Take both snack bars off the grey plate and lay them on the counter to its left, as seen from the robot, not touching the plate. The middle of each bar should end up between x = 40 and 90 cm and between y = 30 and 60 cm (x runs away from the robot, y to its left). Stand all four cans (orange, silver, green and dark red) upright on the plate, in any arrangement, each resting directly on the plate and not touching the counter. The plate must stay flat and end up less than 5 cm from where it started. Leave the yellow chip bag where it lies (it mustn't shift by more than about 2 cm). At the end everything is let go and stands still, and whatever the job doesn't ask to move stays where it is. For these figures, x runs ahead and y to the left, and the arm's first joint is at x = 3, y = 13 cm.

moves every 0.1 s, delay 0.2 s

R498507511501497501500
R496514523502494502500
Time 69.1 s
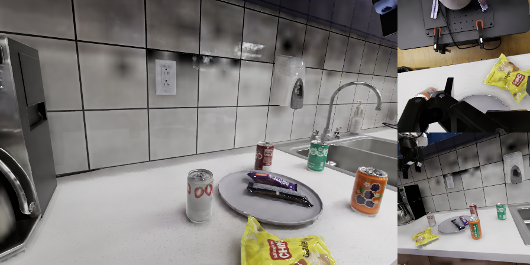C513 R564483315521596479407512465087e620415234

R494521533502491503500
R495525539502489502500
R496526542502489502500
R496526543502488503500
R495525543503488503500
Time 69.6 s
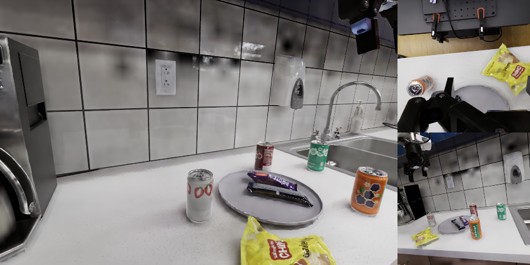C513 R561491326519597484411510457087e617414239

R496525542503488503500
R496524541503488503500
R496524541502488503500
R496525541502488503500
R496525542502488503500
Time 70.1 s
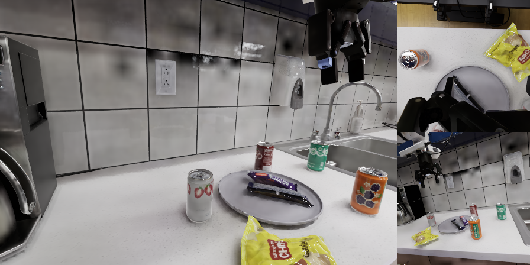C513 R558500339516598489416508446087e614413248

R495524543502488503500
R495524544502488503500
R495523545502488503500
R494523545502488503500
R494523546502488503500
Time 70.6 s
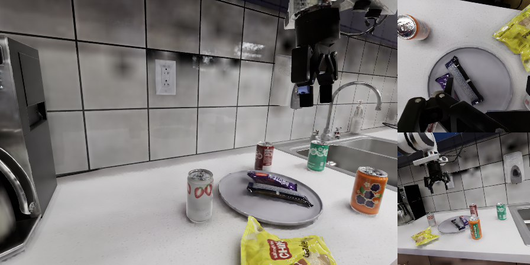C513 R556511353512599494425505434087e609413259

R494524546502488503500
R495525546502488504500
R495526545502487504500
R495527544502487504500
R494527543501487504500
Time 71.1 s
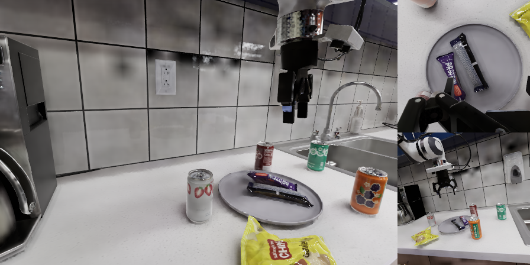C513 R553521365508600497434503425087e605414269

R493526541501488504500
R493524537501490504500
R493520532500491504500
R495512524500494503500
R495509520500495503500
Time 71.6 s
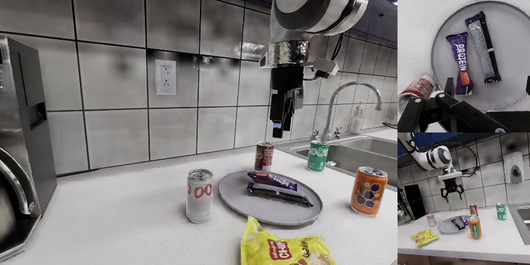C513 R552531377505600499445502417087e601417279

R496507518500495503500
R496506517500495504500
R497506517500496503500
R497506516500497503500
R497506516500497503500
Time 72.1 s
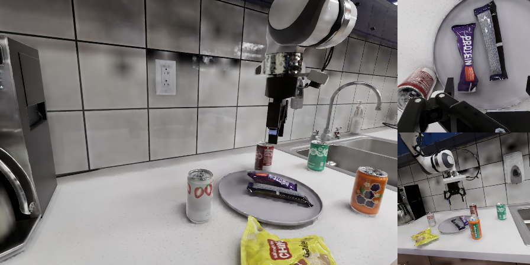C513 R551536381503600499449501414087e599419285

R497506515500497503500
R497505515501497503500
R498503512501497502500
R498500510500498502500
R498498509
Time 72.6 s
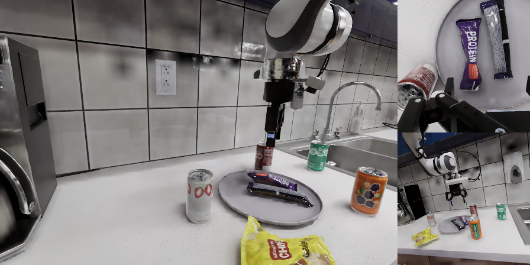C513 R550538383502600500452501412087e598420287

R499497508
R499498508
R499498507
R500499506
R500499504
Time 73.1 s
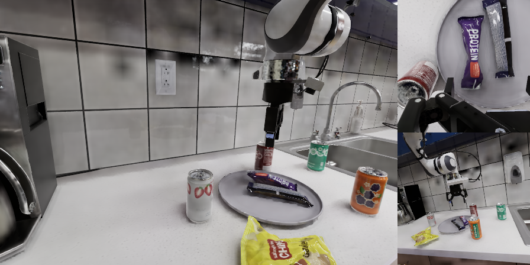C513 R550538385501600500452500412087e598421288

hold
hold
hold
R500500498
R500500498
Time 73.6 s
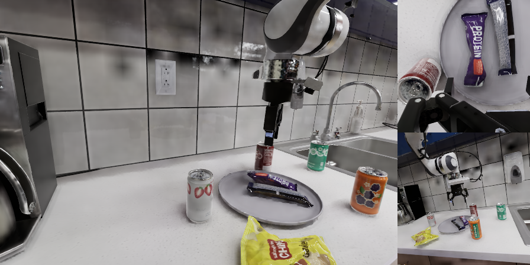C513 R550538386500600499453500412087e598421289

R500500498
R500500498
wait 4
R504510500500500500460
R510520500500499500460
R513530500501499500463
R515536502501499500473
R514537502502500501483
R512535502502500501493
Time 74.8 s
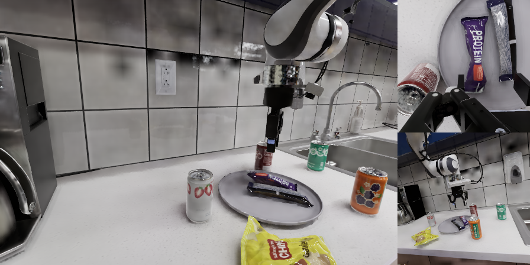C513 R552544385501600498453499412053e597422291

R509532502
R506530502
R504528502
R504527502
R504525501
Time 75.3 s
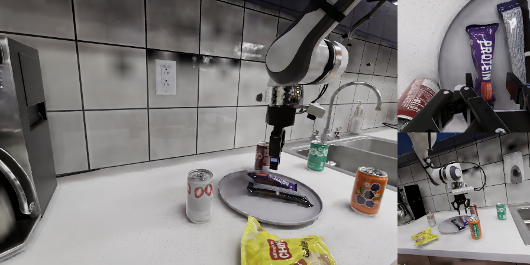C513 R554555386501600498453498412046e596425296

R504523501
R504521501
R504519502
R504517502
R504515502
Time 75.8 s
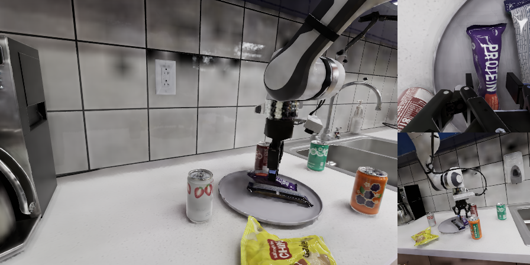C513 R554564385501600497453498412046e594428300

R504510502
R504506502
R504503502
R504502502
R504502501
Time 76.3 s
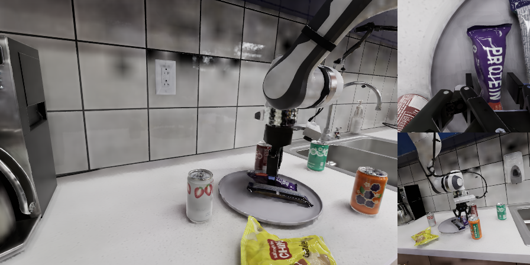C513 R554567386500600498453498412046e594430302

R504502499
R503500498501499500460
R502499499501499499460
R501498499500500499460
R501497499500500499468
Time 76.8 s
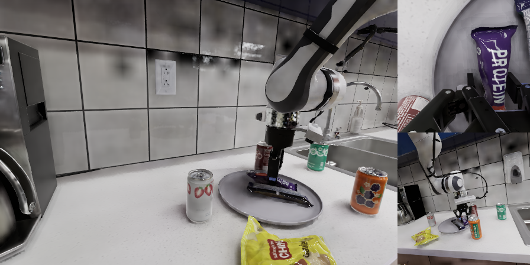C513 R555568386500600500453499412032e594430302

R501498499500500499473
R501498499500500499474
R500498499500500500474
R500498499
R500498499
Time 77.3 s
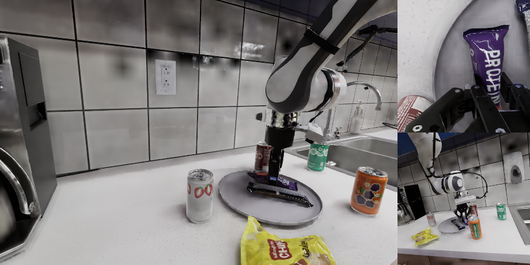C513 R555568386500600500454500411026e594429302

R500498499
hold
R500491499
R500484499
R499474499
R499466497
R494462497
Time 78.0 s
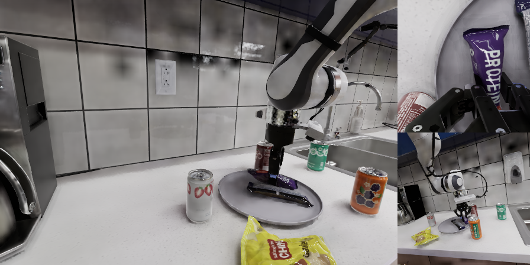C513 R555563387500600501454501411026e595427299

R490461496
R490473497
R491485497
R492496498
R493502499
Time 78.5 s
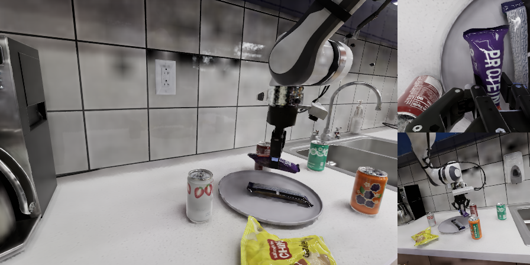C513 R554552386500600501455501411026e597424294

R494503499
R494503499
R494503500
R495502502
R496502503
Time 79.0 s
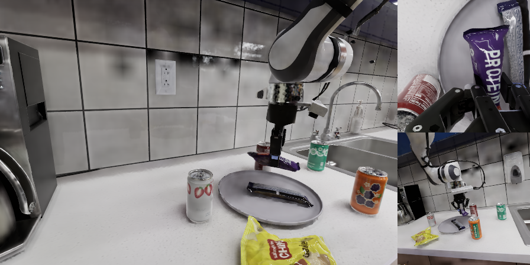C513 R554552385500600500454501411026e597423293

R497502504
R498501504
R498501503
hold
hold
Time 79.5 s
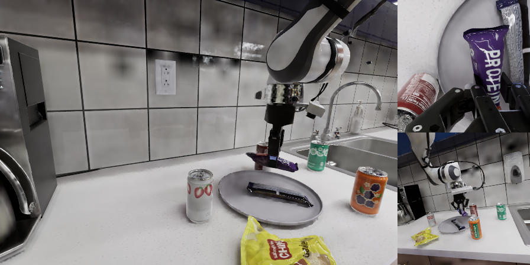C513 R553552386500600500454500411026e596424294

hold
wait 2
R489492498
R478486497
R465485497
R457488496
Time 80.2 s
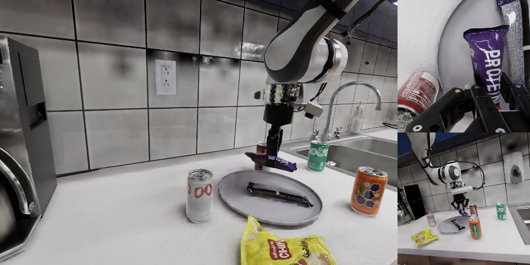C513 R551551386500600500454500411026e595424294

R455494496
R455500498
R456504500
R457506502
R457507503
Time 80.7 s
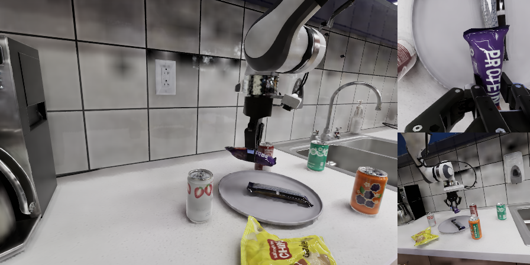C513 R531548383499600499454499411026e590426295

R457508503
R457509504
R457510504
R458512505
R458513505
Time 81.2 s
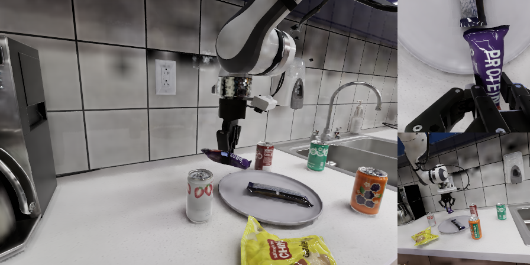C513 R515550381498600499454498411026e584431298

R458515505
R458516505
R458519506
R461521506
R472517508
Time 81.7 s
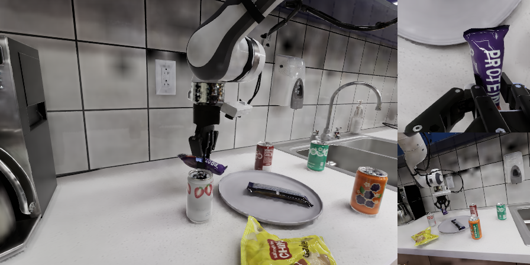C513 R497555379498600498454498411026e576439303

R478519508
R484518508
R486518508
R489515507
R492514506
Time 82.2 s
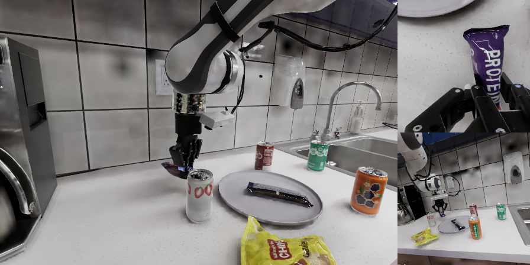C513 R490561379499600498454498411026e570445305

R495512506502500498490
R497511506502500498490
R499510506503500498490
R500510506503500498490
R500510506503500499490
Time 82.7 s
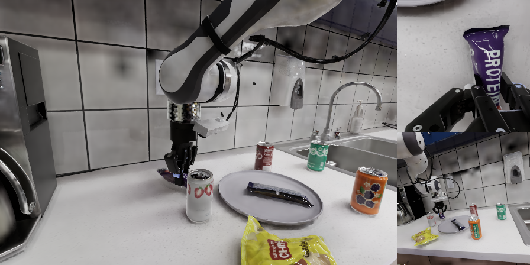C513 R487565379499600497453497412026e568449307

R499509507503500499490
R499507507503500499490
R499505508503500499490
R499504507503499499490
R499503507504499499490
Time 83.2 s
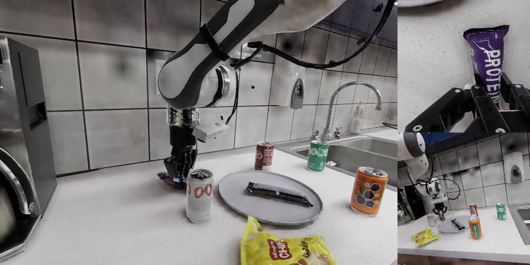C513 R488568379500600497453497412026e567451307

R500502507504499499490
R500502506503500500534
R499502506503500500534
R499502505502500500534
R500502503501500500525
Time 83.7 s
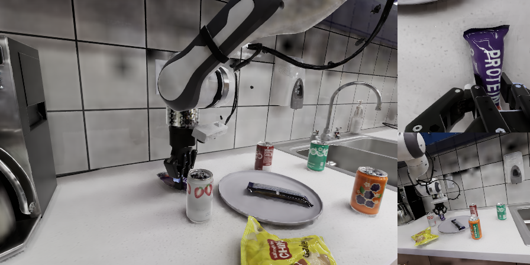C513 R487568380500600499453499412040e567451308

R500501502501500500515
R500501501501500500506
hold
hold
hold
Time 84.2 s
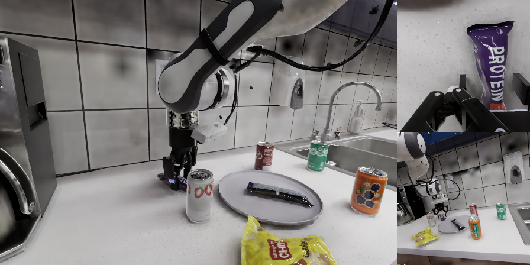C513 R487569381500600500453500412060e567451308

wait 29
R501484499
R501470499
R505458498499500500527
R511451495498500499527
R520452492498499499524
R528456491497498499514
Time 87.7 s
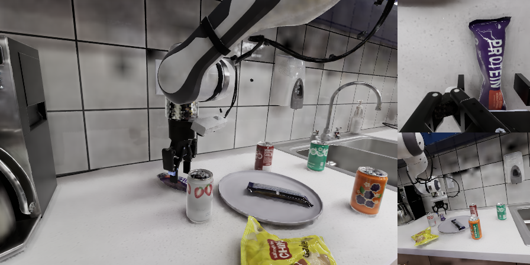C513 R487558382500600502453502412078e570446305

R537463489497497499500
R543469487496496500500
R546475485496495500500
R548479483496494500500
R549483482497493501500
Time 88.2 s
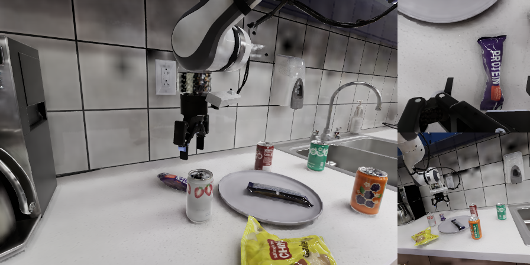C513 R498545382501600503454503411087e576436300

R548487482497493501500
R548491483497493502500
R547494484498493502500
R547496486498493503500
R546497486499492503500
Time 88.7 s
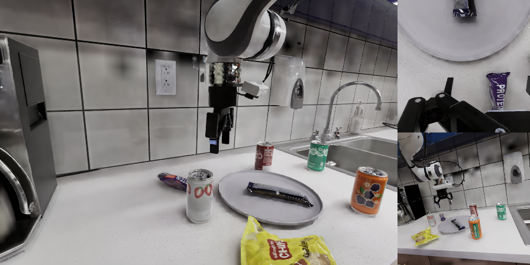C513 R519541378503600501459502409087e587426293

R546497487499492503500
R546496487499493502500
R531496490499494502500
R528496491500494502500
R524496493500494503500
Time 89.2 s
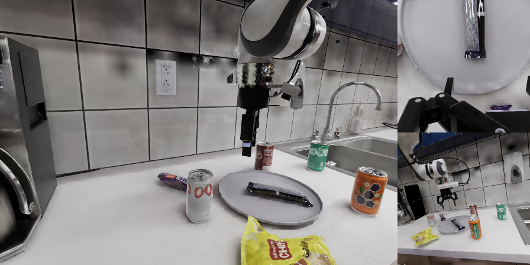C513 R535541375503600500463501407087e594421287

R524497494500495503500
R517496496500496503500
R515496497500496502500
R512496498500496502500
R511496499499496502500
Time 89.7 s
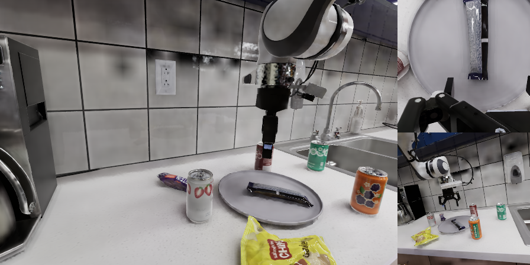C513 R544541372502600500466501406087e598419283

R510496500499497503500
R508496501500497503500
R507496501500497503500
R507496500500497502500
R507496500500497502500
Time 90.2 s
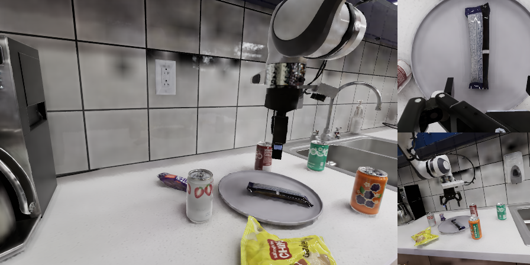C513 R549541371502600500467501406087e600417281

R504496501500497502500
R501496502500497502500
R499496503500497502500
R498496503500497502500
R497496504500497502500
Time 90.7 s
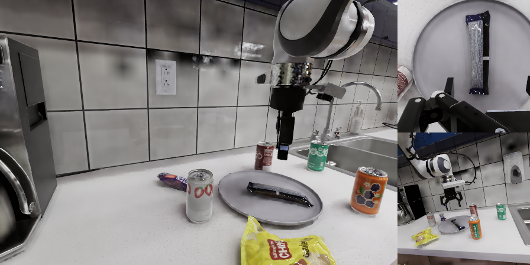C513 R551541371502600500467501406087e601417280

R497497504500497502500
R497497503500498502500
R497498503
R497498502
R497499501
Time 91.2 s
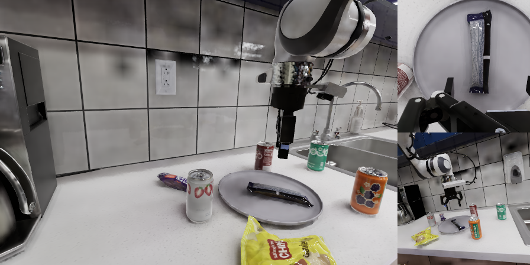C513 R551541371501600500469501405087e601417279

R497499501
R498500501
hold
hold
hold
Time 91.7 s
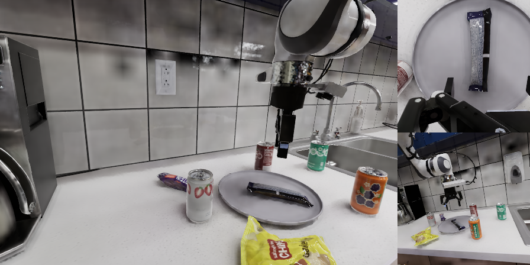C513 R551540371500600500469500405087e600417281

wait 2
R502515499
R503529498
R504543498
R505553497
R504556498
R504555498
R503550499
R503545500
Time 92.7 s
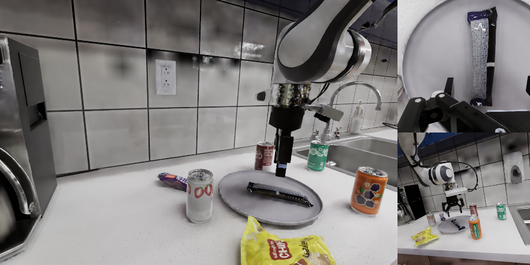C513 R551558371499600499469499405087e597421288

R504531500
R505518501
R505508501
R504503502
R504502502
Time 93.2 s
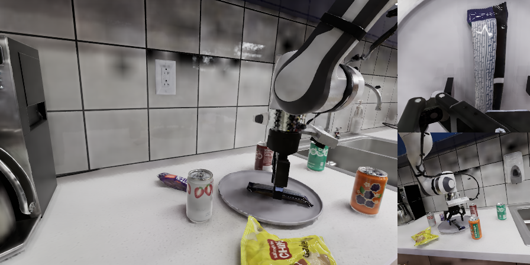C513 R551567370499600499469498405087e595424294

R504502501
R504502501501500499460
R503502500501500499460
R502502499500500499460
R501502498500501499460
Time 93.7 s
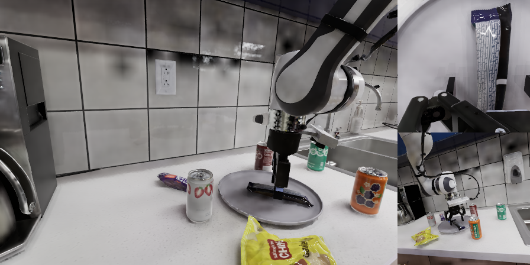C513 R552567371500600500470500405068e595424294

R500502498500501500460
R500501498500500500460
R499500498500500500460
R499500499500500500467
R499500499500500500471
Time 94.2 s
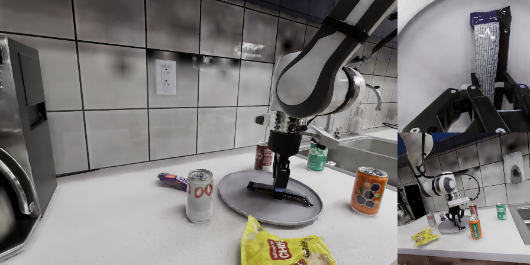C513 R552568371500600500469500405029e595425295

R499500499500500500471
R500500499500500500471
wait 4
R500490499
R500481499
R498469496
R498458493
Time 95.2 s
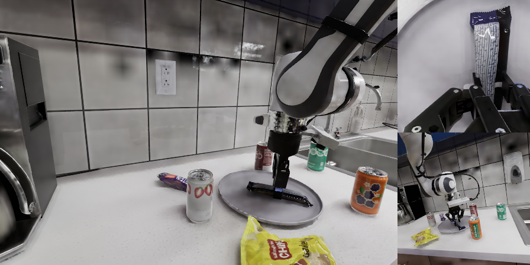C513 R552567371500600501469501405029e595424293

R495452486
R492450481
R493462482
R496475485
R500486489
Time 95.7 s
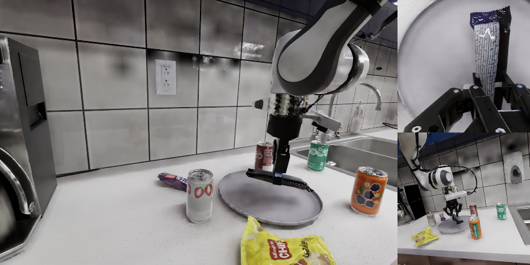C513 R550554370501600502470502405029e597420287

R501493492
R501495495
R500496498
R500497500
R501498501
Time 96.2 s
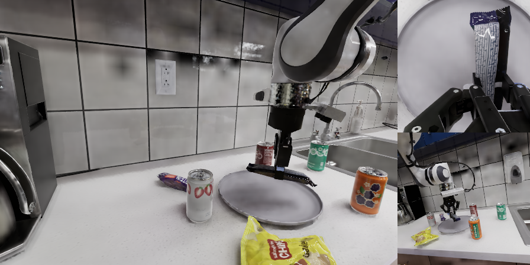C513 R549551366501600500469500405029e599418283

hold
hold
hold
hold
hold
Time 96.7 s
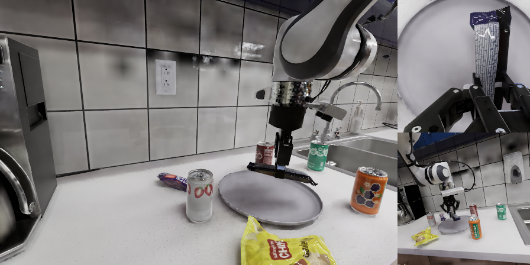C513 R550551367501600500469500405029e599418282

R494490492
R488480484
R482473476
R478469471
R476471467
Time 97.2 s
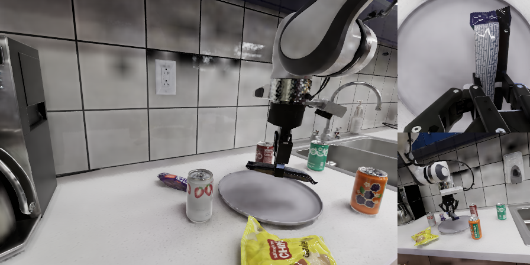C513 R547548364500600499471499404029e600417279

R474474465
R472478466
R471481467
R468484469
R467486470500503500490
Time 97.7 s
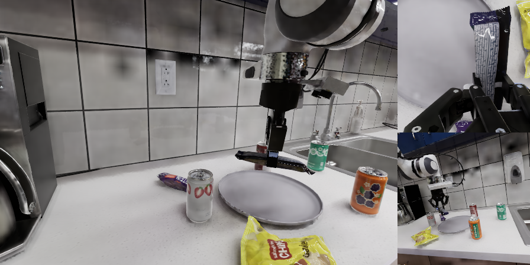C513 R535537351500600500472500404029e601414270

R464488472500503500490
R462489475500503500490
R458490478501503500490
R455491481500503500490
R453494485500503500490
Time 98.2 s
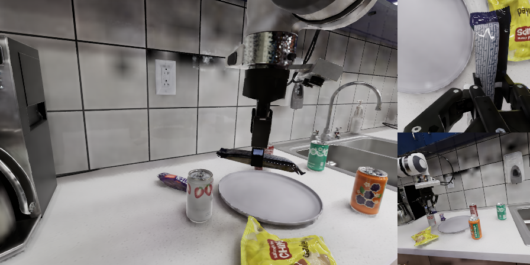C513 R523533339500600500472500404029e600414266

R451497488500503499490
R448502492500503499490
R446506495500503499490
R446512499500503498490
R447517502500503498490
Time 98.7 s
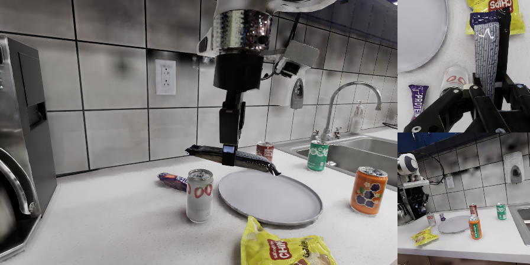C513 R507530332499600500472500404029e596415268

R448524505500503498490
R449529506500503498490
R451535508
R452538508
R455543510
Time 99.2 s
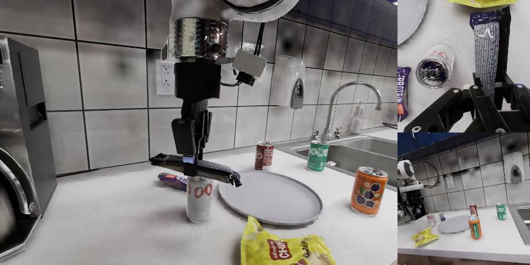C513 R493536330500600499471499404029e588419276

R457546510
R462550511
R466551511
R474541511
R479538511502502500490
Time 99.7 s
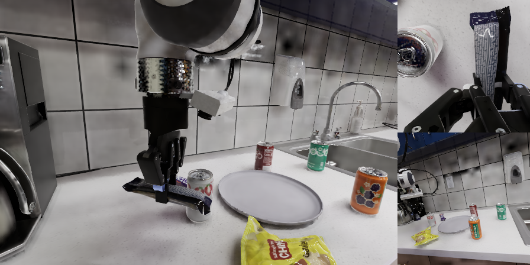C513 R482551330501600498471498404029e578427286

R482534510503502500490
R484531510503502501490
R486528509503502500490
R488525508503502500490
R488523508504502500490
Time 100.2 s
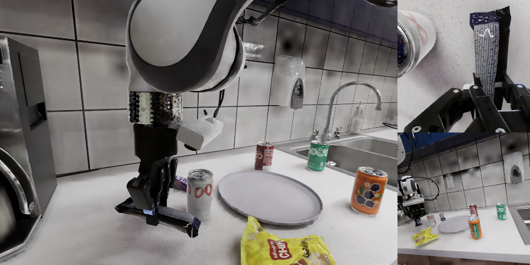C513 R480560331501600497471497404029e573432291

R489522508504502500490
R490521507504502500490
R490520507504502500490
R490520507504502500490
R490519507503502500490
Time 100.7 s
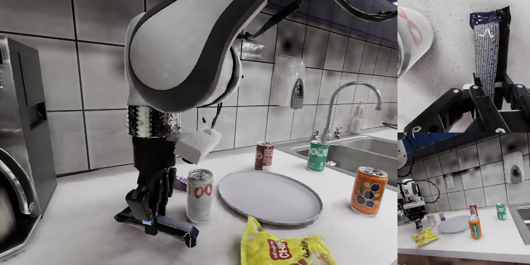C513 R479564331501600497471497404029e571435292

R491518507503502500490
R491515508503502500490
R491513508504502500490
R491512508504502500490
R491511507504502500490
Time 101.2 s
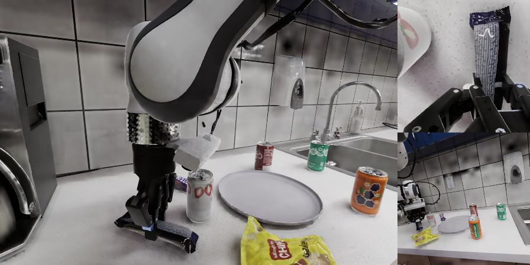C513 R479566331501600497471497404029e570436293

R491511507504502500531
R492510505503501500531
R494508503501501500531
R497504502501500500522
R499501502500500500513
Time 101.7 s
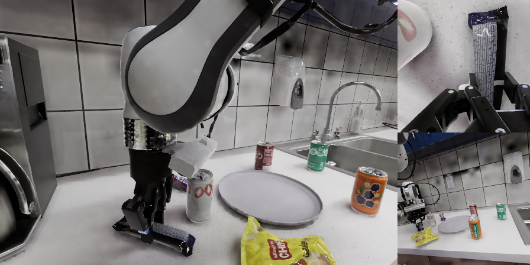C513 R477569332501600500470500405047e568437293

hold
R501498500
R502498499
R502499499
R502499498
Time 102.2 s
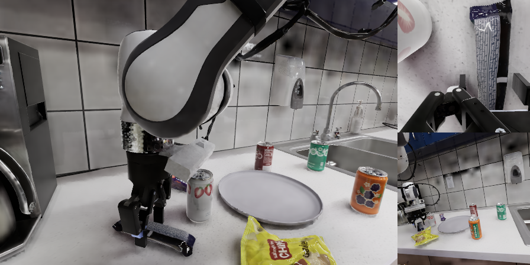C513 R477569333501600500470500405060e567438294

R502499498
R502499498
R502499498
R502499498
R502499498
R502499498
R502499498
R502499498
R502499498
R502499498
R502499499
R502499499
R502499499
R502499499
R501498500
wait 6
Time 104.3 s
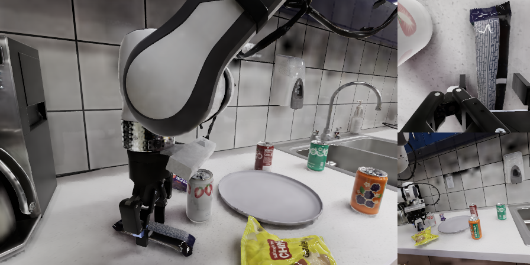C513 R477569333501600500470500405060e568437293

R500487500
R500474500
R501462501500500500527
R502454502501500501527
R503452503501500501523
R506453504501500500514
R509456505
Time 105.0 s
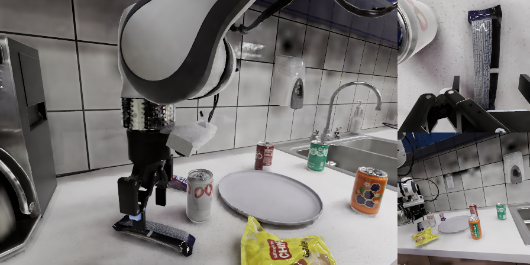C513 R477556333500600500470500405083e572433290

R510458507
R513460510
R516462513
R523473518
R528483523
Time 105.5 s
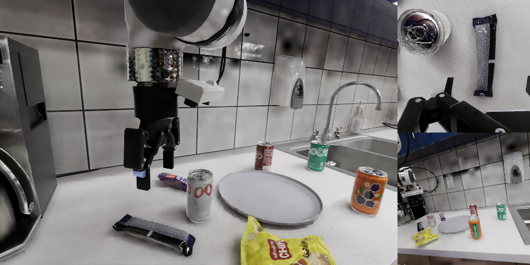C513 R481540336501600500470500405087e578427286

R531493524
R529499522
R524501519
R515500513
R511500512
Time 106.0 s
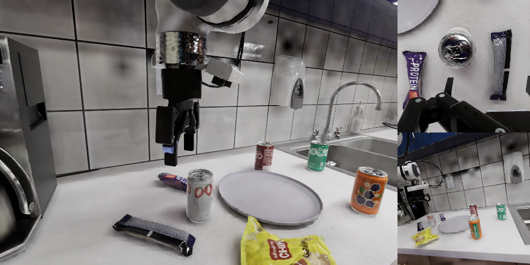C513 R492535344501600499470500405087e584423284

R508499511
R508499512
R507499512
R507499512501500502500
R506500511
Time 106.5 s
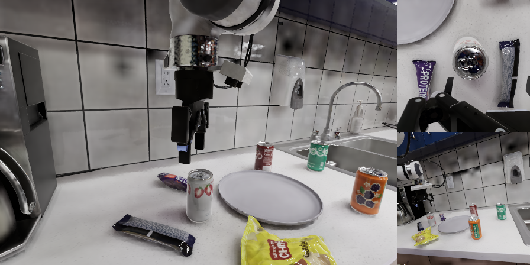C513 R497535347502600499470499405087e586422284

R506500512
R505500511
R502499509
R500499508
R498499507
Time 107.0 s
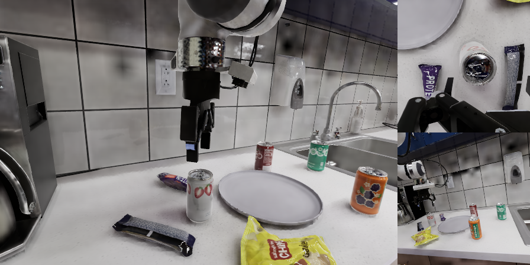C513 R499536348502600498470499404087e587422284

R497500506
R497500506
R497500506
R497500506
R498500504
R498500502
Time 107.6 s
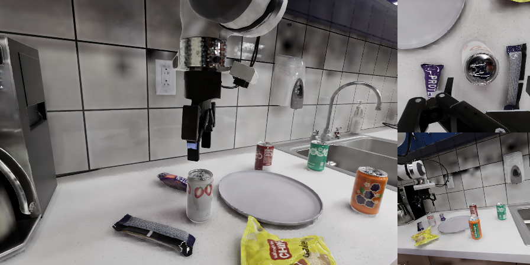C513 R499535350501600499470499405087e587422284

hold
R498500499
hold
hold
hold
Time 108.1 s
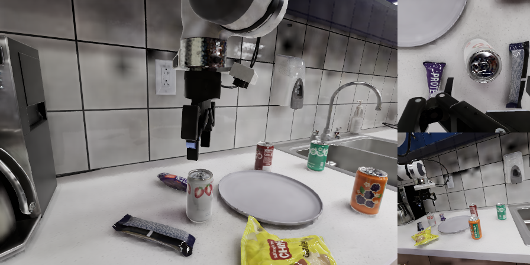C513 R499535350500600500470500405087e587422284

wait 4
R501514500
R502527500
R502540500
R501547501
R500539502
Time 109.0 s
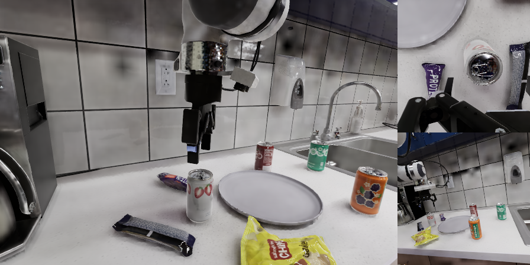C513 R500539350500600500470500405087e586423285

R499535503
R498530504
R498525504
R498518504
R498511503
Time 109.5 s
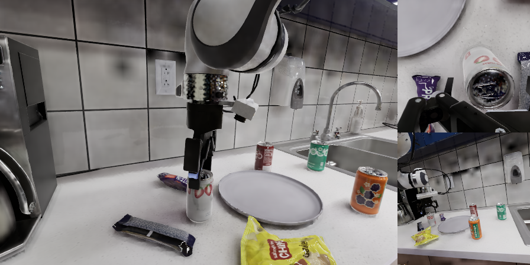C513 R500551349499600498470498404087e584425289

R498507503
R498505503
R498505504
R498505504
R498504503501500499460
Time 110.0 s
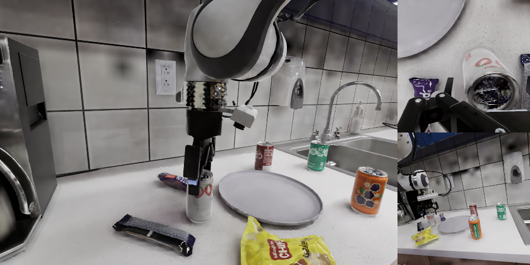C513 R500553349499600499471499404087e583426290

R497504502501500499460
R497502502500500500460
R497500502500500500460
R498499502500500500460
R498499502500500500460
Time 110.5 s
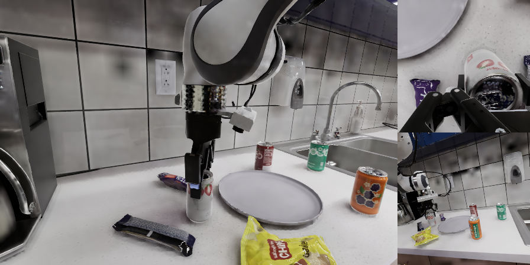C513 R500555350500600500471500404058e582427290

R499499501500500500460
R499499500500500500460
hold
hold
hold
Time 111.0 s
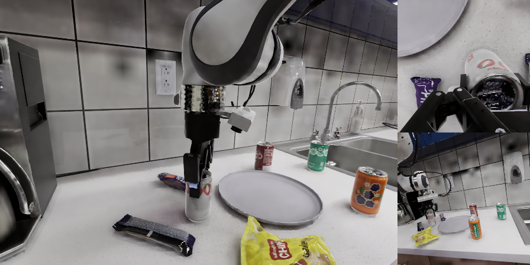C513 R499554351500600500471500404058e582427290

hold
R503486501
R506473503
R507473503
R508476501
R508483498
R508489496
R508492496
R506493496
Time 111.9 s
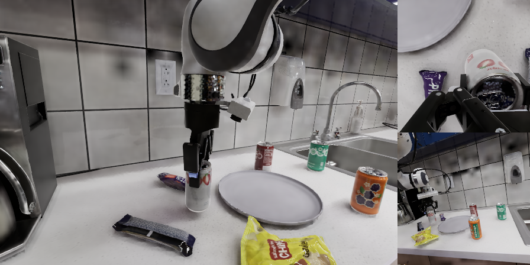C513 R499549352500600501470501405058e583426289

R505495496
R503497496
R502499496
R502501497
R501501498
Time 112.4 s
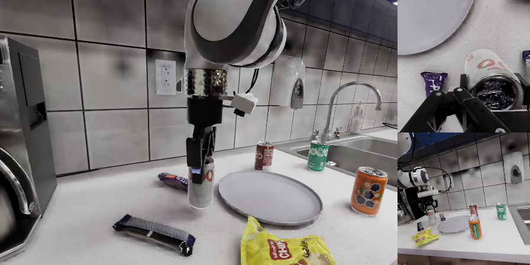C513 R501548351500600500471500404058e584425288

hold
hold
hold
hold
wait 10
R510494507
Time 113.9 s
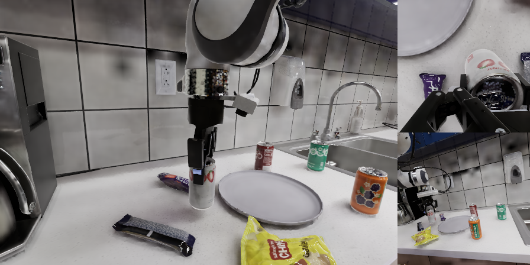C513 R501548351500600500471500404058e586424288

R521488513
R533486520
R541486522
R546490521
R547494520
R546500519
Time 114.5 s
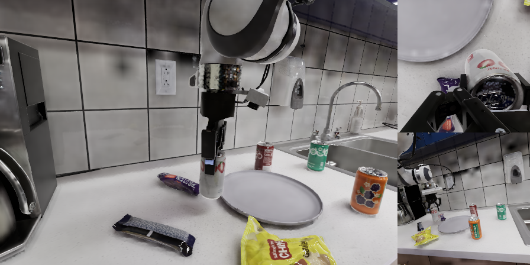C513 R512544360499600501470500404058e589423287

R543504518
R531505512
R524509510
R519511508
R517512508
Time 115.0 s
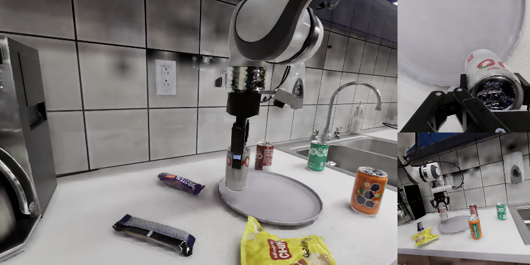C513 R525545366500600500470500405058e593421287

R514511507
R510513506
R506514505
R503515504
R502515504
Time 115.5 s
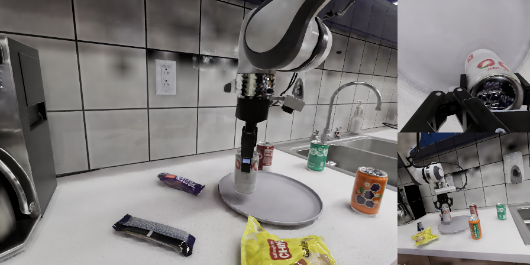C513 R530549368500600500470500404058e594422288

R501515504
R501515504
R501513504
R501512505
R501509505
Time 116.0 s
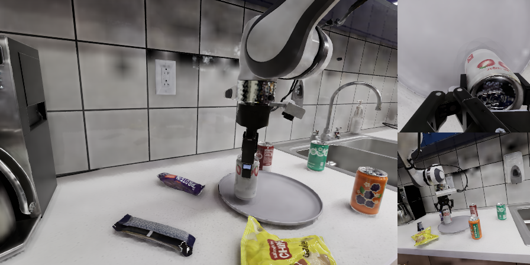C513 R530552368499600500470500405058e593422290

R501507505
R501506505
R501505505
R501505504500500499519
R500504504500499499519
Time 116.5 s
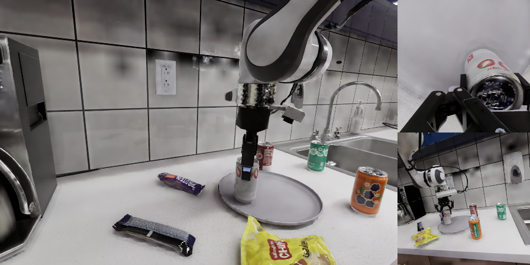C513 R530553368499600500470499405058e593423290

R499502503500499499519
R498502502500500499512
R498502501
R498502500
hold
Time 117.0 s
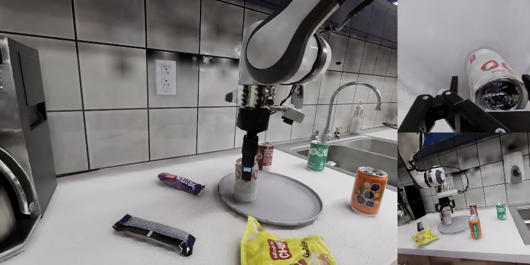C513 R530554369500600500471500404077e593423291

hold
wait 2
R501499499
R501499498
R501499498
R501499498
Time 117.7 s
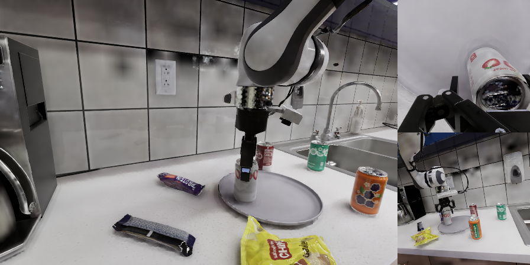C513 R530554369500600500471500404077e592424292

hold
hold
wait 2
R500485500
R500470500
R501457500501499500510
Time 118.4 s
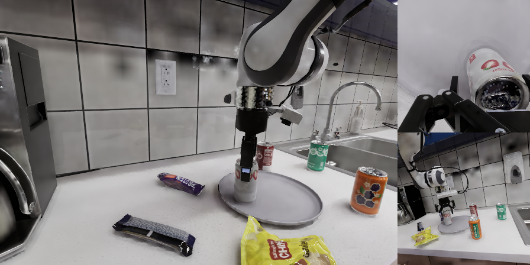C513 R530554369500600499470500405077e593423291

R501449499501499501510
R506453506500499501507
R510460513
R516476524
R521489533498499503500
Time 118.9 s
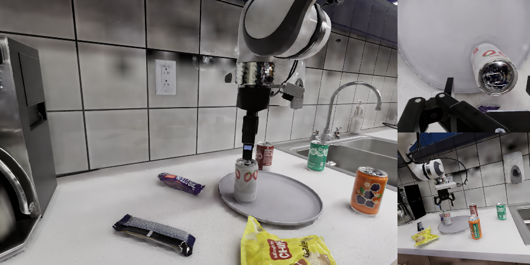C513 R532537373503600502469502405087e595421287

R524498539498498503500
R522503542498498503500
R519506543497498503500
R517506544497498503500
R517506544497498503500
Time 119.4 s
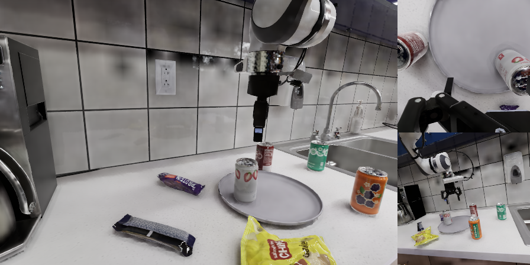C513 R541534385503600502468503405087e597421289

R517506545498497503500
R510505533498497503500
R508505531498497503500
R507505528498497503500
R508504528498497503500
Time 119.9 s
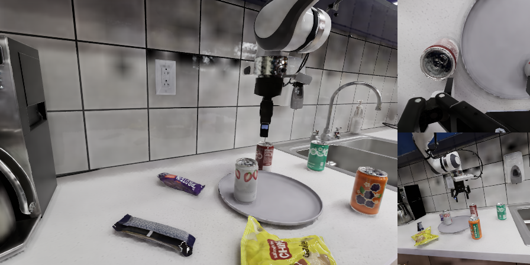C513 R549534399503600501468502405087e597425297

R505504522499497503500
R504504520499498503500
R503504517499498503500
R503504516498497502500
R503504515498497502500
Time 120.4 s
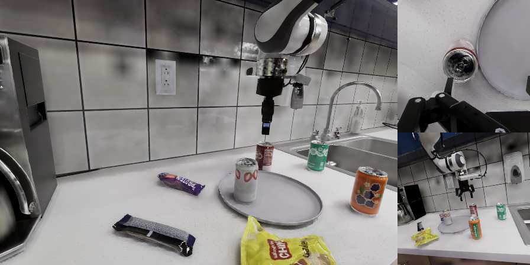C513 R552534406502600501468502405087e597428301

R503505514499497503500
R503505514499497503500
R503505513499497503500
R503504513499497503500
R501504511499498503500
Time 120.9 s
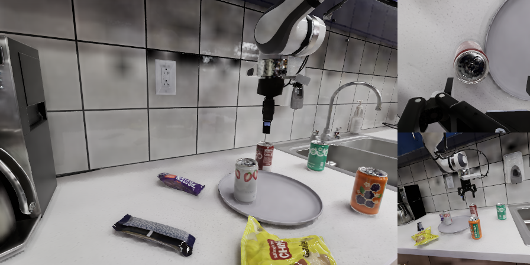C513 R554534410503600501469502405087e597430304

R500504508499498503500
R499504506499497502500
R498504504499497502500
R498504504499497502500
R498504504499497502500
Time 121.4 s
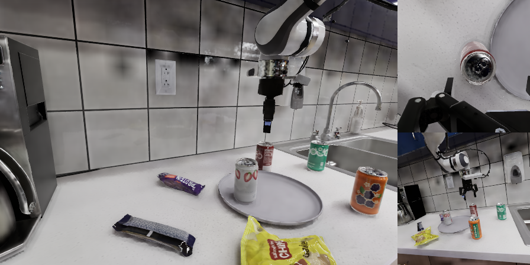C513 R555534411503600501468502405087e597431305

R498504503499498502500
R498503502
R498502501
hold
R498499499
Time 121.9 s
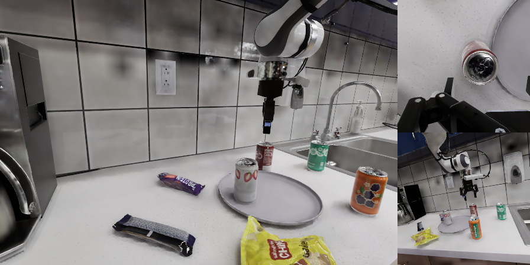C513 R555536412501600500471501404087e597432306

R499499499
R499499498
hold
hold
hold
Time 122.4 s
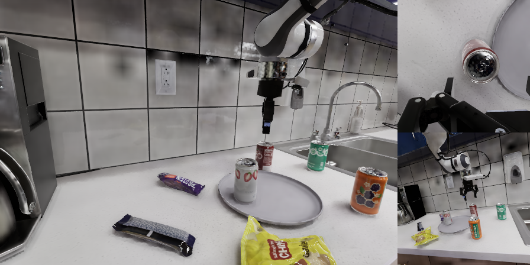C513 R554536413501600500471500404087e597432307

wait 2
R503513501
R505526503
R505540503
R503549504
R502549504
R501545504
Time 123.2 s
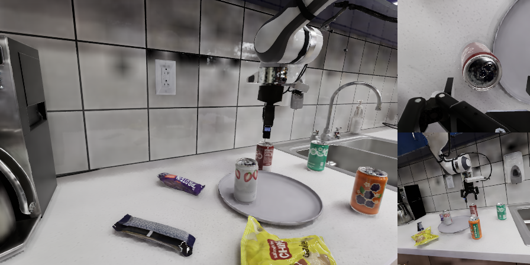C513 R555545412500600498470498405087e597435310

R501530504
R502516504
R502506504503499500500
R503501504503499499500
R503501502
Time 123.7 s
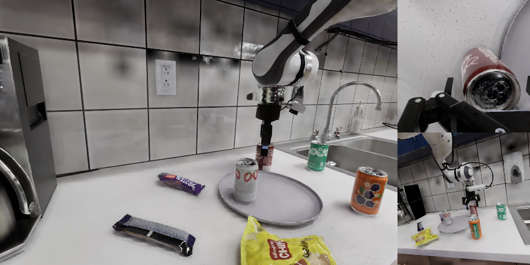C513 R555554413500600498470498405087e596439313

R504502500
R503501499501500499460
R502500499501500499460
R501499498500500500460
R501498498500500500460
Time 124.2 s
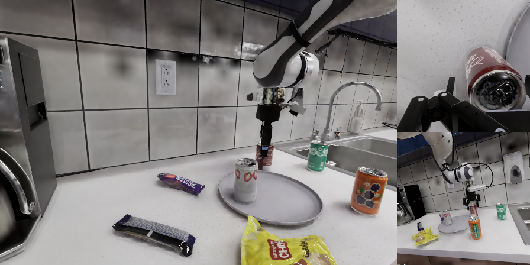C513 R556555414500600500471500404073e596439313

R500498498500500500460
R500498498500500500460
R500498499500500500460
R500498499500500500460
R499498500
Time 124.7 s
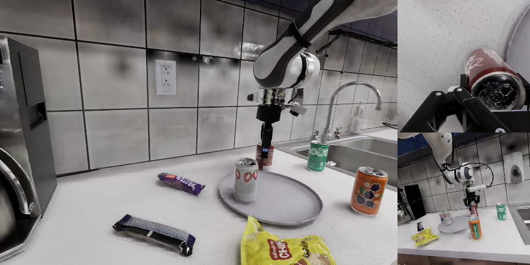C513 R556555413500600500471500404058e597438313

R499498500
R499498501
R499498501
R499488501
R499478501
R498466498
R497458494
R497467493
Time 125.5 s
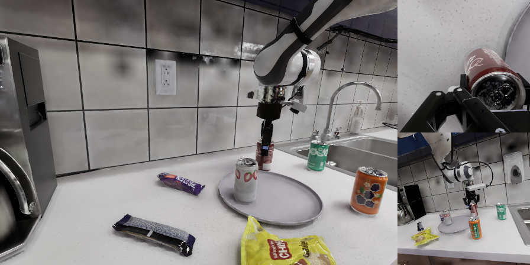C513 R556551414500600501471501404058e597437311

R497479494
R497493495
R498501496
R498504496497500501490
R498503497
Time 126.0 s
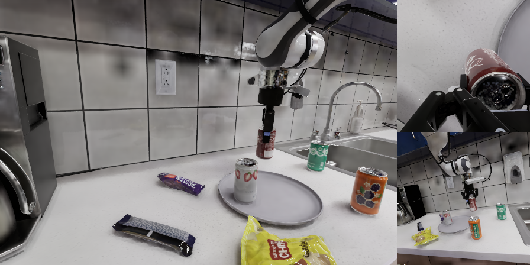C513 R556542413501600502471502404058e597433308

R497502498
R497501500
R497501502
R498501503
R498501503
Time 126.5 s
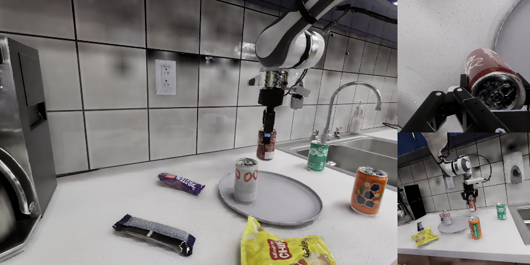C513 R555542411501600500471500404058e597433308

R499500504
R499500504
R500500504
R500500502
hold
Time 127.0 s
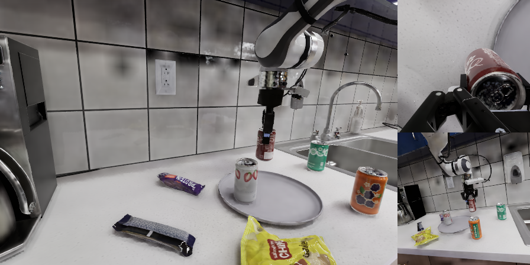C513 R555542412500600500471500404058e597433308

hold
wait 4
R493496489500494500490
R486493477500487500490
R480495466500481499490
R479497456501478499490
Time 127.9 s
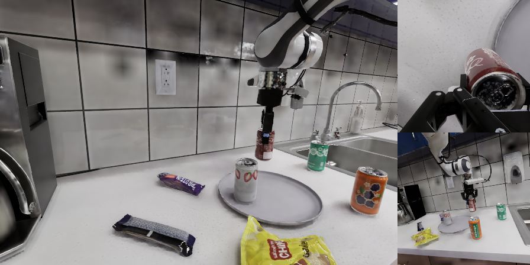C513 R552542411499600499479499402058e597433307

R481503452501477498490
R485507453502478498490
R493506465503484498490
R496510471504487498490
R499511476504490498490
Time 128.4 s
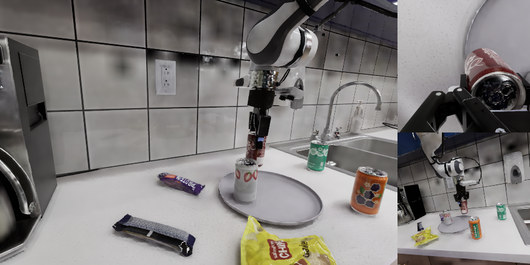C513 R542544398499600496502496400058e596431304

R499513479504491499490
R500510482504493499490
R502509487504495499490
R504508490505497498490
R504508492505498498490
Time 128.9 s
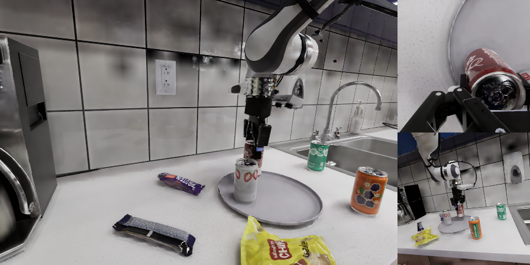C513 R540549392499600496512496401058e596430303

R504508493504499499490
R504508494504499499490
R504509496504499499490
R504507497504499499490
R504507498504500499490
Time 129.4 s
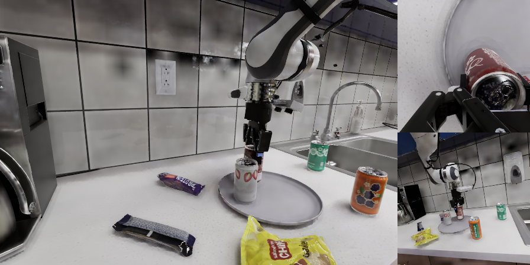C513 R540552390499600497513497401058e596430303

R504506499503500499490
R504506499503500499490
R504505499503500498490
R504504499503500499490
R504503500504500499490
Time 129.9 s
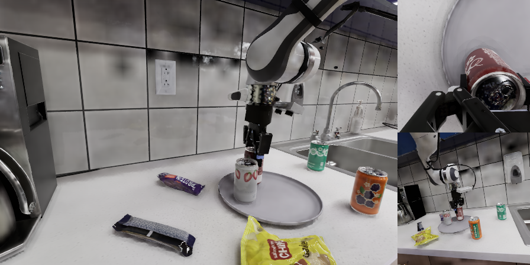C513 R540553390499600497513497401058e595430303

R503503500504500499519
R504502499503500498519
R503501498502501498519
R502499497501501499512
R502499497
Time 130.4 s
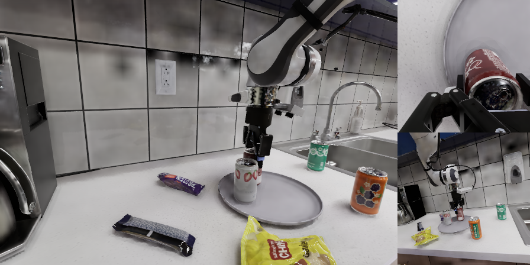C513 R540554390500600499514499401075e595430303

R503499497
R502499498
hold
hold
hold
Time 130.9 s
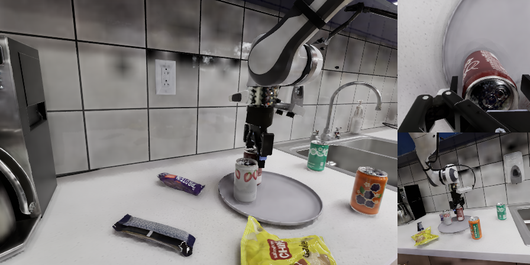C513 R541554389500600500514500401077e595429301

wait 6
R499486500
R499472500
R501458501500500500510
R502449499499500500510
R511452503498500500507
R521460508
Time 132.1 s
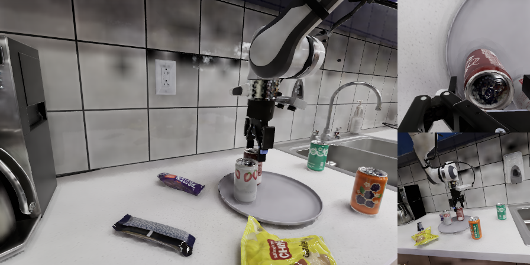C513 R541544391501600502513502401087e597426298

R532475514497499501500
R540487519497498501500
R543495521496498501500
R542498521496498502500
R540498521496498502500
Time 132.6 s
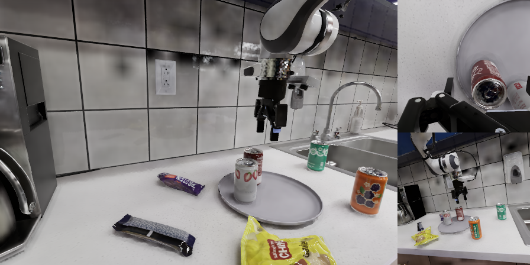C513 R553536396502600503512503401087e600423294

R539499522497498502500
R538499523497498502500
R537500524496498502500
R537501525496497502500
R537502526496497503500
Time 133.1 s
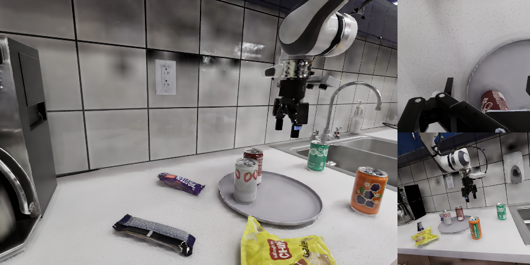C513 R570535403503600503511503401087e604424296

R537503527497497503500
R538503527497498503500
R538503527496498503500
R537503527496498503500
R524503522497497503500
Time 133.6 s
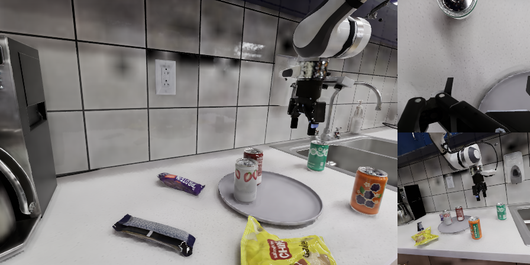C513 R588535412503600503511502401087e608426300

R521504521497497503500
R519504519497497503500
R520503518497498503500
R514503515497498503500
R513503513497498503500
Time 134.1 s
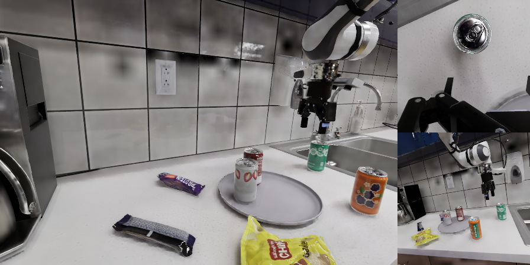C513 R598535417503600503512502401087e610428303

R510503512497497503500
R509502512497497503500
R509502511497498503500
R508503511497498503500
R508503510497498503500
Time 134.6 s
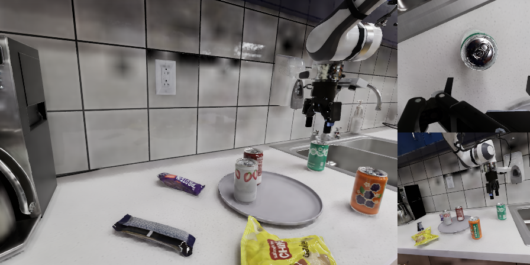C513 R603535420503600503512502401087e612429305

R507504510497498503500
R507503510497498503500
R505503508497497503500
R502503507497497503500
R500503506497498503500
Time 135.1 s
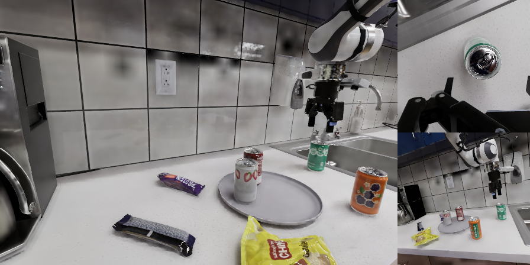C513 R606535422503600502512502401087e613430307

R499503505497498503500
R499503505497498503500
R499503505497498503500
R499503505498498503500
R499503504
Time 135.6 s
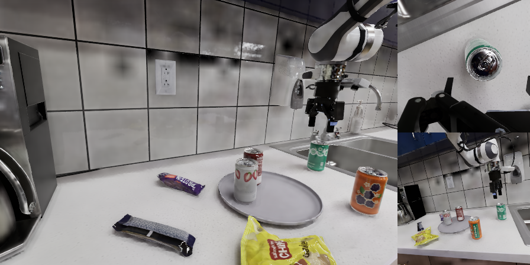C513 R606535422502600501513500401087e613431308

R499502502
hold
R498499499
R498498499
R499498498
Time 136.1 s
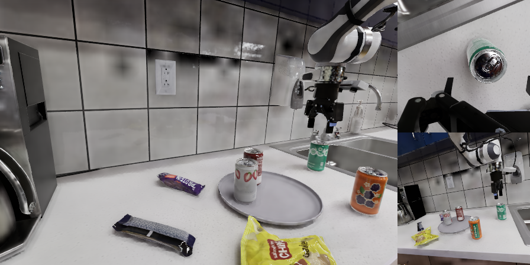C513 R606536424500600500514500401087e613433310

R500499498
R501499498
R501499498
R501499498
R500499498
R500499498
R500499498
R500499498
R500499498
R500499498
R500499498
R500500498
R500500498
R500501498
hold
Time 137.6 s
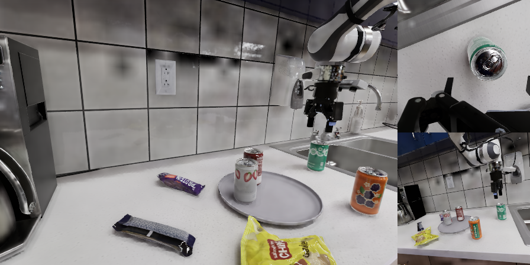C513 R606535424500600500514500401087e614433309

hold
hold
hold
hold
hold
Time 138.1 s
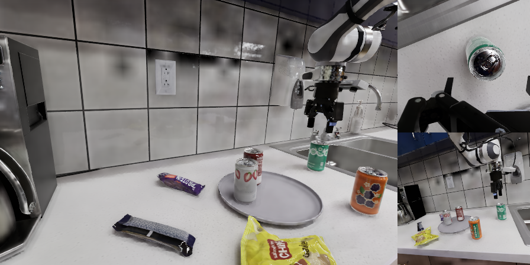C513 R606536423500600499514499401087e614433309

R503513499
R506526497
R506539498
R506548501
R505548504
R504545507
R504532508
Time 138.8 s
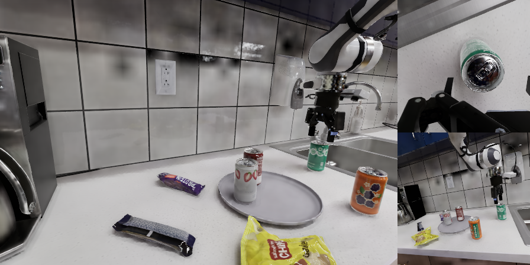C513 R607546420500600499513499401087e614434311

R504519509
R504509509
R505505509
R505504509
R505504508
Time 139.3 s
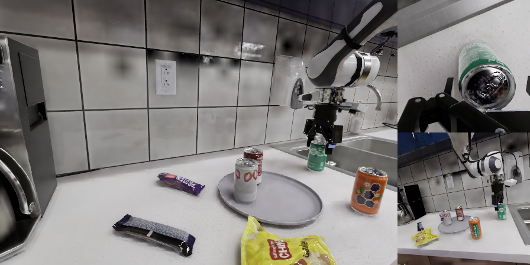C513 R606553420499600499513499401087e614436313

R503504506
R501504505500500499460
R500502504500500500460
R500501504500500500460
R499500503500500500460
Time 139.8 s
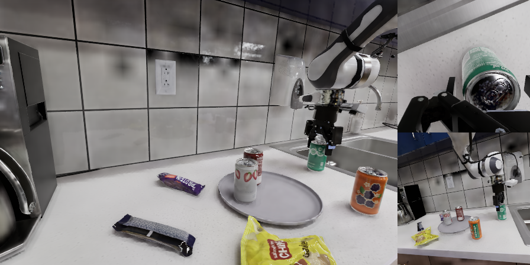C513 R608555421500600500514500401073e614437314

R499499501500500500460
R499499500500500500460
R499499499500500500460
R499499499500500500460
hold
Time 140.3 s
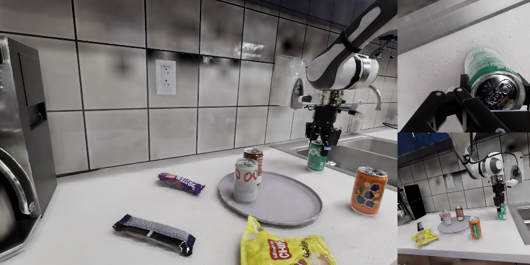C513 R608555422500600500514500401058e614437314

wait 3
R499492499
R499484498
R497482496
R495481493
R494482489
R494484487
R494485485
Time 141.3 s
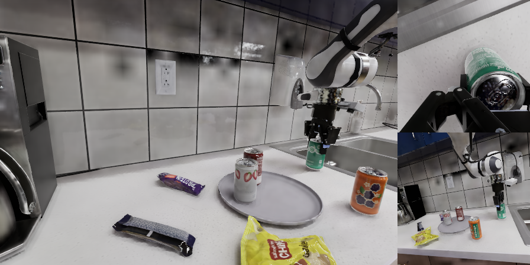C513 R606552423500600501515501401058e614437314

R494486483
R494487482
R496489483
R498490484
R499491486
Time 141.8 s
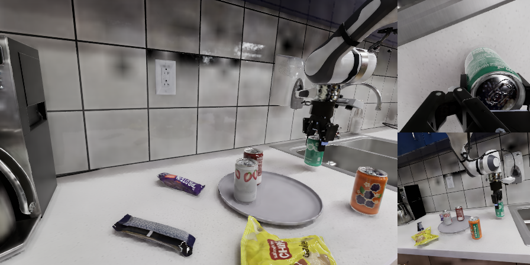C513 R604550422500600501515501401058e613436313

R500492487
R500492487
R500492487
R500492489
R499494492
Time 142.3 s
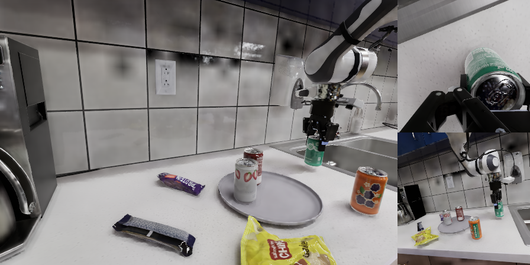C513 R604549421500600501514501401058e613435311

R499496495
R499499498
hold
R499502502
R499502502
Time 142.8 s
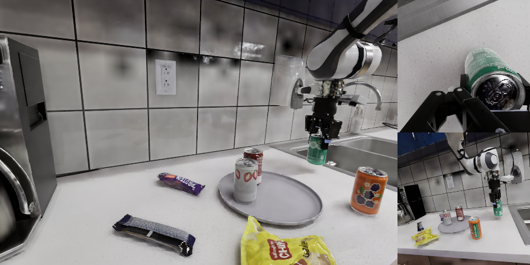C513 R604547418501600500514500401058e613433309

R499502503
R499502503
R500502503
R500502503
R500502503
R500502503
R500502503
R500501503
R500501503
R500500503
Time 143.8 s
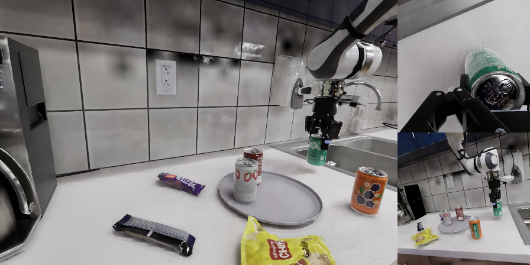C513 R604548418500600500513500401058e613433309

R500500504
R500499504
R500500503
hold
hold
hold
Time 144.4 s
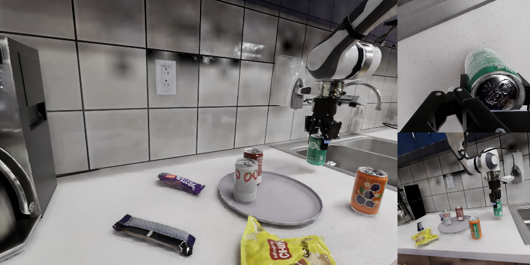C513 R604548419500600500513500401058e613433310

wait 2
R490496491
R481493482
R472491473
R469489464
R468488458
R468487455
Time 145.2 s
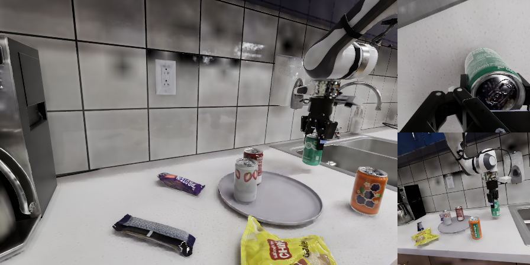C513 R597548416499600500516500401058e612432308

R469488453500503498490
R471490453500503498490
R472491453501503498490
R472492454501503498490
R473493454501503498490
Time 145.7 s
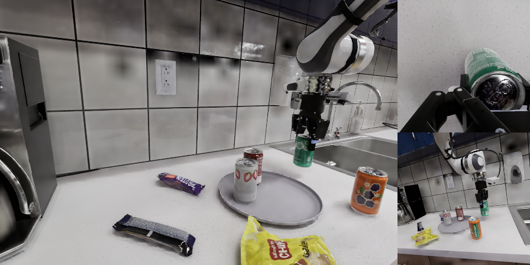C513 R584545405499600499516499401058e608426301

R473493454501503499490
R473494455501503499490
R473495455501503499490
R474499456501503498490
R476503458501503498490
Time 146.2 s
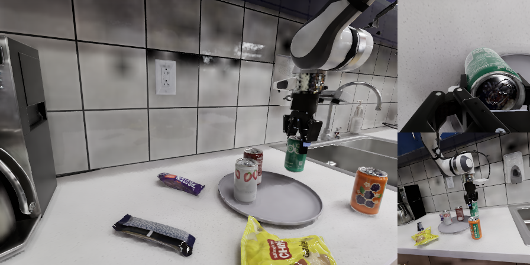C513 R569544391499600499516499401058e605422294

R485503466501503498490
R491507472501503499490
R496509477501503499490
R497510479501503499490
R498508481501503498490
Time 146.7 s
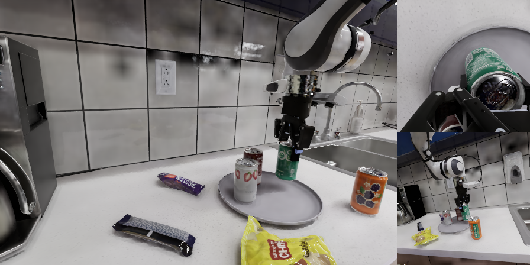C513 R562548383499600499516499401058e603421290

R499508485501503498490
R500508488501502498490
R502509490
R503509491
R503510492501502498490
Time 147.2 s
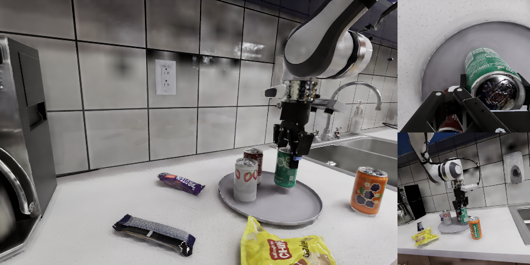C513 R560550381499600499515499401058e603421291

R504510493501502498490
R504509493501502498490
R504507494501502498490
R504505494502502498490
R504503494502502498490
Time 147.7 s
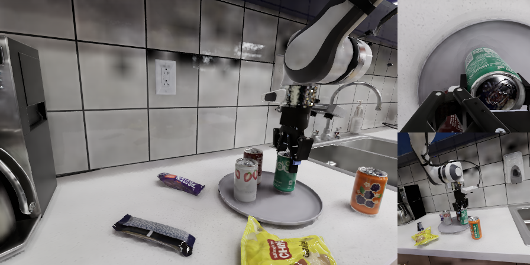C513 R560553380498600499515499401058e603421292

R505502493501502497490
R505501493501502497490
R505501493501502497519
R505501494501501498519
R504500494501501498519
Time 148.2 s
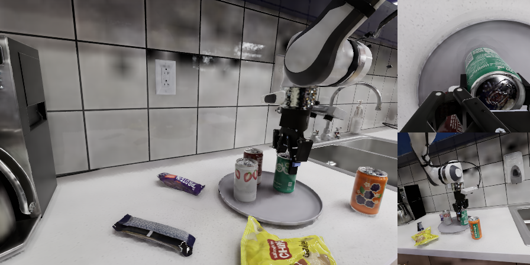C513 R560554380499600499514499401058e603422292

R505500495500500499512
R504499497
R503498499
hold
hold
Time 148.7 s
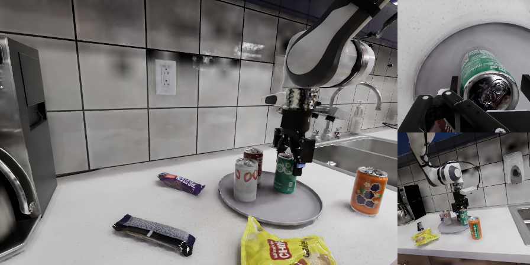C513 R561554379500600500513500401077e602421291

hold
hold
hold
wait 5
R499487500
R499473500
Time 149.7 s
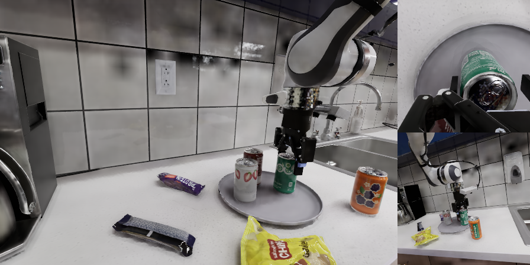C513 R562554379500600500514500401077e603421290

R501459499500501500510
R502449498500501500510
R511451493500501500507
R519457488
R531472483
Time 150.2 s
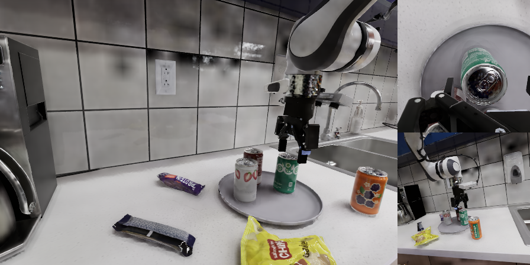C513 R562542379501600501514501401087e604418284

R540485479
R546495475
R547498473
R545499473
R544497474
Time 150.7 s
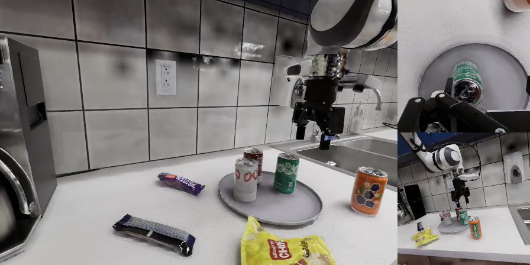C513 R575536373501600500514500401087e607414273

R530497481
R528497483
R525497486
R525498487
R519498491
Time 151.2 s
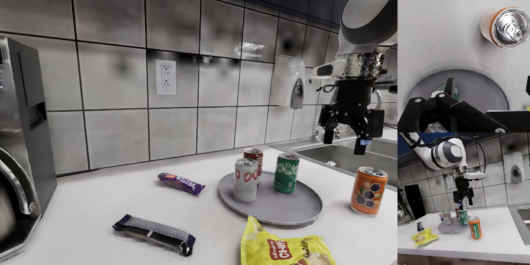C513 R588536366501600499514498401087e609413265

R517498493
R514498494
R514498495
R513498496
R512498497
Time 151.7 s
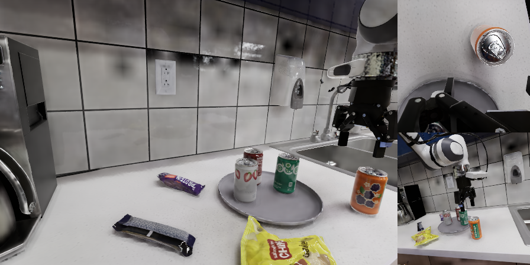C513 R595536362501600499514498401087e611412260

R511498497
R511498497
R511498497
R509498499
R506498500
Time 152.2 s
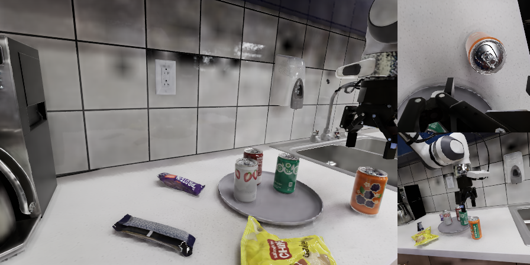C513 R598536360501600498514498401087e611412258

R504498501
R503499502
R503499502
R503499503
R503499502
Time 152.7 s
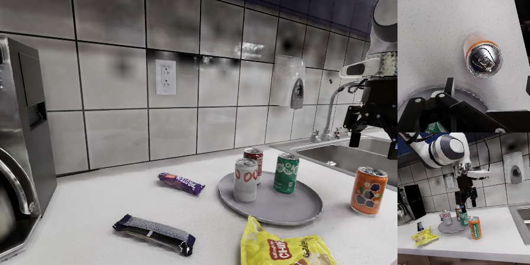C513 R599536360501600499514499401087e611412257

R501499501
hold
hold
hold
hold
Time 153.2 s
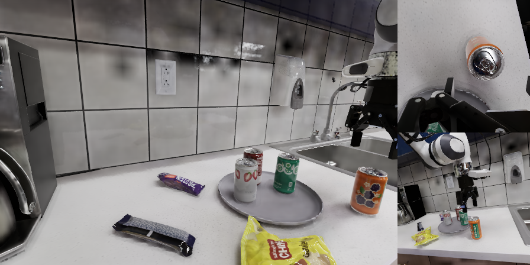C513 R600535360500600500513500401087e611412256

hold
hold
hold
R505513499
R509526499
R509539498
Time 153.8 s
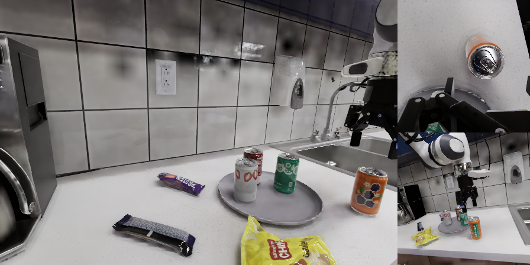C513 R600536360500600501513501401087e611412258

R507548500
R504538501
R502536503
R502532504
R502525505
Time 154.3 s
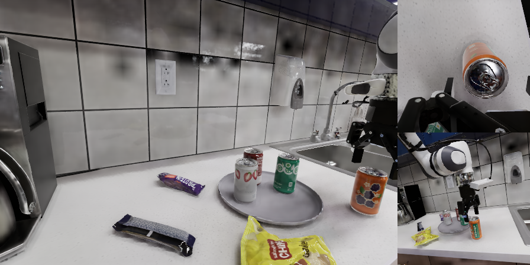C513 R601548359500600501513501401087e611413263

R502518504
R502510504
R502506504
R503504504
R503504504
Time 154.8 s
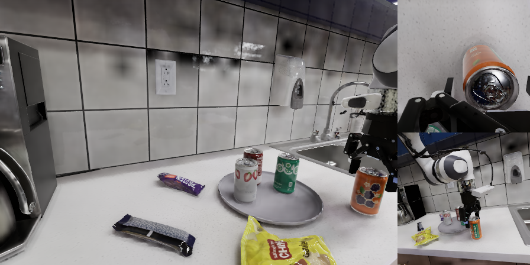C513 R601553359500600501512501401087e611413269

R503503504
R502503504499499499460
R501502504499499500460
R499501503499499500460
R498500502499499500460
R498499500500500500460
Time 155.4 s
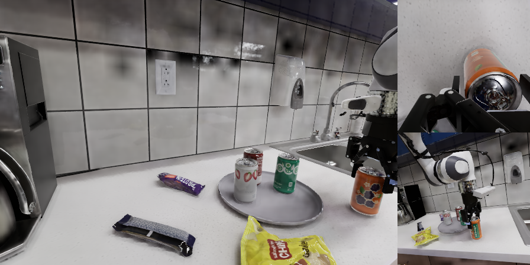C513 R603554360500600500513500401063e611414270

R498497498500500500460
R498497498500500500460
R498497498500500500460
R498497498
R498497498
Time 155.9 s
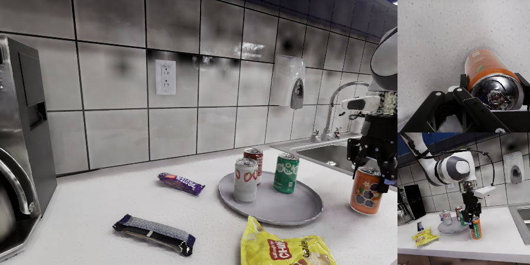C513 R602554360500600500514500401058e611414271

R498497498
R499497498
R499490498
R499482498
R492477493
R485473489
R486478489
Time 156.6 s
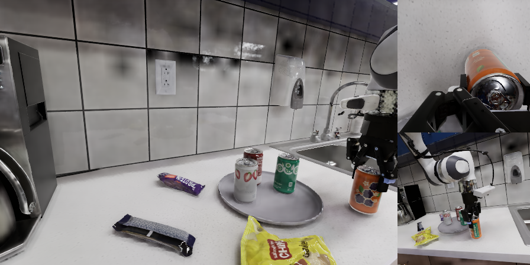C513 R602553360500600500514500401058e611413269

R490484491
R495491492
R498496492
R498498492
R498498492
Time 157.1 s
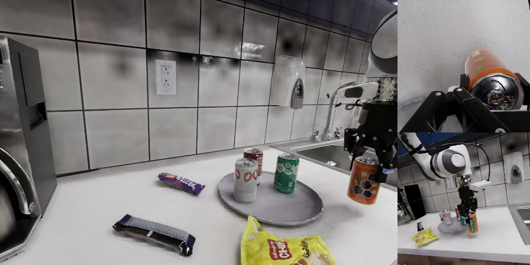C513 R599548359501600501516501401058e611413264

R498497494
R498497496
R500497498
hold
hold
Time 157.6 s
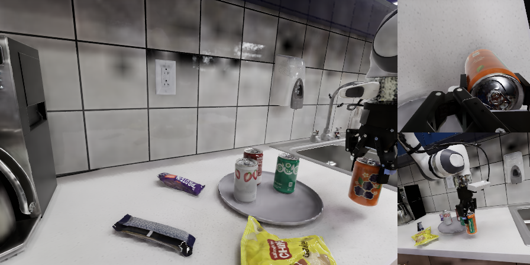C513 R598547357500600500514500401058e611413263

hold
hold
hold
hold
hold
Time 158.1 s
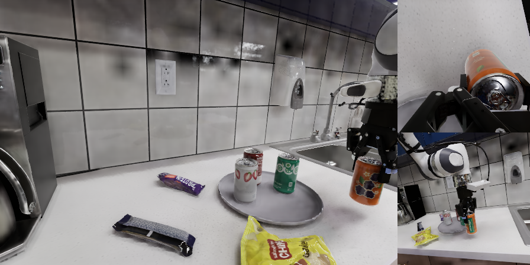C513 R598547357500600500513500401058e611413262

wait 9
R487497495
R475493488
R462490484
R455488481
R451487482
R451487484
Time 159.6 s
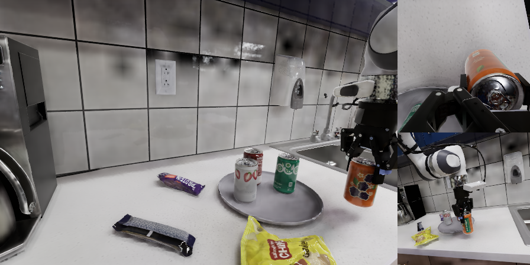C513 R590546355500600499515499401058e610413261

R452489489
R452490494
R452491501
R450492506
R450497512
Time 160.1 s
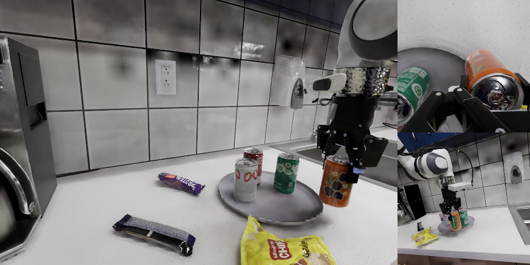C513 R570543351500600501515501401058e607413260

R451501516
R464503515
R471510515
R478514515
R480516514
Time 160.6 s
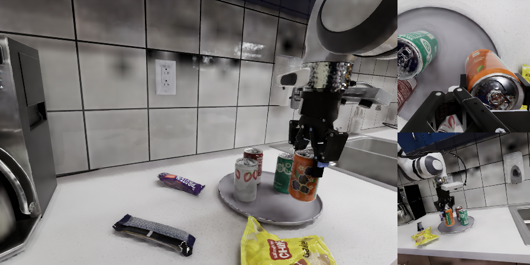C513 R556544354499600500514500401058e604414266

R482514513
R485514512
R488513510
R491512509
R492511507
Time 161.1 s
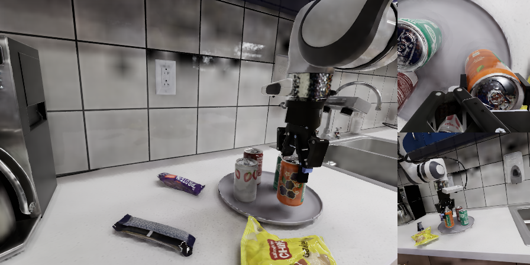C513 R553548356500600498514498401058e603415273

R493508507
R494507506
R494508506
R495506506
R495506505
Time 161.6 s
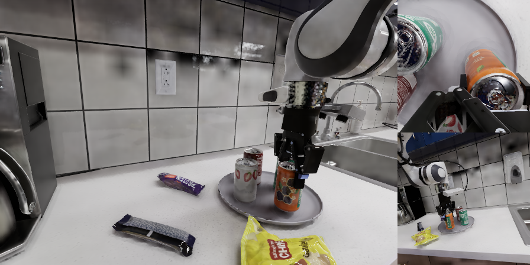C513 R552552357500600498514498401058e602416277

R495505505
R495504505
R495502505
R495501505
R496501505
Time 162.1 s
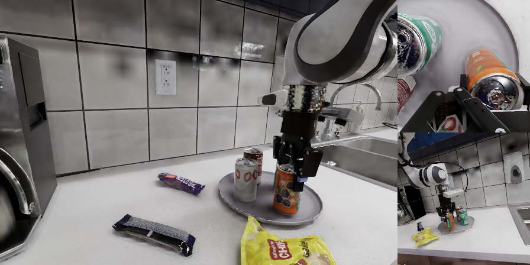C513 R552553357500600498514498401058e602416278

R495501505502500499519
R496501504502500499519
R498501503501500500519
R500501503500501500512
R502502501
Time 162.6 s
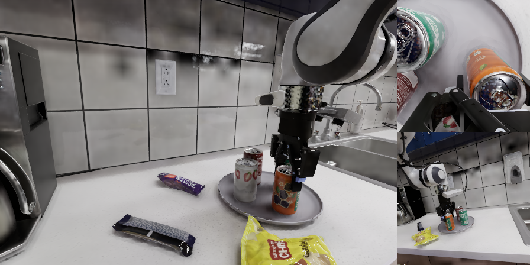C513 R550553358500600500514500401075e601416278

R502503500
R501503498
R500502498
hold
hold
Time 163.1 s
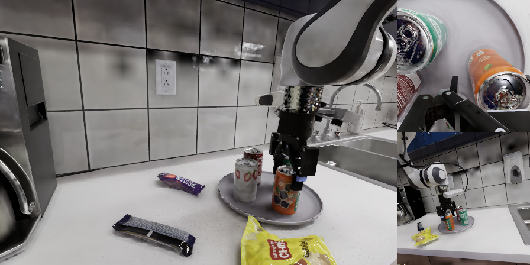C513 R551554358500600500513500401077e601417279

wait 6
R501485500
R501471500
R502458498500500500510
R502449496500500500510
R504445492500499500507
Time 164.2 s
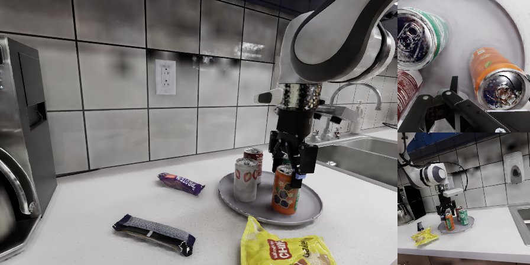C513 R550548359501600500512500401084e602416275

R504445488
R507448482
R509451479499498501500
R513455474498498502500
R516458470498498502500
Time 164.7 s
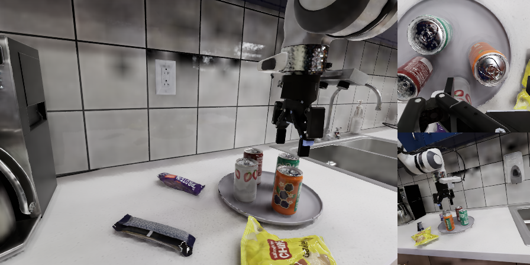C513 R551531358502600501512501401087e605413264

R513471475499497502500
R509484480499497501500
R506495484499497501500
R504501487498498501500
R504503489498498502500
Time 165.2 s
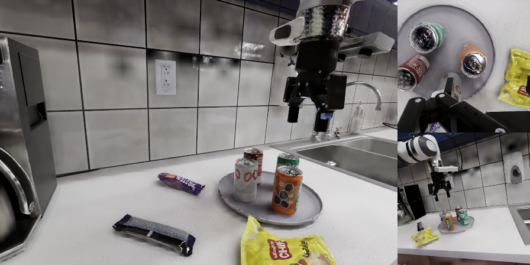C513 R554520353502600502512502401087e608413253

R504502490498498502500
R503500492
R503498495
R502498497
R501498499
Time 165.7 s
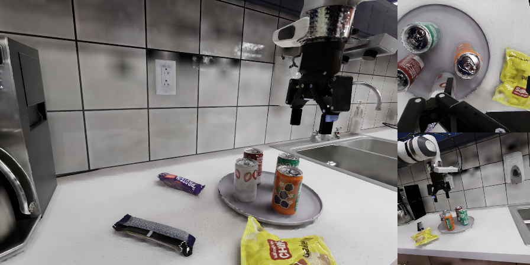C513 R555521351500600500514500401087e608413252

hold
hold
hold
hold
hold
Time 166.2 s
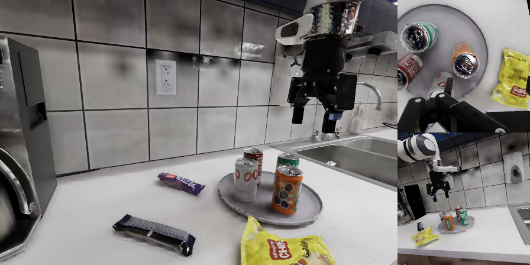C513 R555520350500600500514500401087e608413251

hold
hold
hold
hold
hold
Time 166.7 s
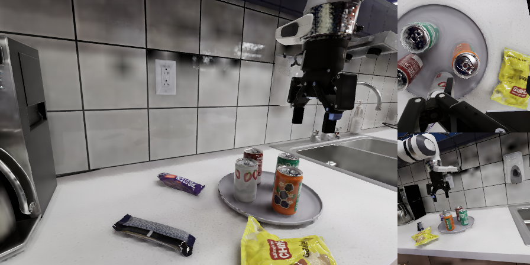C513 R555520350500600500514500401087e608413251

hold
hold
hold
hold
hold
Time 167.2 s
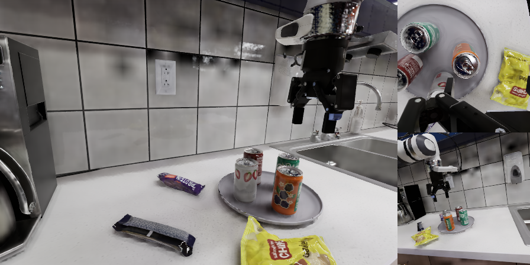C513 R555520350500600500514500401087e608413251

hold
hold
hold
hold
hold
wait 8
done
